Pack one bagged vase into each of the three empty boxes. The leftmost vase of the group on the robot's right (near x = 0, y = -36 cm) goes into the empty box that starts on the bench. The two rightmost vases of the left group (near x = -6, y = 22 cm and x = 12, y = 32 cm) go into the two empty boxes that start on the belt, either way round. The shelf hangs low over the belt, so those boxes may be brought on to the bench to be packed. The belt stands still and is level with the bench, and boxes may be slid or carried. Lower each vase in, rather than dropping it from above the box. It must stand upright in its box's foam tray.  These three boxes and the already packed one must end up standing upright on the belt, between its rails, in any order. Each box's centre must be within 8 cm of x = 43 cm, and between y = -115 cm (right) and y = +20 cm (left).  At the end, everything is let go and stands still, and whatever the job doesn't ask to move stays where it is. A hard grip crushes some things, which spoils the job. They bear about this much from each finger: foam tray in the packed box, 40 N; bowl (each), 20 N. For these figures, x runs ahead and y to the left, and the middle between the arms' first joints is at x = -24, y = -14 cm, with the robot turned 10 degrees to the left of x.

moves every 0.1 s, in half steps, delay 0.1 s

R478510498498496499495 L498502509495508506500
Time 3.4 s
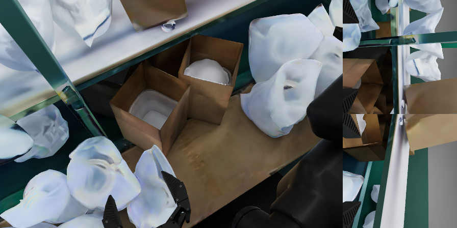C563 R615635400422525557559502581108e694673321 L483638289459525588591500542108e556670191

R457518498497492497495 L496504515490514510500
R418536492495482496486 L491504529483526517500
R391550491494476495488 L488508537475536524500
R372554480492472494480 L492508545473542527494
R368554472489472491485 L490510546473542527494
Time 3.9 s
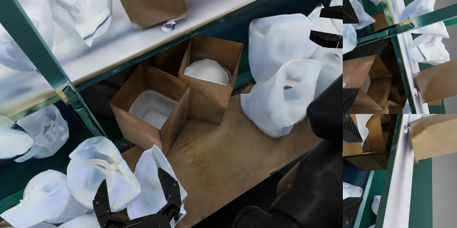C563 R599642400417528548550503586095e696671330 L481639295473533590596520522108e541666189

R371556458490474484478 L490516546476544527492
R374556448492476478484 L488520542476544527494
R380550429493480471477 L487524541476544527494
R386546419494484464484 L487522541477544528500
R394538408493484452483 L487526538483546527494
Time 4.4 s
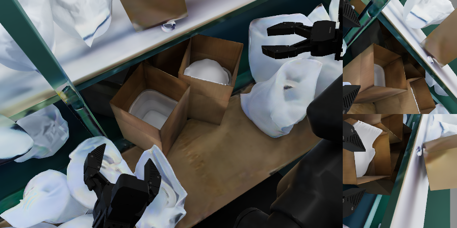C563 R568652390416544532537502593066e697646363 L478642306496549587586546478099e518652189

R403532404492488444489 L484528536484546529500
R414516409496492439492e277224601 L482530532486544527495
R419504410497496435500e257248533 L483530533486546527500
R428498427500498443500e282312488 L482532532488548527500
R433500442500498456500e321382466 L482532532490548528500
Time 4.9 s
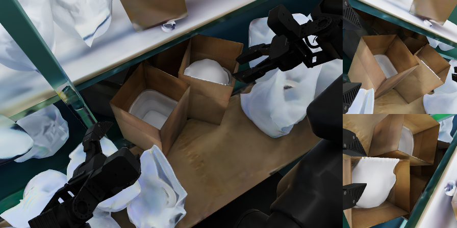C563 R548657368444580522530495595051e660592393 L475648315517562577552561440093e499640198

R454518475499498479500 L479534529491546526500
R469532500501498493500 L481534529493546528500
R489526504 L481536526493548528500
R497512500 L482536524494548526500
L480538525496548527500
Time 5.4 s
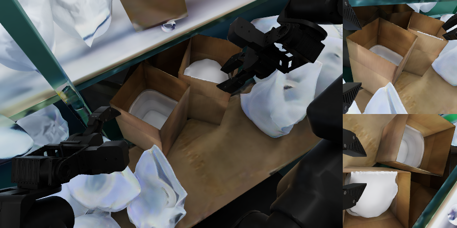C563 R540661364456587521528491596051e637579390 L472655322531572562504565424092e484627215

L481540526496548527500
L487542528497544523500
L490546528496538520500
Re499512507 L498546524497522513500
Re501512508 L508540525499508504500
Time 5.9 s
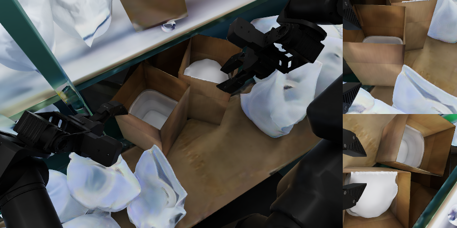C563 R540661364456587521528490596051e637580390 L469666329535581547461559429092e475619236

L508524512
L505508504
hold
hold
hold
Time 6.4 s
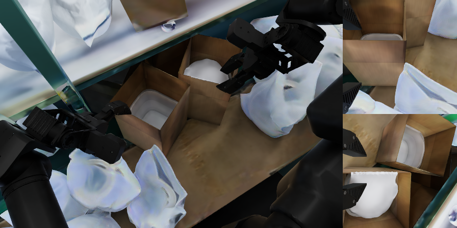C563 R540662364456587521528491596051e636581391 L470669331536581546459558430092e474620240

hold
hold
R489524504 L511518509
R475548508 L519536518
R471572510 L527554524
R467582512 L530562530
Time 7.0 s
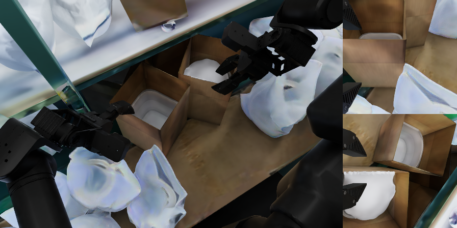C563 R536667365455587522528490596051e633583392 L472674334535581547459558430092e474621240

R473576511 L528556526
R478564508 L523544522
R486542501498502499460 L506514502500500500465
R491526495500500500460 L493488484500502500465
R497512495500500500460 L484480479500500500460
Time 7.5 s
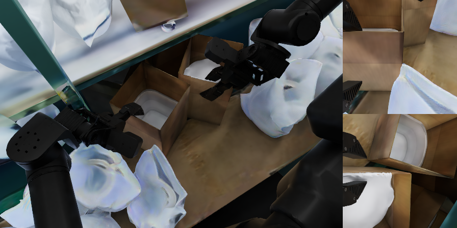C563 R530680368456587522529491595034e624589394 L477684338536581546458558430079e474623242

R501508496498500499475 L483488483500498500465
R501504496498500499488 L486498483500498500460
R501504496 L487502484500498500465
R502504494 L490508487499500502464
R502504494 L490512487499500502477
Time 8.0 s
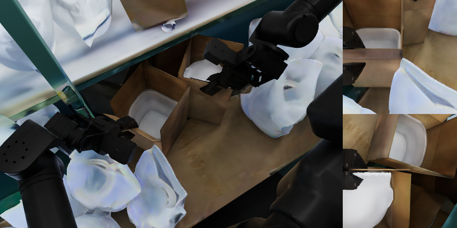C563 R529681368456587522529491595002e623589395 L474682334536581546458558430018e474623240

R502504494 L494510492500500500489
R501504496 L495506496
R501504496 L495506496
R501504496 L495506496
R503504497 L495506496
R503504497 L495504496
R503504497 L495504496
R503504497 L497504497
R503504497 L497504497
R503504497 L497504497
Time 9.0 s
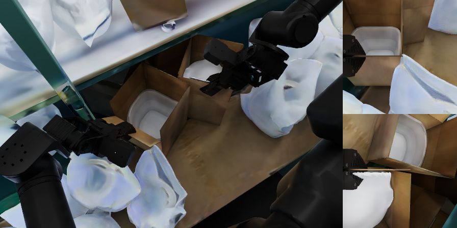C563 R529681368456587522529491595002e623589395 L474682333536581547458559431002e474623239

R503504497 L497504497
R503504497 L497504497
R503504497 L497504497
R503504497 L497504497
R503504497 L497504497
R503504497 L497504497
R509500505504502498498 L497504497
R517496514505504497498 L497504497
R517496514505504497498 L497504497
R518498522507504498498 L497504497
R519498531510506498498 L497504497
R520498535510508498499 L497504497
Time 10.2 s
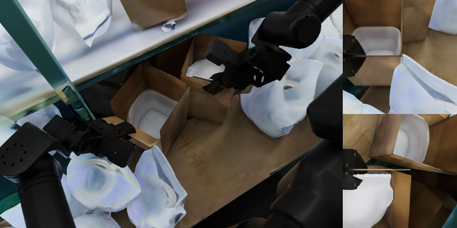C563 R532681370457587526530487594002e624589394 L474682333536581547458559431002e474623239

R520498535510508498498 L497504497
R515498526507506498498 L497504497
R514498527507506498498 L497504497
R516498531508506496498 L497504497
R519498537510506498498 L497504497
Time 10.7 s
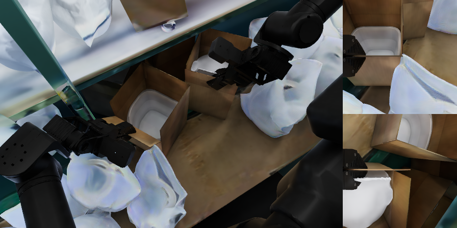C563 R535681375460586532534481592002e625588394 L474682333536581547458559431002e474623239

R519498537510506498498 L497504497
R517498532508506496498 L497504497
R516498531508506496498 L504502501497498500499
R518498535508506496498 L512498502496496502499
R518500538508506496498 L517496501
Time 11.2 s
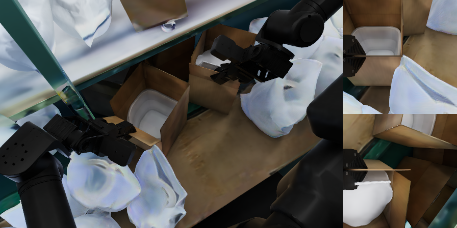C563 R539681381464585539536475590002e627588394 L474682334535581547459558430002e474623239

R518498538510506498498 L520494501496500502499
R518498535510506498499 L523492503
R516498531507506498498 L532492505497502500499
R513498529507504498499 L538490508497500500499
R514498530507504498498 L541488510497500500499
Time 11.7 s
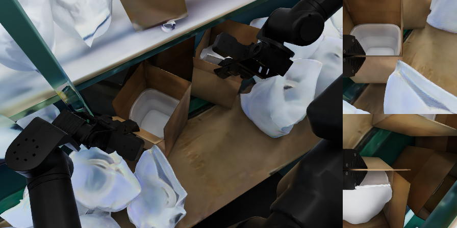C563 R542681387467583544538469587002e628588395 L477682334532584544459554426002e475622237

R515498533507504498498 L541488510497500500499
R515498533507504498498 L541486510497500500499
R515498533507504498498 L541484510497500500499
R512498526507504498498 L535484511
R512496526505504497498 L535486511500500500499
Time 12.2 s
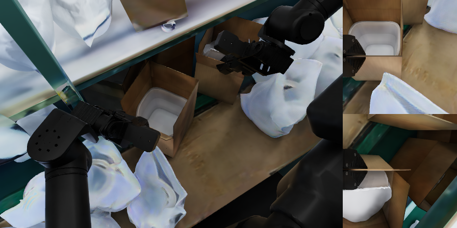C563 R545682392469582548539465585002e630588395 L484681336529587540460549423002e475621236

R511496527505504497498 L537486512499500502499
R513498531507504498499e511508506 L541486513497500500499
R513498531507504498498e511510506 L541486513
R513498529506504499498 L541488513499500502499
R511498527506504499498 L541488513497500500499
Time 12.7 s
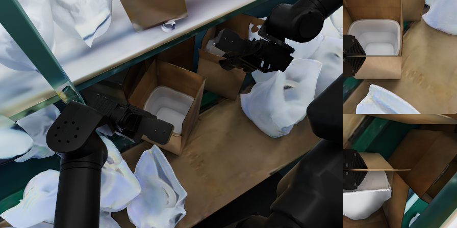C563 R547682397471581552539461583002e631589395 L490681337526589537461545420002e475620237

R513498529507504498498 L541486513497500500499
R509498520 L531488510
R512498523504504498498 L532488508500502500499
R512498526504504498498 L535488511497500500499
R516498531507504498498 L541488513497500500499
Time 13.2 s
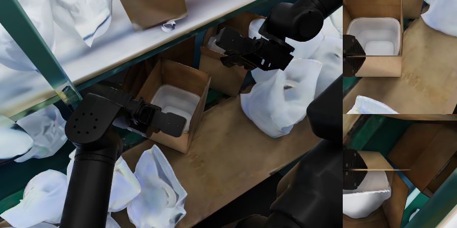C563 R549682400473579554540458582002e632589396 L496681339523591534462541417002e475619239

R516498531507504498498 L542488512497500500499
R514498530505502497498 L542488512497500500499
R514498530505502497498 L542488512497502500499
R514498530507504498498 L541488510496500502499
R512498523506504499498 L529488509
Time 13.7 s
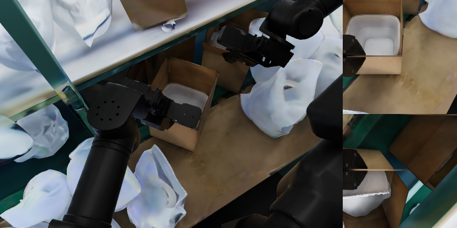C563 R551682406475578557539454580002e634589396 L504681341521593530464536414002e474617243

R512498523 L532488508500502500499
R514498524504502498498 L535490511497500500499
R517498527505504497498 L541488510497500500499
R516498528507504498498 L541488510497500500499
R516498531507504498498 L540490512496500502499
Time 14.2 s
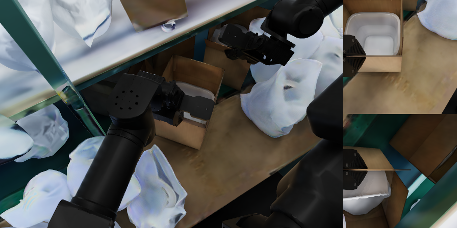C563 R553682409476576560539451578002e636590396 L510680343518595527465532412002e474614248

R517498530505502497498 L541490510496500502499
R517498530505502497498 L539490509496500502499
R512496523 L529490506
R511496522506504499498 L531490507498502499499
R514498527507502498498 L534492510496498499499
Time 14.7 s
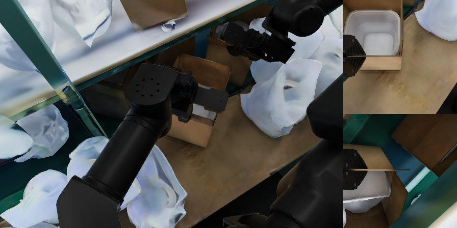C563 R556683414477575562538448576002e637590396 L516680345516596523467527410002e475611255

R517498530507502498498 L538492511496500502499
R516496528504502498498 L539492509496500502499
R516496528504504498498 L539490509497500500499
R514496530507504498499 L539490509497500500499
R516496528507502498498 L538492511494498501499
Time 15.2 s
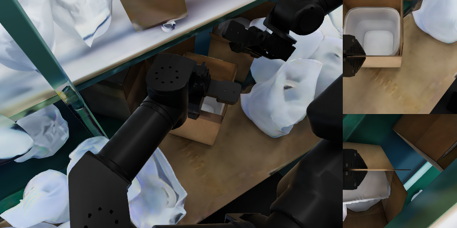C563 R559683418479573565538445575002e639590397 L523680347513597518469521407002e476608262

R512496523 L529492509
R512496523504502498498 L528492507497500500499
R516496528506502499498 L531492510497498500499
R519496531507502498498 L537494512497498500499
R520498529507502498499 L537494512497498500499
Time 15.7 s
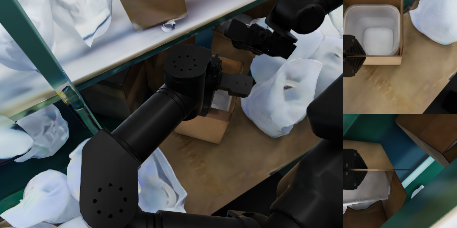C563 R561683423480571567536442573002e641591397 L529680348511598513471516406002e478605270

R517496530507502498498 L535494511494498501499
R519496531507502498498 L535494511494498501499
R515496523e515510504 L526494509
R517496524e517512504 L522496505
R518498528504502498498 L521498507498500499499
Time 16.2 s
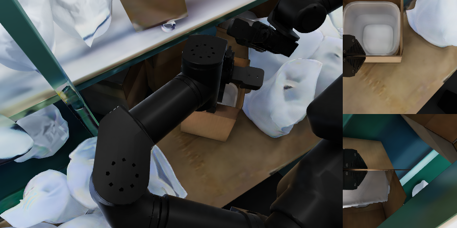C563 R565683428481569570535438571002e644592397 L535680350510599509473511404002e481602278

R522498533507502498498 L523500506
R522498533507502498498 L522500505498500499499
R523498532507502498498 L522500505498498499499
R518496525507502498498 L520502504
R518498525 L516502500498502499540
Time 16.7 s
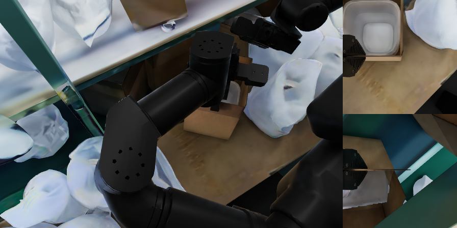C563 R568684433482566573534435568002e647594398 L538680352509599507475509404002e483602281

R521498528504502498498 L511500499498502499540
R526498532507502498498 L508498499500502497537
R526498532507500498498 L508496499500502497519
R526498532507500498498 L507496498501500498507
R519498524 L506498499
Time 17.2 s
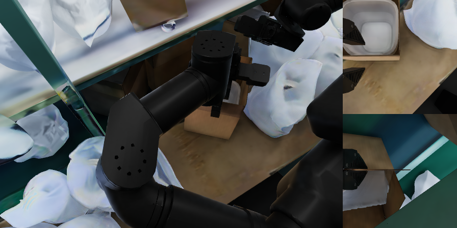C563 R573684439482564575532432566002e650595398 L539681352509599507475509404043e483602282

R519498524504502498498 L504498498
R500500500500500500498 L500500500
R500500500
R497500497
hold
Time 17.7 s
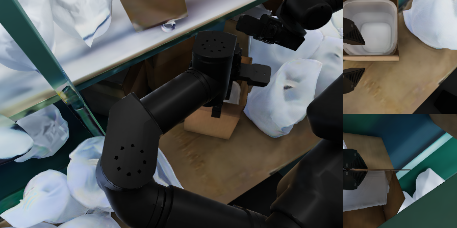C563 R574684441483563576531431565002e653596398 L539681351509599507475509404044e483601282

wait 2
R509496505500494500498
R521492509499490502498
R543492520497488503498
R558492530497488503498
R569492539497490503498
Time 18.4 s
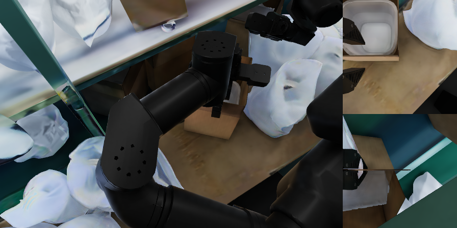C563 R579684443475565572525433569002e664601395 L539681352509599507475509404044e483601282

R569492542499490502498
R545492530
R541492529500496503498
R552494538500490503498
R540492530
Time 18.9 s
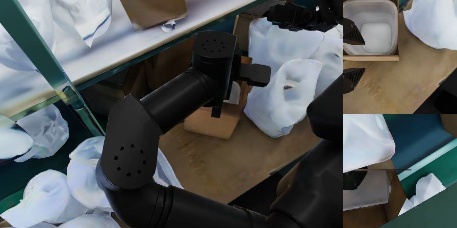C563 R592684450468567568517434573002e685621387 L539681351509599507475509404044e483601282

R547492534501500506498e535576454
R559496548502498501498e540544448
R547504534
R544508534
R542500543504502498498
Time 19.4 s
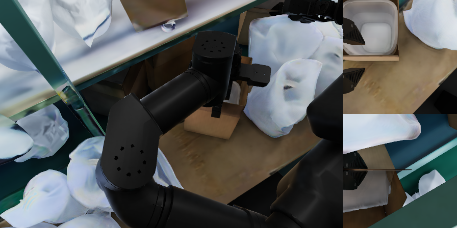C563 R601683457464567565515435574002e694639377 L539681352509599507475509404044e483601282

R547498547506504499498
R538502539506506499498
R530500535506506499498
R526498534506506499498
R523500529504506498498
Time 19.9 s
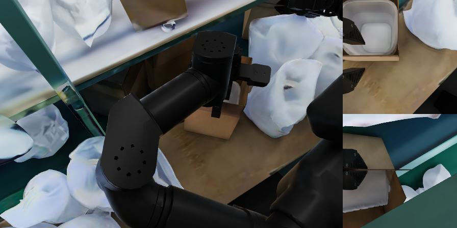C563 R607683465465565568515433572002e697640373 L539681352509599507475509404044e483601282

R521498525504506498498
R516498518
R513498519
R513498519
R515498520504504498498
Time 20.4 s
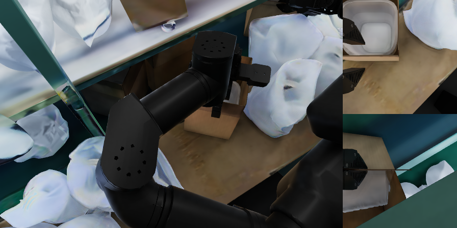C563 R609683468466564569516432571002e697640373 L539681352509599507475509404044e483601282

R512498520506504499498
R512498520506506499498
R511500515503504500540
R510496510503502500540
R506496508502502501537
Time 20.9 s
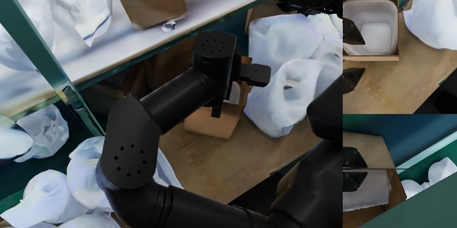C563 R611684471467563571517430570016e697640373 L539681352509599507475509404044e483601282

R503498505500502500519
R502496504500502500508
R502494504
R500496503
hold
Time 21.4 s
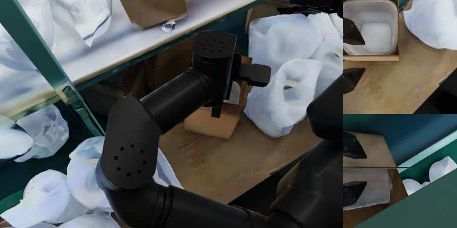C563 R611683471468563571518431570044e697640373 L539681352509599507475509404044e483601282

hold
hold
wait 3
R508486484 L498478499
R515472469 L497454497
R522450438 L494416495500498500500
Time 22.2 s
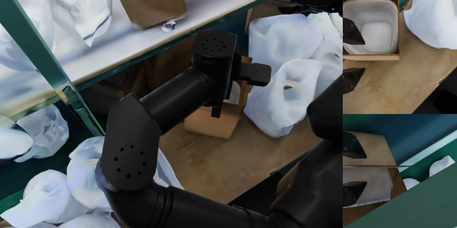C563 R613681470468563571518430570044e697640372 L539678351509599507475509404044e483600281

R527436416497498503500 L489392494501496498500
R500448396489492514506 L487410487507482495507
R478466388479488522506 L489442475506470492506
R451492387469484529513 L492484457506458489513
R433502396464484535510 L493508452507450488510
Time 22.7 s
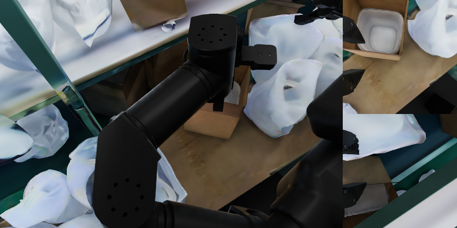C563 R612672445457568560519443580050e702646361 L536660346512599511492512401049e482595271

R425506396459478528516 L492530450506448487515
R424502394459472521512e492502516 L493540455506450487511
R437484404464464506517e493460546 L493554461506450484515
R449470414467460493513 L495562468505450481511
R463458415471456484516 L498574475505450478516
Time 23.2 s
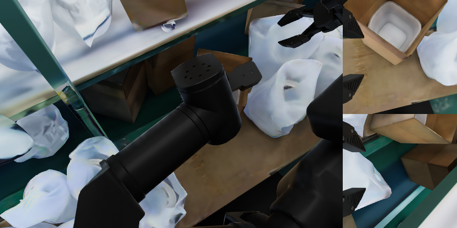C563 R594673417436575518503479598070e700648364 L534670336517595525541516410069e477603257

R479452413477454481511 L498580483506450477511
R512454404484460484510 L499588489506450474513
R535458394490464490506 L502590494504452473508
R555472392497472495500 L504596495501452470507
R567484397498480499500 L506596499503452471500
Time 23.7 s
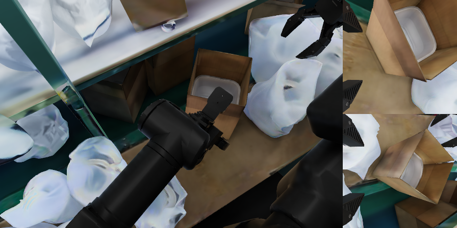C563 R596663391447583482465499594086e698637373 L532690335521589541579509439086e474621245

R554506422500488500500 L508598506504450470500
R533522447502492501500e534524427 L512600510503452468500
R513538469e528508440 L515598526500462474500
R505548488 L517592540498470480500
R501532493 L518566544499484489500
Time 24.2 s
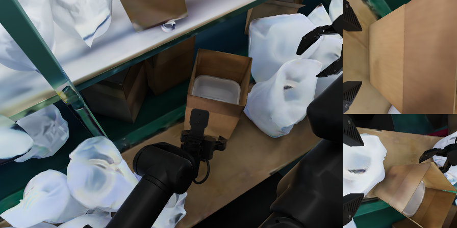C563 R604666376448582477457498590087e704644359 L533712342521581555596491475089e475635237

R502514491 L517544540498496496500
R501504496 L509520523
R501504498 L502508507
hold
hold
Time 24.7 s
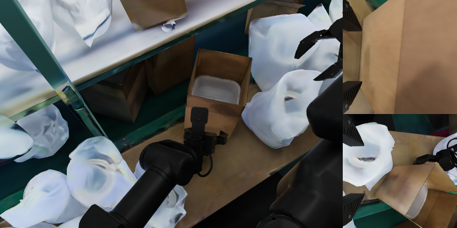C563 R604669376449583477457499590087e705644357 L536720348522581555597488479089e474641245

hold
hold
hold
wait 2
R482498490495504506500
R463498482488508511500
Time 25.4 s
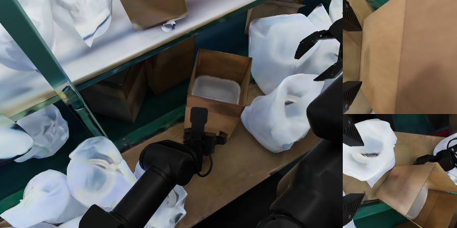C563 R604669375448582476458500591087e704645357 L536720348522581555597488479089e474641245

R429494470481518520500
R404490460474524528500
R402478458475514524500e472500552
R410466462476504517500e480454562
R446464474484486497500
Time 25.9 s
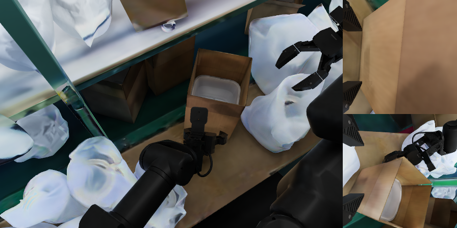C563 R583666366431565470469511595087e699648365 L536720348522581555597488479089e474641245

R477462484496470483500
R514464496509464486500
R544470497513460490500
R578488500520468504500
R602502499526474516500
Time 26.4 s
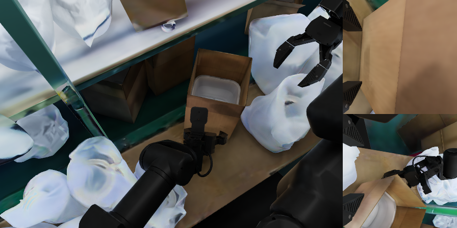C563 R586659362448571453445514582087e695635376 L536720348522581555597488479089e474641245

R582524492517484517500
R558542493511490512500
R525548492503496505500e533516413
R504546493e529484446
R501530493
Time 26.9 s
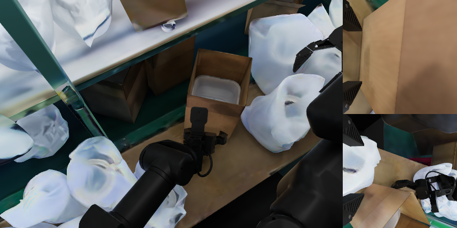C563 R600666361446571456435498576087e703653353 L536720348522581555597488479089e474641245

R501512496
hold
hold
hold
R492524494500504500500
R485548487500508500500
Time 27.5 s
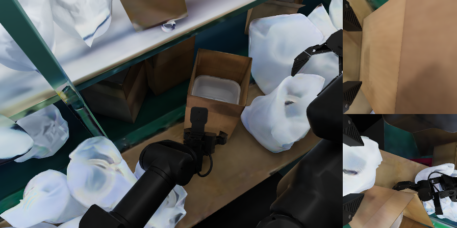C563 R600670360446572456436499577087e705651349 L536720348522581555597488479089e474641245

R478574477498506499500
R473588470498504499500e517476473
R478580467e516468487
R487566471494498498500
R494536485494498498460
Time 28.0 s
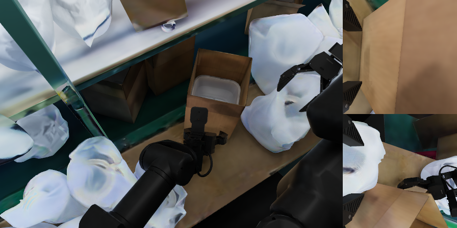C563 R594687356443572460439497579087e707649343 L536720348522581555597488479089e474641245

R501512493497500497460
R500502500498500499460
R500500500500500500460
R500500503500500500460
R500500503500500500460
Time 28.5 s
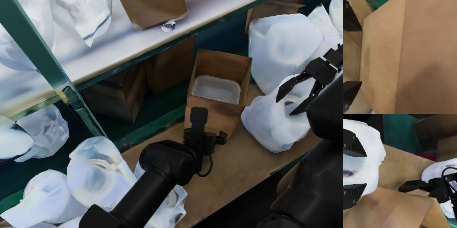C563 R593690354444571458439499579051e708648344 L536720348522581555597488479089e474641245

R500500503500500500460
R500500503500500500460
R502500501
R500500500
R500502500
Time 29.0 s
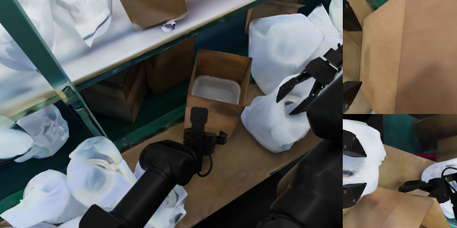C563 R593690355444571457439499579048e707648344 L536720348522581555597488479089e474641245

R500502500
R500480500
R500458500
R497424500
R496406502
R492396509506502502490e484486567
R492392516507504504490e481468580
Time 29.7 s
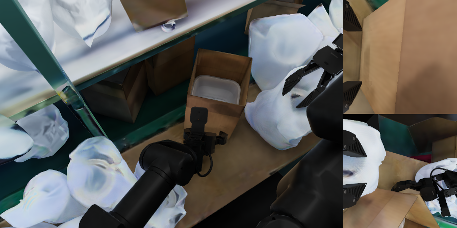C563 R594675354445571456440503580049e705648351 L536720348522581555597488479089e474641245

R490388528509508502490
R488380534507512504490
R487372538507512504490
R484370539506514502490
R479366538506516502490
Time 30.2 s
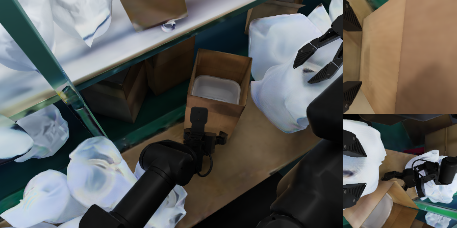C563 R592647360441572462447501585049e698634372 L536720348522581555597488479089e474641245

R478366533503518503490
R470366533502522504490
R463366529502524504490
R450372526503530503490
R437378523500534503490
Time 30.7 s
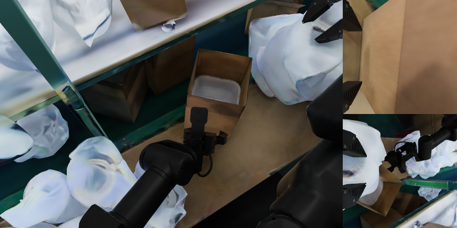C563 R584617369435572477466500594049e686607384 L536720348522581555597488479089e474641245

R413412521499542502490e453380479
R391438522500548503490e461386463
R381488516500546500490
R382524511501542498490
R389550502500534497490
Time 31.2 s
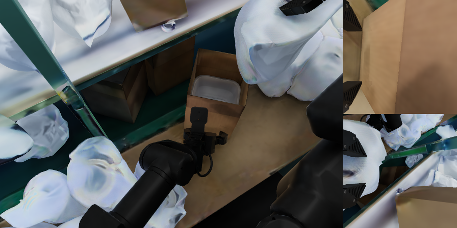C563 R559603374429571503503499600049e674581380 L536720348522581555597488479089e474641245

R395554499500532497490
R422544498498524499490
R446534497500514497490
R473514498500506500490
R491504498
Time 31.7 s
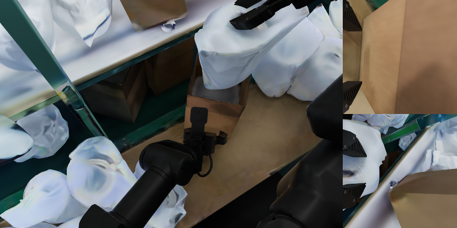C563 R539613374433572518524499597049e662570376 L536720348522581555597488479089e474641245

hold
R497496500
R498496499
R498496499
hold
hold
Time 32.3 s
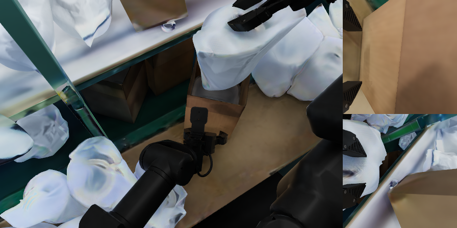C563 R539613374433572518525499597049e661570377 L536720348522581555597488479089e474641245

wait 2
R499518502
R499540502
R500582503
R502608501
R504626498
R504628498
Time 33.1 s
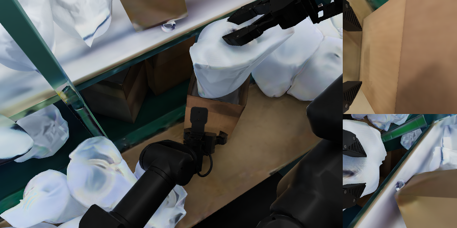C563 R538628375431570519525499597049e662575381 L536720348522581555597488479089e474641245

R504630498
R507630495
R507626495
R507622495
R507610495e471552538
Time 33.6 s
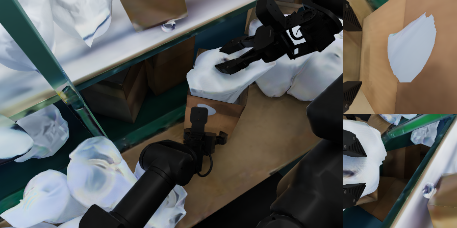C563 R537657375431570519525498597049e658585390 L536720348522581555597488479089e474641245

R508600494e472550534
R506582492
R505570494
R505560494
R507554495
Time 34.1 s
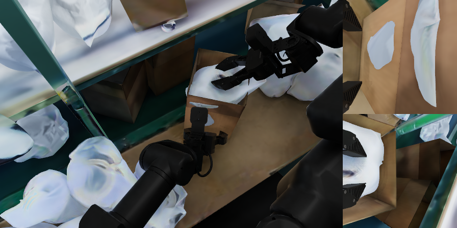C563 R537676375432571518525499597049e652595397 L536720348522581555597488479089e474641245

R505546494
R504544495
R504528495500500497530
R504514498500500497530
R501504498500498500527e500508503
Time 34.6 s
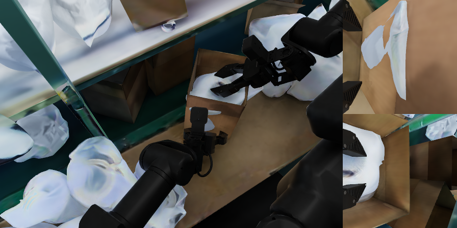C563 R538685375432571518525499597058e649599399 L536720348522581555597488479089e474641245

R503506497498498499513e503508503
R504508498
R504508498
R503506497
R503506497
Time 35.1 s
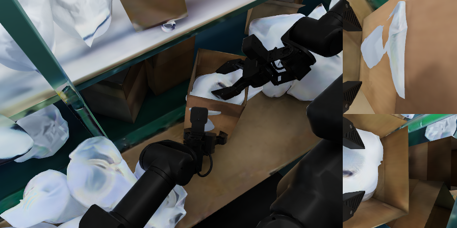C563 R538685375432571518525500597078e650599399 L536720348522581555597488479089e474641245

R501504498
hold
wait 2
R504478498
R507454498
R510406498
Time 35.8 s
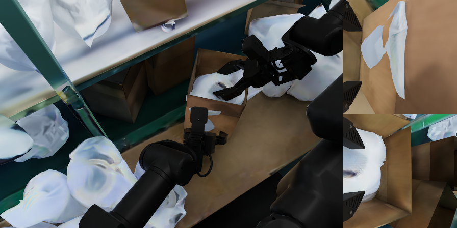C563 R539684375433573517525500597078e652598398 L536720348522581555597488479089e474641245

R514378496
R518358500508496509500
R527354502511492515500
R543376507517484524500e617568472 L501500514
R555396512525476533500e629634472 L501500530500504500500
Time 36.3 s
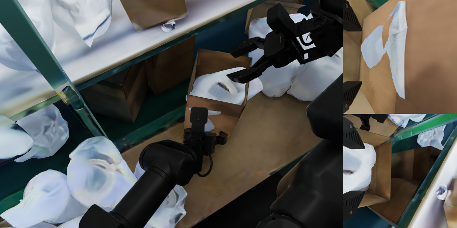C563 R546656374430569517520497598078e669597390 L536720348522581555597488479089e474641246

R564428514528470536500 L506498546503502500500
R563444515530468535500 L508496556506498499500
R551450516535466526500 L517498574507494498500
R539446516540466520500 L521498587508492499500
R519444515544470510500 L524496597510492498500
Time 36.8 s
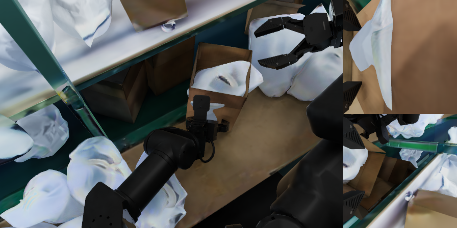C563 R560642377412547507492472596078e691635381 L539720362522579558597488480089e475644258

R504448508547472503500 L524498597511492496500
R489452501549474494500 L521498600513490497500
R478458492549478488500 L518498601513490500500
R478470492537484489500 L517496599514490499500
R483478496525490492500 L514496600515490497500
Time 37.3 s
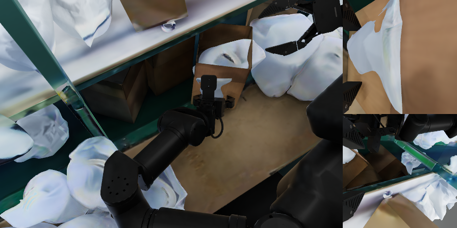C563 R559630379412547505471438573078e691635382 L546720386519572567598488485090e480650277

R491490498511496496500 L511500600515492497500
R497494500 L511498600517492498500
L507498602518492500500
L507498602520494498500
L501500599520494498500
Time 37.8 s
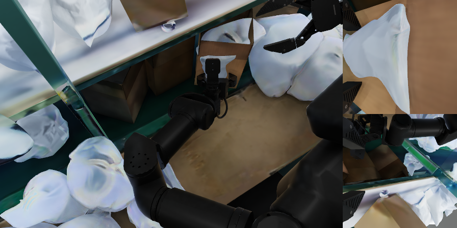C563 R558629378413549506467433567078e690628383 L550719412516560578599488489090e490657291

L497500598521496497500
L492498595521498497500
L487500588521498499500
L487500567517498498500
L487502544511500499500
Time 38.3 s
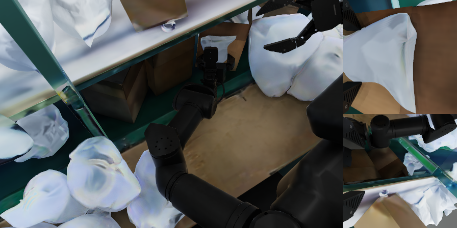C563 R558628378413549506467433567078e690628383 L551718435517544588598487487090e503663302

L488502521
L491502508
L496500502
hold
hold
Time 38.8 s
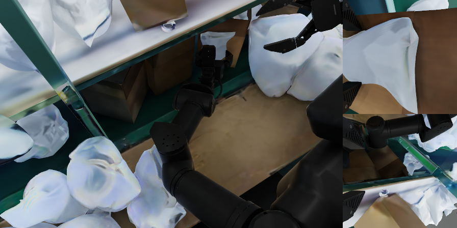C563 R558628378413549506467433567078e690628383 L550718439517541590598488486090e506665303

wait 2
L494490479
L489480457
L484462419
L485448392497504500500
R491522508498502506500 L480442377492510504500
R482542516494504513500 L481438375489516507500
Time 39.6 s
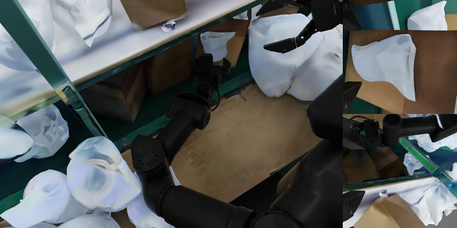C563 R557628379413548507468432567078e690630382 L544711421517543589599489487090e492660290

R467588525487508523509 L472436376487516510500
R456616534483512530509 L472438376484518510500
R450644529478512526513 L468436378484520513500
R447650529478512523509e510504488 L466438378484520513500
R441648534487514513513 L461438380485520511500
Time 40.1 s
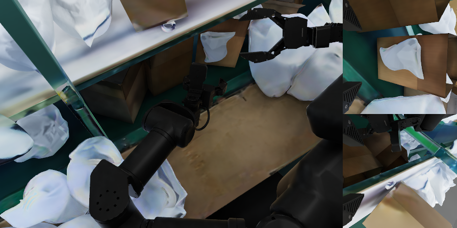C563 R546647389404524514494431572088e692649374 L535698390524557578596494474090e476642266

R437646536497516503510 L459440380487518510500
R432622545518512491513e420596528 L453442381490518510500
R420612550526508488509e406636508 L452444382491520508500
R433578543530490476507e427570523 L445448385492518509500
R467534537528474469500 L442450385494518508500
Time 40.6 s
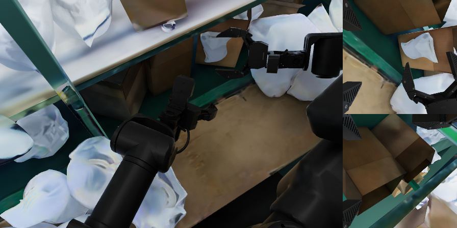C563 R532676400406526523496426567105e681656381 L524685359532568566591498458090e475629238

R493496549529476472500 L444452386495518506500
R497496547523480475500 L441454386495516506500
R477492528514486486500 L440454384495516506500
R462494524507496495500 L439456385495518506500
R471496504 L439458385494518508500
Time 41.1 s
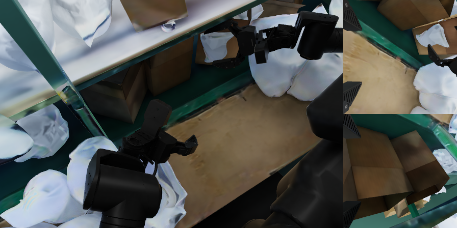C563 R528679408410542513468419549107e674654388 L508674328539574555582499443090e486628211

R487496500 L438458387494518508500
L437460388496518507500
L435462387495518506500
L436468385494518508500
L435472387494518508500
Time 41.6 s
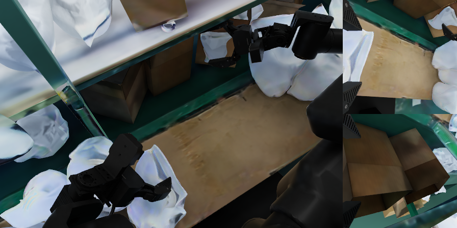C563 R525679409410542513469419549107e671656389 L493664298543580543570501428090e498631198

L450494412495514506500
L464512440496510505500
L489532470497506500500
L501544493e512484489
L507532498e508484494
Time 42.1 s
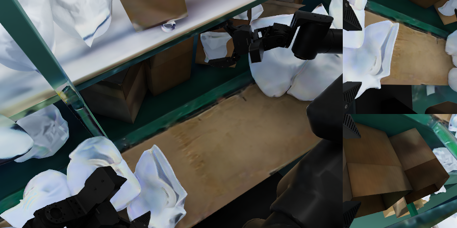C563 R525679409410542513469419549107e670656389 L483666282542583536562503422090e502632194

L507512495
L504500498
hold
hold
L504500498
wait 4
R480500499500502500500 L509526508
R461502497500506500500 L516550516
R440508494499508502500 L526576519
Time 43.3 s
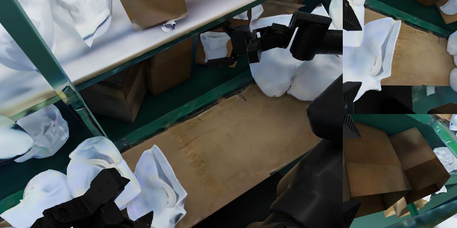C563 R523679409411542514469419549107e668658389 L485671283543583536562502422090e503630193

R429512496499508502500 L531590523
R429522501 L530582517
R434530508 L525564513
R447532511 L512534507498500499460
R458526507 L506512502498502499460
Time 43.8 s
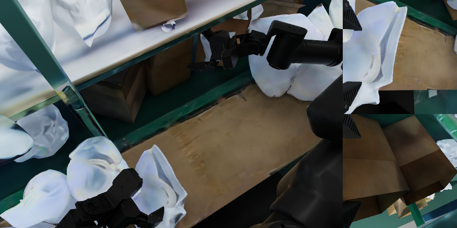C563 R507684409411542518472419551107e652668389 L491689288543583536562501422087e503631193

R489518485 L499502502500500500460
R515514466 L499502502500500500460
R527518452 L497502500500500500460
R528528453 L497502500500500500460
R533514470498500496462 L500500500500500500471
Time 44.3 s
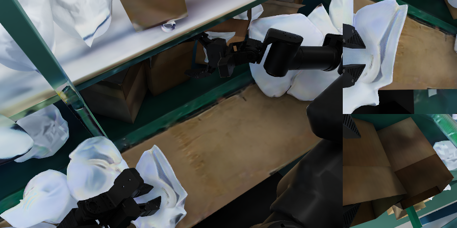C563 R506686403410541518473418550107e651670387 L491690288544583535562501422026e503631193

R538498485498500496462 L500500500500500500479
R528486497500502500460 L500500500500500500479
R519490502500502500460 L500500500500500500480
R509496502498500499460
R505498507498500499460
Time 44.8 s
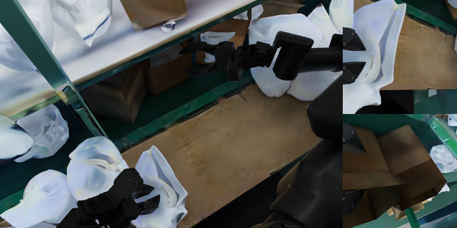C563 R512685399411542518472418551059e655669387 L491690288543583535562501422021e503631193

R498500509500500500460
R495500512501500498460
R497500510501502498472
R497500503500500500486e497508495
hold
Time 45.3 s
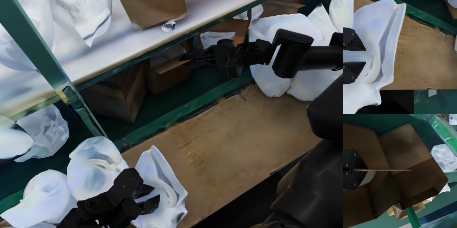C563 R511684401411542518472418550002e655669387 L491690288543583535562501422020e503631193

hold
hold
hold
hold
hold
hold
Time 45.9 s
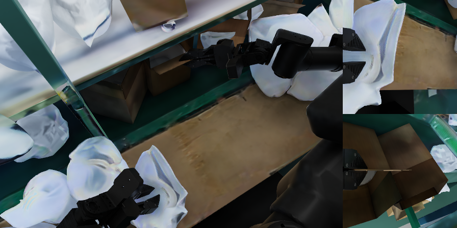C563 R511684401411542518472418551002e655669386 L491690288544583535562501422019e503631193

hold
R512496489497504497498
R522488477493506496498
R538484451491506495498
R551480438491506495498
R563482430493502496498
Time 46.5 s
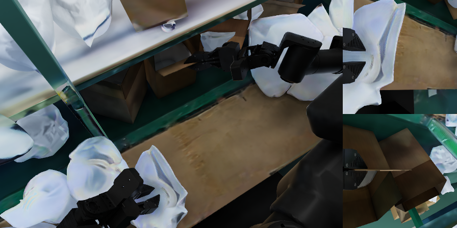C563 R517683395413546520472422557002e657670385 L491690288544583535562501422019e503631193

R570488428
R576496433500496500498
R579498436502492501498
R585500443502486501498
R589502449503482500498
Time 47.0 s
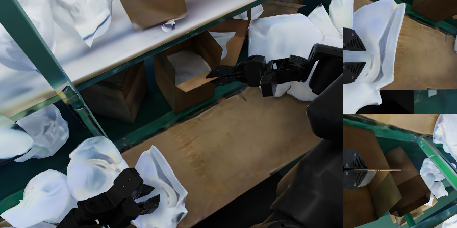C563 R535681379413546516470424557002e672664381 L491690288544583535562501422020e503631193

R593504463506478499498
R595506464504474498498
R563506464504478498498e586478408 Le501500498
R585506466500470497498e598514353
R610512479499466494498e592510335
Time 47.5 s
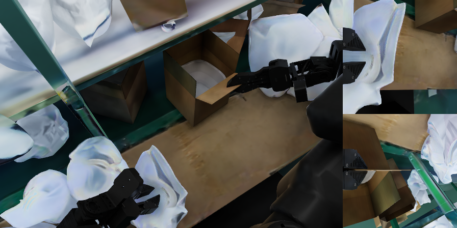C563 R549680369410544502463422551002e694646373 L491690288544583535562501422020e503631193

R618516504499466492498e566494370
R577514517501482493499e529500430 Le501500498
R557502521501484496498
R560496506497472495498
R540496515498484496498e498500506 Le501500498
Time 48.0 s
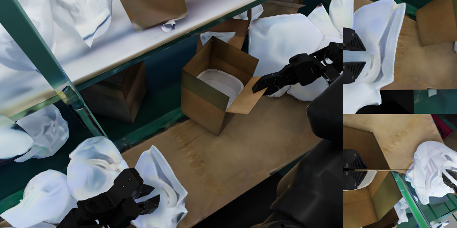C563 R570681367415548477447425540002e706648352 L491690288544583535562501422020e503631193

R539500516498482493498
R525496505498484496498e492506516 Le501500498
R523498516499486494498
R528496510498480493498
R524504512499482494498
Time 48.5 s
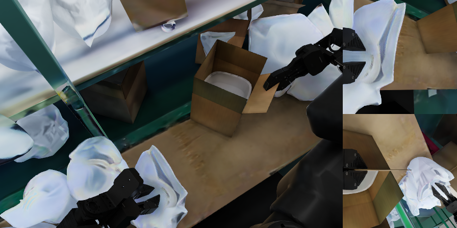C563 R579681369423551463437430534002e705647355 L491690288544583535562501422020e503631193

R509504508500492497498e492500516 Le501500498
R507508504500494497498
R503502503500496500540
R500502500500498500540
R498500499501498498537
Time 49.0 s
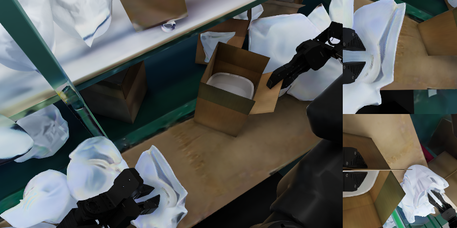C563 R582683371426553458434432530016e703646360 L491690288544583535562501422020e503631193

R498498499501498498519
R498498499500500500508
hold
hold
hold
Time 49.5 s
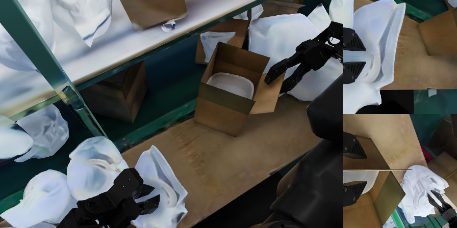C563 R582683370427553457433432530044e703646360 L491690288544583535562501422020e503631193

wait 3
L500478500
L500456500
L501422506
L501404508
L509394523505498504490
L519392534505498504490
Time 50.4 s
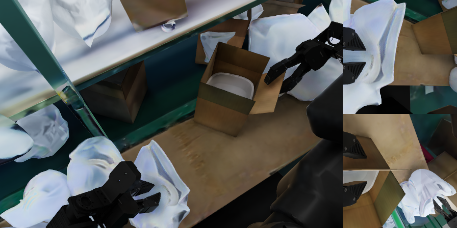C563 R582682370427553457433432530044e703646360 L492675288544583535563499422021e502630194

L534392546503498505490
L542394556502496504490
L553396567503496503490
L557398573505494504490
L559402577503494505490
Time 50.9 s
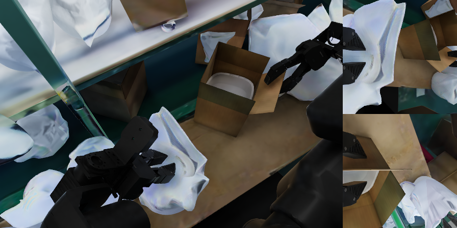C563 R582682370427553457433432530044e703646360 L503650301543583537567498426022e491626205

L560404581503494505490
L562410585505492504490
L561412586505490504490
L563416591503490503490
L565420595504492501490
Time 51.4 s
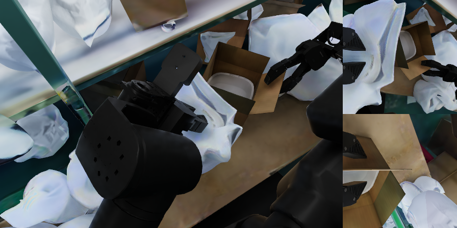C563 R582682370427553457433432530044e703646360 L519629322538584540573499431021e478611233

L568430600504492501490
L564436605504490501490
L562450611503490500490
L565460613503492500490
L568474616503494500490e563420568
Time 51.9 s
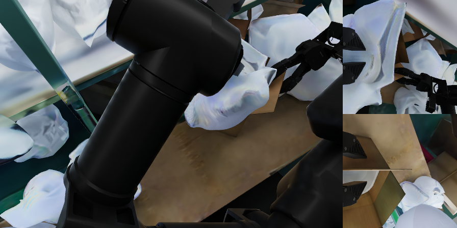C563 R582682370427553457433432530044e703646360 L537616347534584543577501436021e484589261

L568480616503494500490e571426561
L558488612502492501490
L557488610503494500490
L547488585
L534490559501496498490e550472531
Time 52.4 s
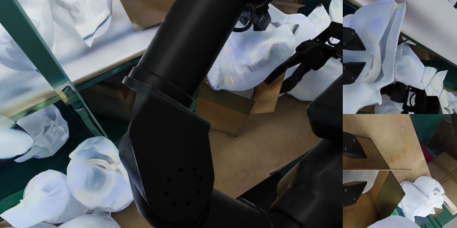C563 R582682370427553457433432530044e703646360 L553614374533583544579501439022e499575279

L513492531e531478507
L501490511
L498490506
L499490504
L500490503
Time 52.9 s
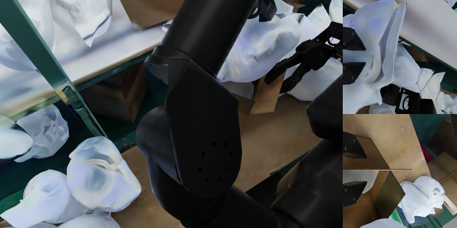C563 R582682370427553457433432530044e703646360 L556614379532584544580501441022e505572283

L500492503
L502494501
L502496501
hold
hold
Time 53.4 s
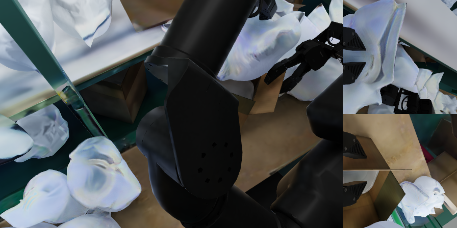C563 R582682370427553457433432530044e703646360 L556613380532583545580501441022e505573282

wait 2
R518486510 L499520502
R536474522 L497542503
R562458544500504500500 L496584502
R582448555500508497500 L497612500
R569468554495528493506 L498628496
R551494548492544491506 L502630494
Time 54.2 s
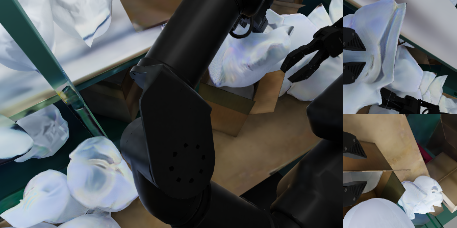C563 R595674378426553460434433534045e706646352 L555628382532582547581502441021e498579283

R536518529487552487511 L504630493
R522532521486554486508 L502630491
R512538507483554486512 L502624491
R506542502481554485509 L503620490
R499542489476552485513 L505608491
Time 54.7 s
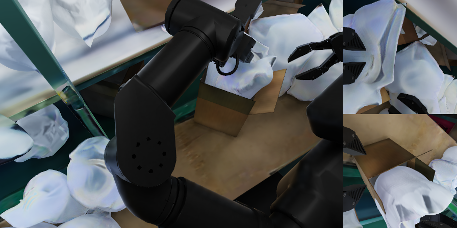C563 R601680386420559490452447570058e710645328 L555658382532582547581502441021e489592285

R495542478469548487509 L504598493
R491542464462542489513 L504578493
R484542456456540490509 L504566493
R479538449452536492512 L504556493
R475536443451530496508 L504552493
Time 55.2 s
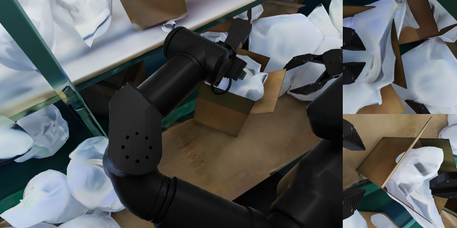C563 R599691380426567503484479596075e710642318 L555677381532583546581502441022e485603287

R472536449453528495510e502518551 L504546493
R473538454452528492507e497532573 L505542494
R477542468453524487508 L505526494498502499530
R475544480452524486505 L505514494498502499530
R473548501453522482500 L504506495500502500527
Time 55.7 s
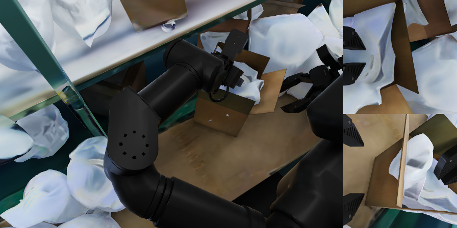C563 R594702367431572491513525596087e708648333 L555684381532583546581501441031e484607288

R473552511452518476500 L502510491499502502511
R460560517458514478500e461464654 L503510490
R452566515466512482500 L502510491
R455558504480506486500 L501508493
R458542504495500493500 L501506496
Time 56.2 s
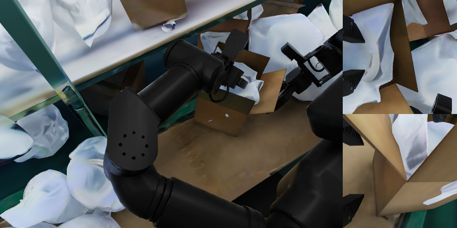C563 R584716369440575474532553578089e699649366 L555685381533582546580501441050e484608288

R476520498 L500504497
R494508501
hold
R499500504
hold
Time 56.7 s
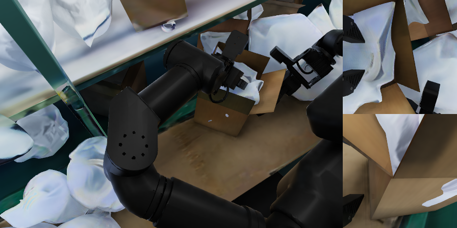C563 R580720369441576472533553578089e694644375 L555685381533583546580501440050e484607288

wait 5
L500476497
L497454495
L493406496
L489378494
L473362488503496500500
L461366475502494501500
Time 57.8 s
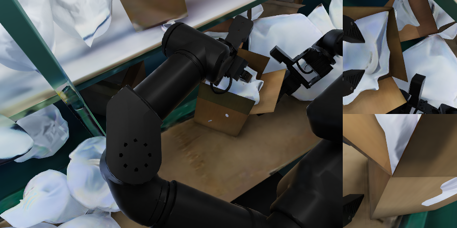C563 R580720369441576472533553578089e694643376 L554668377533584544580500440050e485599283

R488500505 L433390455500490503507
R475500511500502503500 L416412441497488503507
R465500508500506500500e472458544 L401446429495484503512
R459502500497512497500 L399464425495484503509
R444504498498518493500 L396480419494484501511
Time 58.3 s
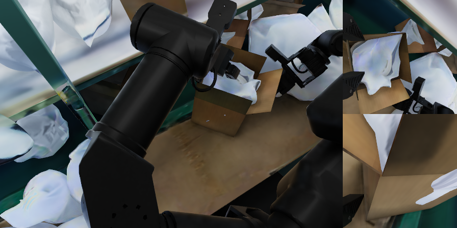C563 R574719370440576474536554576089e690641380 L534648362527586543586499448059e483591264

R423500496497524495500 L396486419494484501508
R414488491495522503500 L396492419496484502511
R433490497497516503500 L398494419496484502508
R462494502500510503500 L398500416496484502511
R482494500 L400502417499484502507e504536413
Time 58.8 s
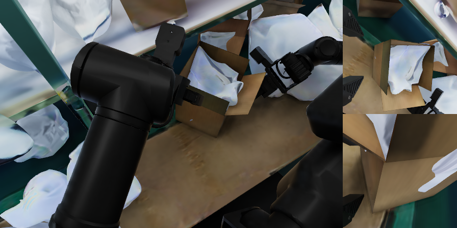C563 R560720371440578484551553568089e681659380 L507647341520589541592497461073e480598242

R496496499 L402506417500484500509e510542410
R497498497 L401512416500482503506
R497498497 L402516414502480501507
L407518415506480499505
L409526415508480499505
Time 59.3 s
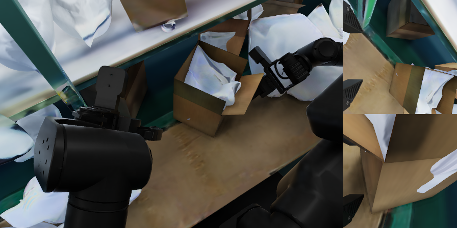C563 R558720371439578485551554567089e680660380 L480649319511589544597499477084e482612221

L412530415510478500500
L414536416513478500500
L415540417514478499500
L433552434511480499500
L447554454508484499500
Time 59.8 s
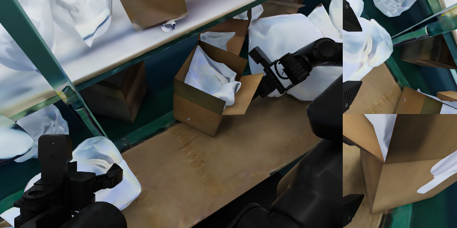C563 R558720371439577485551554567089e680660380 L457658298501584554600501496088e491636205

L472552480504492501500
L490552497
L503528505
L503508503
hold
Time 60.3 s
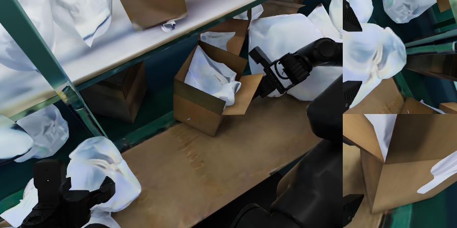C563 R558720370439577485551554567089e680660380 L452669294498583556600501502088e496644201

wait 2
Re502474517
Re500448531
R503500505e498434540
R503500503e494432539
R505500504e491424539
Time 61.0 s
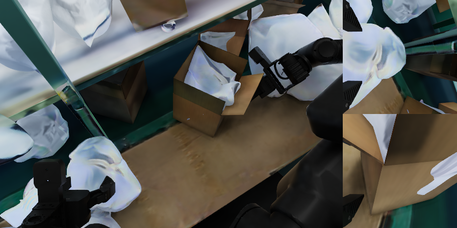C563 R558720370438577484550554567089e680653384 L452669294498583556600502502088e496644201

R505500509e488418540
R504498517e487414538
R504498517e483404540
R506500518e480396540
R511500522500506500500e484402536
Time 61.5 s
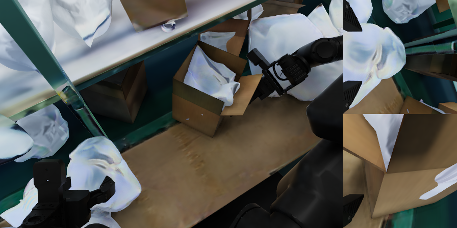C563 R557720368439577482549554569089e677646389 L452669294498583556600502502088e496644201

R512502526500508500500e487408531
R513502529500508500500e491414526
R516502531500510500500e495420522
R516502534500512500500e499426517
R518502535500512500500e503432513
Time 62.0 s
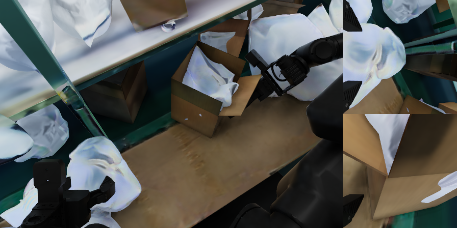C563 R556720366439577481547554570089e675642392 L452668294498583556600502502088e496644201

R516502537500512500500e505440509
R514500530500510500500e504450508
R511500522500506500500
R508498519502506501500
R506500515500506500500e503480503
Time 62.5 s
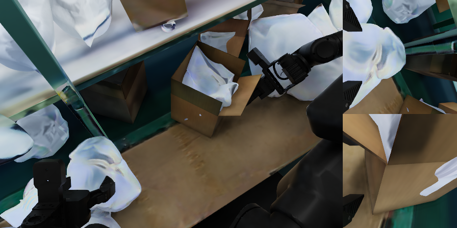C563 R557720369439577483549554568089e675636393 L452668294498583556600502502088e496644201

R505500512e502480501
R503498513
R501498511
R502500510
R504500508
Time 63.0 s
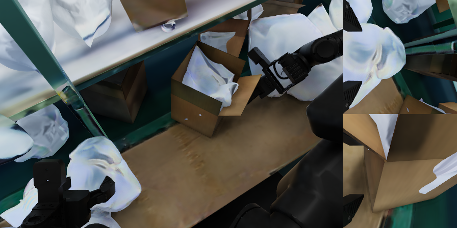C563 R558720370439578484550554568089e675635394 L452668294498583556600502502088e496644201

R505502504
hold
hold
hold
hold
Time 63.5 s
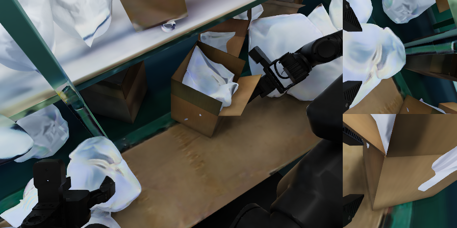C563 R558720370439577484551554567089e675634394 L452668294498583556600502502088e496644201

R490498481491494508500
R479498462483486514500
R482506459481484513500
R483506458483486512500
R482508480489492507500
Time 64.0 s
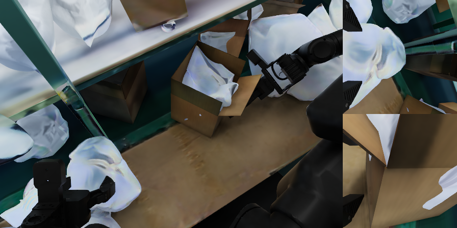C563 R554718363433568470539566564089e673635394 L452668294498583556600502502088e496644201

R483508502
R475506508498504496500
R466500503498508496500
R449498499498516496500
R436500502497524495500
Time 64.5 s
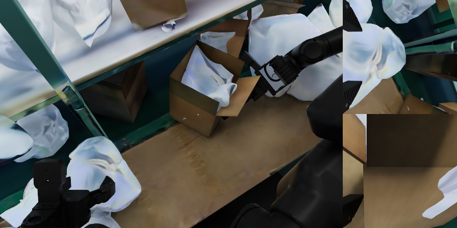C563 R548719362433567469541568560089e667638397 L452668294498583556600502502088e496644201

R426500499495530496500
R421500502497534497500
R421500510498536499500
R424498517500536503500
R429498532503536505500
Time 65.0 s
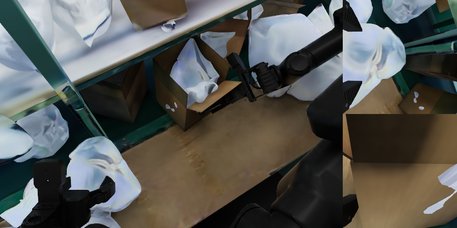C563 R529719366428569489559568544089e653646399 L452668294498583556600502502088e496644201

R434500542506536505500
R440502560509534505500
R446502569511530506500
R458502585511524506500
R469502591512518505500
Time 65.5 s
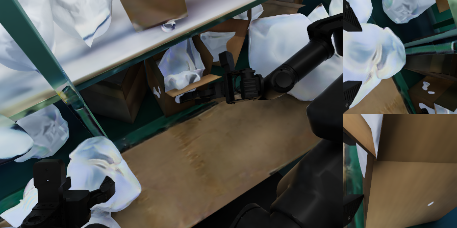C563 R514719380426565515566569531089e639654398 L452668294498583556600502502088e496644201

R480502600512508505500
R486498602511500506500
R494496604509492505500
R498496597509488502500
R499494577507490501500
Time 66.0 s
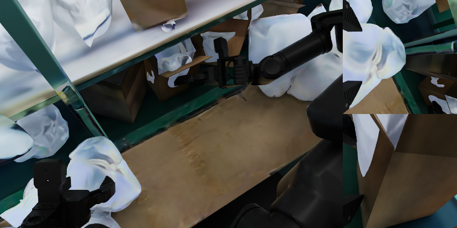C563 R510720400422561518562569536089e640651399 L452668294498583556600502502088e496644201

R498492556504494501500
R499496530
R499496517
R500498510
R501498508
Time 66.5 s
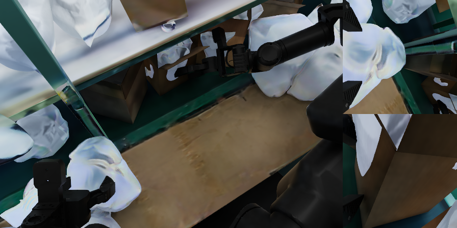C563 R510719408421560516560568541089e641648400 L452668294498583556600502502088e496644201

R501498508
R499498507
R499498507
R501498506
hold
hold
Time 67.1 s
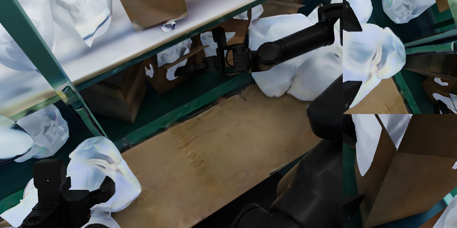C563 R510719409421560516561568541089e642648400 L452668294498583556600502502088e496644201

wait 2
R514484493
R528468484
R543446460506494499500
R551432444511490499500
R530440432528482497500
R507458425541474495500
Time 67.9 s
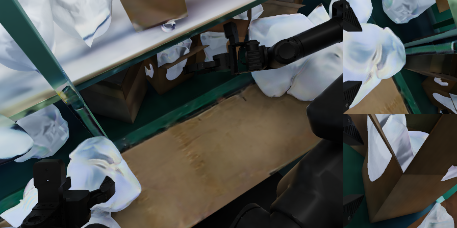C563 R519707404422559519560564548089e650643401 L452668294498583556600502502088e496644201

R491476420545470493505
R481482425548470493505
R476488426549470491507
R474488427549468491505
R472488430548468493505
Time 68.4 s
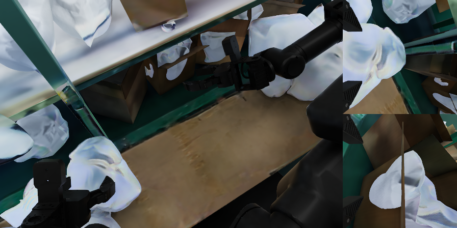C563 R516700390420554526548530582095e644641402 L452668294498583556600502502088e496644201

R472488436548468493500
R471488437549468491500
R469486441549468491500
R467484442549468491505
R468484448550468489505
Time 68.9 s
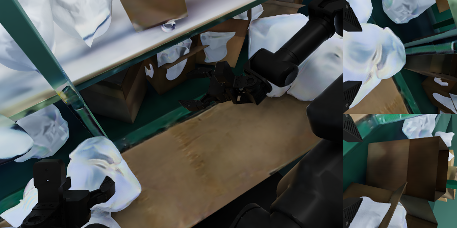C563 R508696377416547528524487596099e630637403 L452668294498583556600502502088e496644201

R466484454550468489506
R463484459549468491500
R464484468547468490500
R465482474547466490500
R462478487549464491500
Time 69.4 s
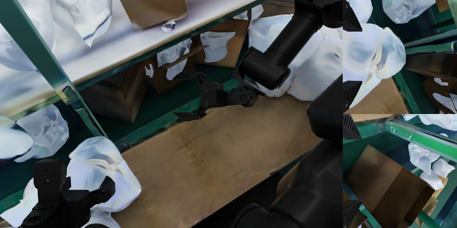C563 R499691368413543524496446584105e616626401 L452668294498583556600502502088e496644201

R463480495547464490500
R464480506547466490500
R463478514547464490500
R461480522546464488500
R460480529546464488500
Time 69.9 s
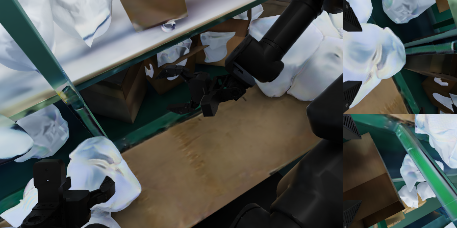C563 R489685368410543512468419549105e608611397 L452668294498583556600502502088e496644201

R459482528542468490500
R457484527539470491500
R456494518524482493500
R456502513511494496500
R477510499
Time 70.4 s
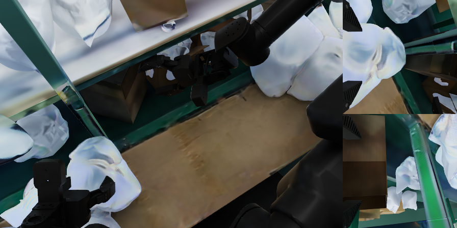C563 R477679375411546504455412515105e604601393 L452668294498583556600502502088e496644201

R495510493
R502512494
R502512494
R502512494
R503508497
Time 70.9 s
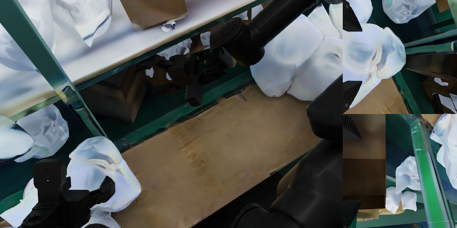C563 R475680375411546504455412514105e602602392 L452668294498583556600502502088e496644201

R503506497
R501504498
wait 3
R479502503 L501524511500496500500
R460504508 L503548521500492500500
R440512510 L507576532500494497500
R431524508 L507590539500496497500
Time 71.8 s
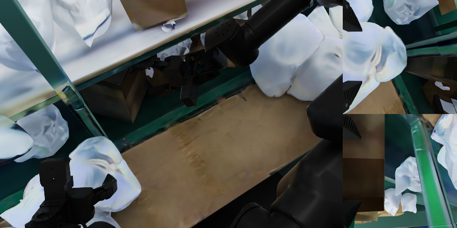C563 R470682375412547504454412513105e599604390 L451675297495583556600502506088e497647202

R441530503e464560491 L506580534
R452526502e474560494 L504564524
R495520496 L500534513498500499460
R531512487 L500514503498500499460e498490496
R550512487 L498500499500500500460e499486494
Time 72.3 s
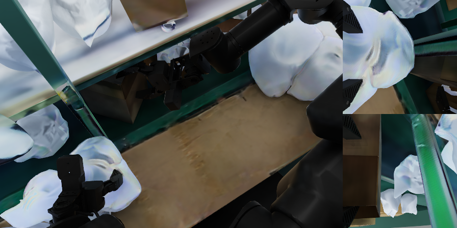C563 R462688375412547504454412513105e593614389 L452690304495583556600501507074e497651204

R551518488 L498502496500500500460
R550504492498500499464e537502525 L498502499500500500460
R551490495498500499463e542494524 L498502499500500500460
R534478500499502502460 L501502498498500499472
R524482499500502500460 L501502498498500499479
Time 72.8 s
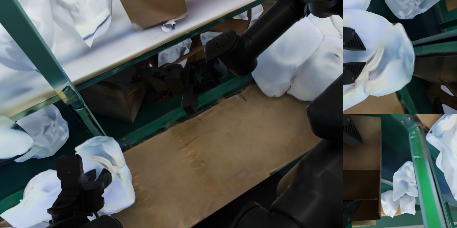C563 R473688372411546503454412514083e600613393 L452689304495583556600502507022e497650203

R512486502500500500460 L501502498500500500480
R506488502500500500460 L500502500500500500479
R502494504500500500460
R497498503500500500460
R496498505500502500472
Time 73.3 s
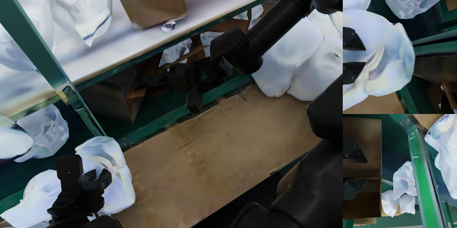C563 R475686372412547503454412514021e602611394 L452689303495583556600501506021e497650203

R498500506500502500486e503508503 Le500490497
Re505508504 Le500490497
R500498503
hold
R500498503
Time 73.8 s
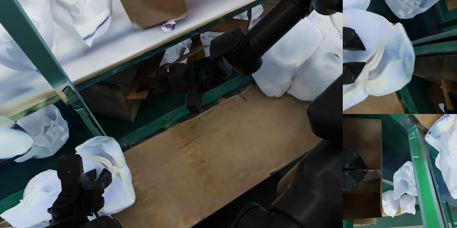C563 R475686372412547504454412514002e602611395 L452689304495583556600501506021e497649203

R500498503
hold
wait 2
R500490487498500496498 L500476500
R500484474498502490498 L500452500
R510476446496502483498 L502414504
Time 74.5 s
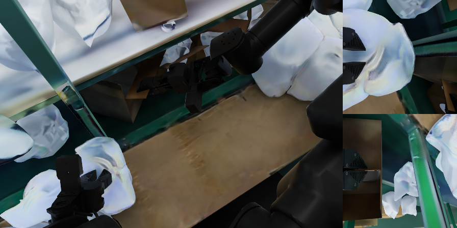C563 R476686372413549504452414515002e602610394 L452688303496584555600500507021e496647203

R517470423494500479498 L497386510503502505490
R533470413492498478498 L507374516505508507490
R546476416492498478498 L516370518505512504490
R564482426494496479498 L531366523505516504490
R572484432494496479498 L540364527505520504490
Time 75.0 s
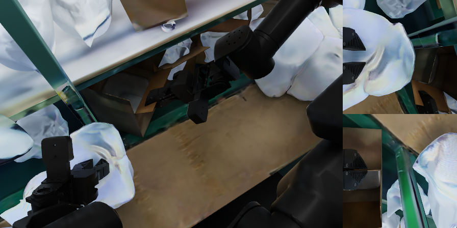C563 R485683355425566502436427522002e601601391 L456664304500584554600499501021e489635207

R579488446494496482498e523478503 L553364530505522504490
R582486454497496485498e528482507 L556364533503520505490
R588490459496498486498 L563368537505518507490
R587488460495496488498 L569372539506514505490
R589490467496496489498 L577380545505510504490
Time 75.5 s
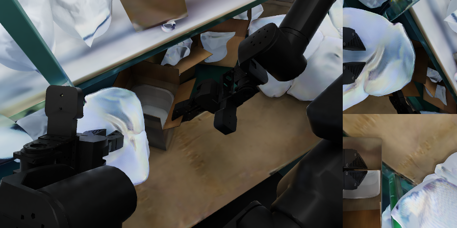C563 R507682343437578497424440524002e606596392 L471634312509584554599499485021e484615216

R591490471497496487498 L579384552503508505490
R584492473498496490498 L577406566503508505490
R582494476498496493498 L582428586505510504490
R561502483499496494498 L585458601504514501490
R540508489 L582474611504516501490e530422564
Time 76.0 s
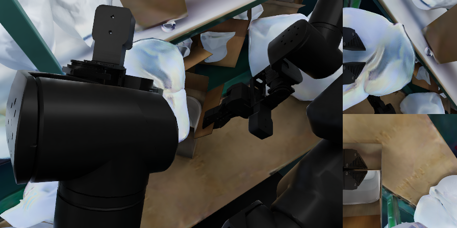C563 R529681336446584493418449524002e615592394 L493614329513584553597500476021e488589229

R519504495500498500540 L576490612503516500490e535428565
R508502496498498499540 L567496607503514503490
R498498499500500500537 L551498583503512503490
R498500499500500500519 L543498558502510501490
R498500499500500500508 L521490531
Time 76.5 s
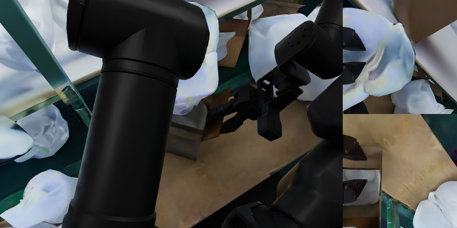C563 R533682335447584492417449523039e617592394 L509614353519584551594501465021e493576245

L513486513
L505486504
L506488502
L506488502
L506488502
L506490502
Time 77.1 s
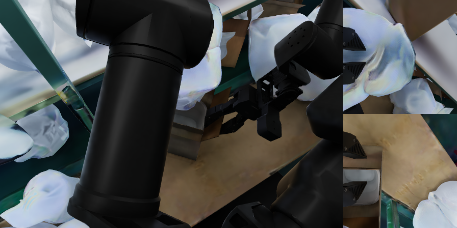C563 R533682335447584492417449523044e617592394 L511614355519584551593501464021e494575248

L502494501
L502496501
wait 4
R514480509 L502520501
R527462517 L504540501
R549430535497502503500 L506582499
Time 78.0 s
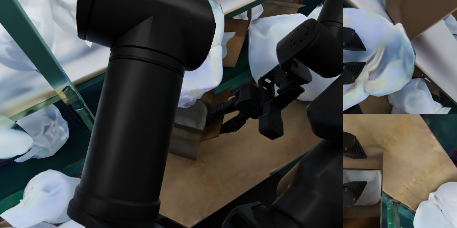C563 R535680336447585492416450523044e623592395 L512614356519583553593502463021e493576247

R567410548495502503500 L506610499
R571430556478512508508 L504628495
R571460556464522509508 L505628494
R569504549452528507514 L504628493
R559526541447530508511 L504628493
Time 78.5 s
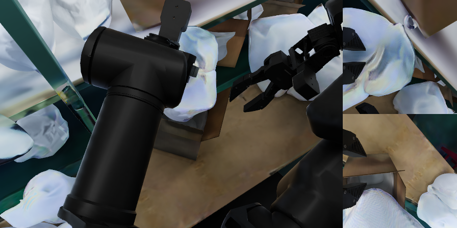C563 R551666348443580482421453540051e661601395 L512640357519582553593503463021e486586245

R554548529444532505515 L502624494
R543552523447536505511 L505620494
R537560512449538505515 L506606492
R528564507452540507511 L506596492
R519572495455544504515 L505578494
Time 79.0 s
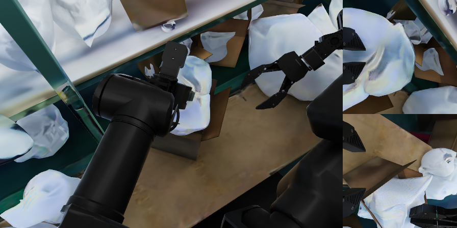C563 R561676355429563469443473577071e692628381 L512667357519583553593502463021e479598244

R513576490456546503510 L505568494
R502578478459546500511 L505556494
R492584478460548495507 L504550495e490530502
R480588465464546491507 L504546495
R469590459466548488500 L505540497
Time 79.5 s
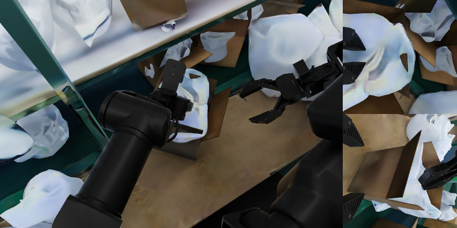C563 R559693355416552485484503599086e693634377 L512681356519583553593502463021e477604246

R459594446470544483500 L505524497500500497530
R453602441471542479500 L504512495498500499530
R438590443476530482500 L502508494498500499526
R422574456480524489500 L504510493497500500511
R427546481490512497500 L504510493
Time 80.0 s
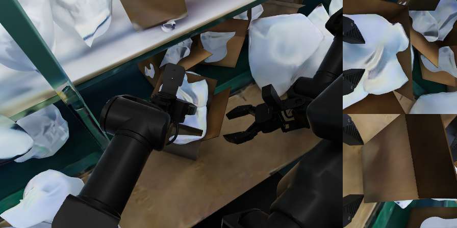C563 R545714348421561506526524594090e648639402 L512684357519582553593502464048e476606246

R441528493 L505510491
R468512505 L504508493
R487502500 L503506497
R498500496
hold
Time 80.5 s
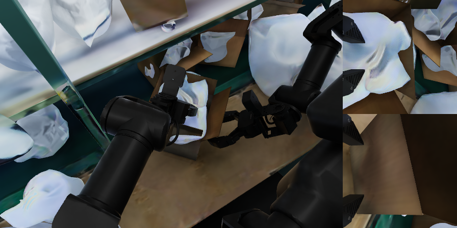C563 R535720347422562507529526592090e635645401 L512685356520583553593501464049e476606246

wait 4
L498478496
L498458493
L494414495
L491388492
L487368494506500502500
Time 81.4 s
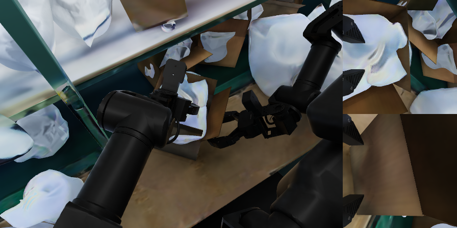C563 R535719346422562507529527592090e634645401 L513675353520584551593500463049e478603243

L488366490506500502500
R486500504 L486364483508500499510
R472500508500496500500 L482366478513500497510
R457498508502500501500 L476374460519502495526
R448494509502506501500 L472380446525502492521
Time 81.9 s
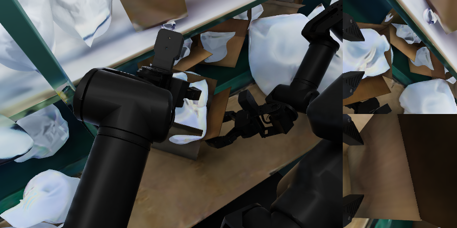C563 R532720347422563505528527592090e631645401 L510644347523581555593500462059e482597235

R429494498500514503500 L469396433528502492526
R412494500502520504500 L470408429529504490517
R404496496500524503500 L478434445522504492510
R403496501500526503500 L484454463517502496500
R403494508500528503500 L494478479508500499500
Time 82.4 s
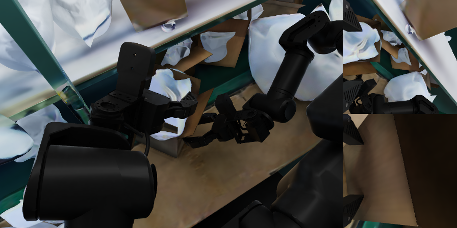C563 R513720348424562519542526587090e614651395 L503623333530566569591500459088e484610218

R404496516499528502500 L498490493
R405496528500528500500
R409496539500526500500
R415494549500522500500
R420496559500518500500e465510466
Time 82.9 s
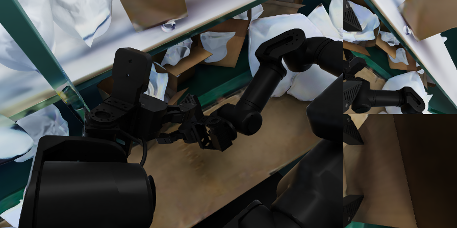C563 R490720354430563535561526574091e596656383 L503621331530564570592501460088e484612216

R424496567500514500500e476506475
R430498572498512499500
R438496578498508499500
R438492584
R446490585500502500500
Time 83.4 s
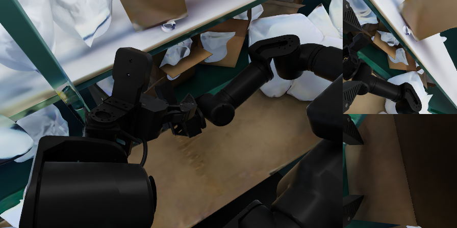C563 R473721369434564539568527569091e589656377 L503621331530564570592501460088e484612216

R452490580501500498500
R465490562501498498500
R475490546e495496496
R490492525e500504497
R498496512
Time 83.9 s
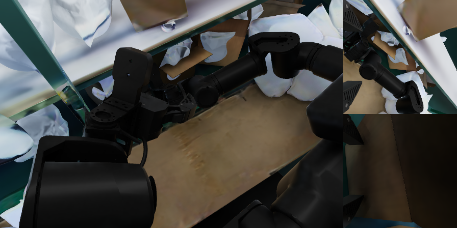C563 R464720382435565538567526570091e586652376 L503621331530564570592501460088e484612216

hold
R502500504
R502500504
R502500504
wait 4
R513488490
R527478480
R547456456
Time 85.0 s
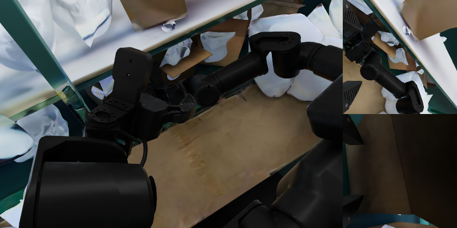C563 R466719383435565539568526569091e588653378 L503621331530564570592501460088e484612216

R564438441
R569432432
R569432432
R550448448
R533462463
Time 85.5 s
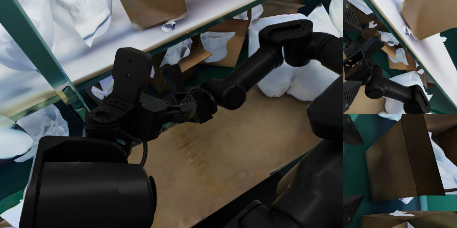C563 R482705370436565539568526569091e596651386 L503621331530564570592501460088e484612216

R515480481
R503490490
R498496496
R498496496
R498498496
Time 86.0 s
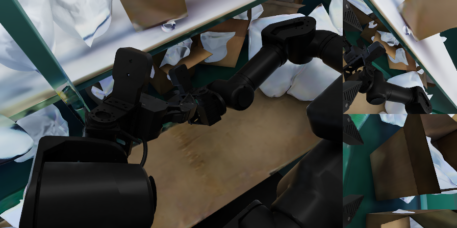C563 R486702367435565539568526569091e598650388 L503621331530564570592501460088e484612216

R498498496
R498498496
R498498496
hold
hold
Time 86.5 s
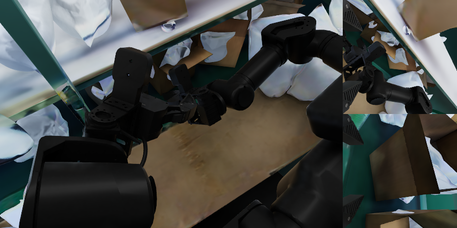C563 R486702367435565539567526569091e598650388 L503621331530564570592501460088e484612216

hold
hold
hold
hold
hold
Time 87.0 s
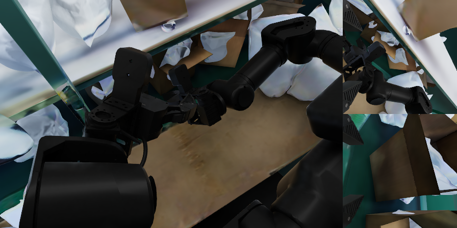C563 R485702367435565539567526569090e598650387 L503621331530564570592501460088e484612216

done
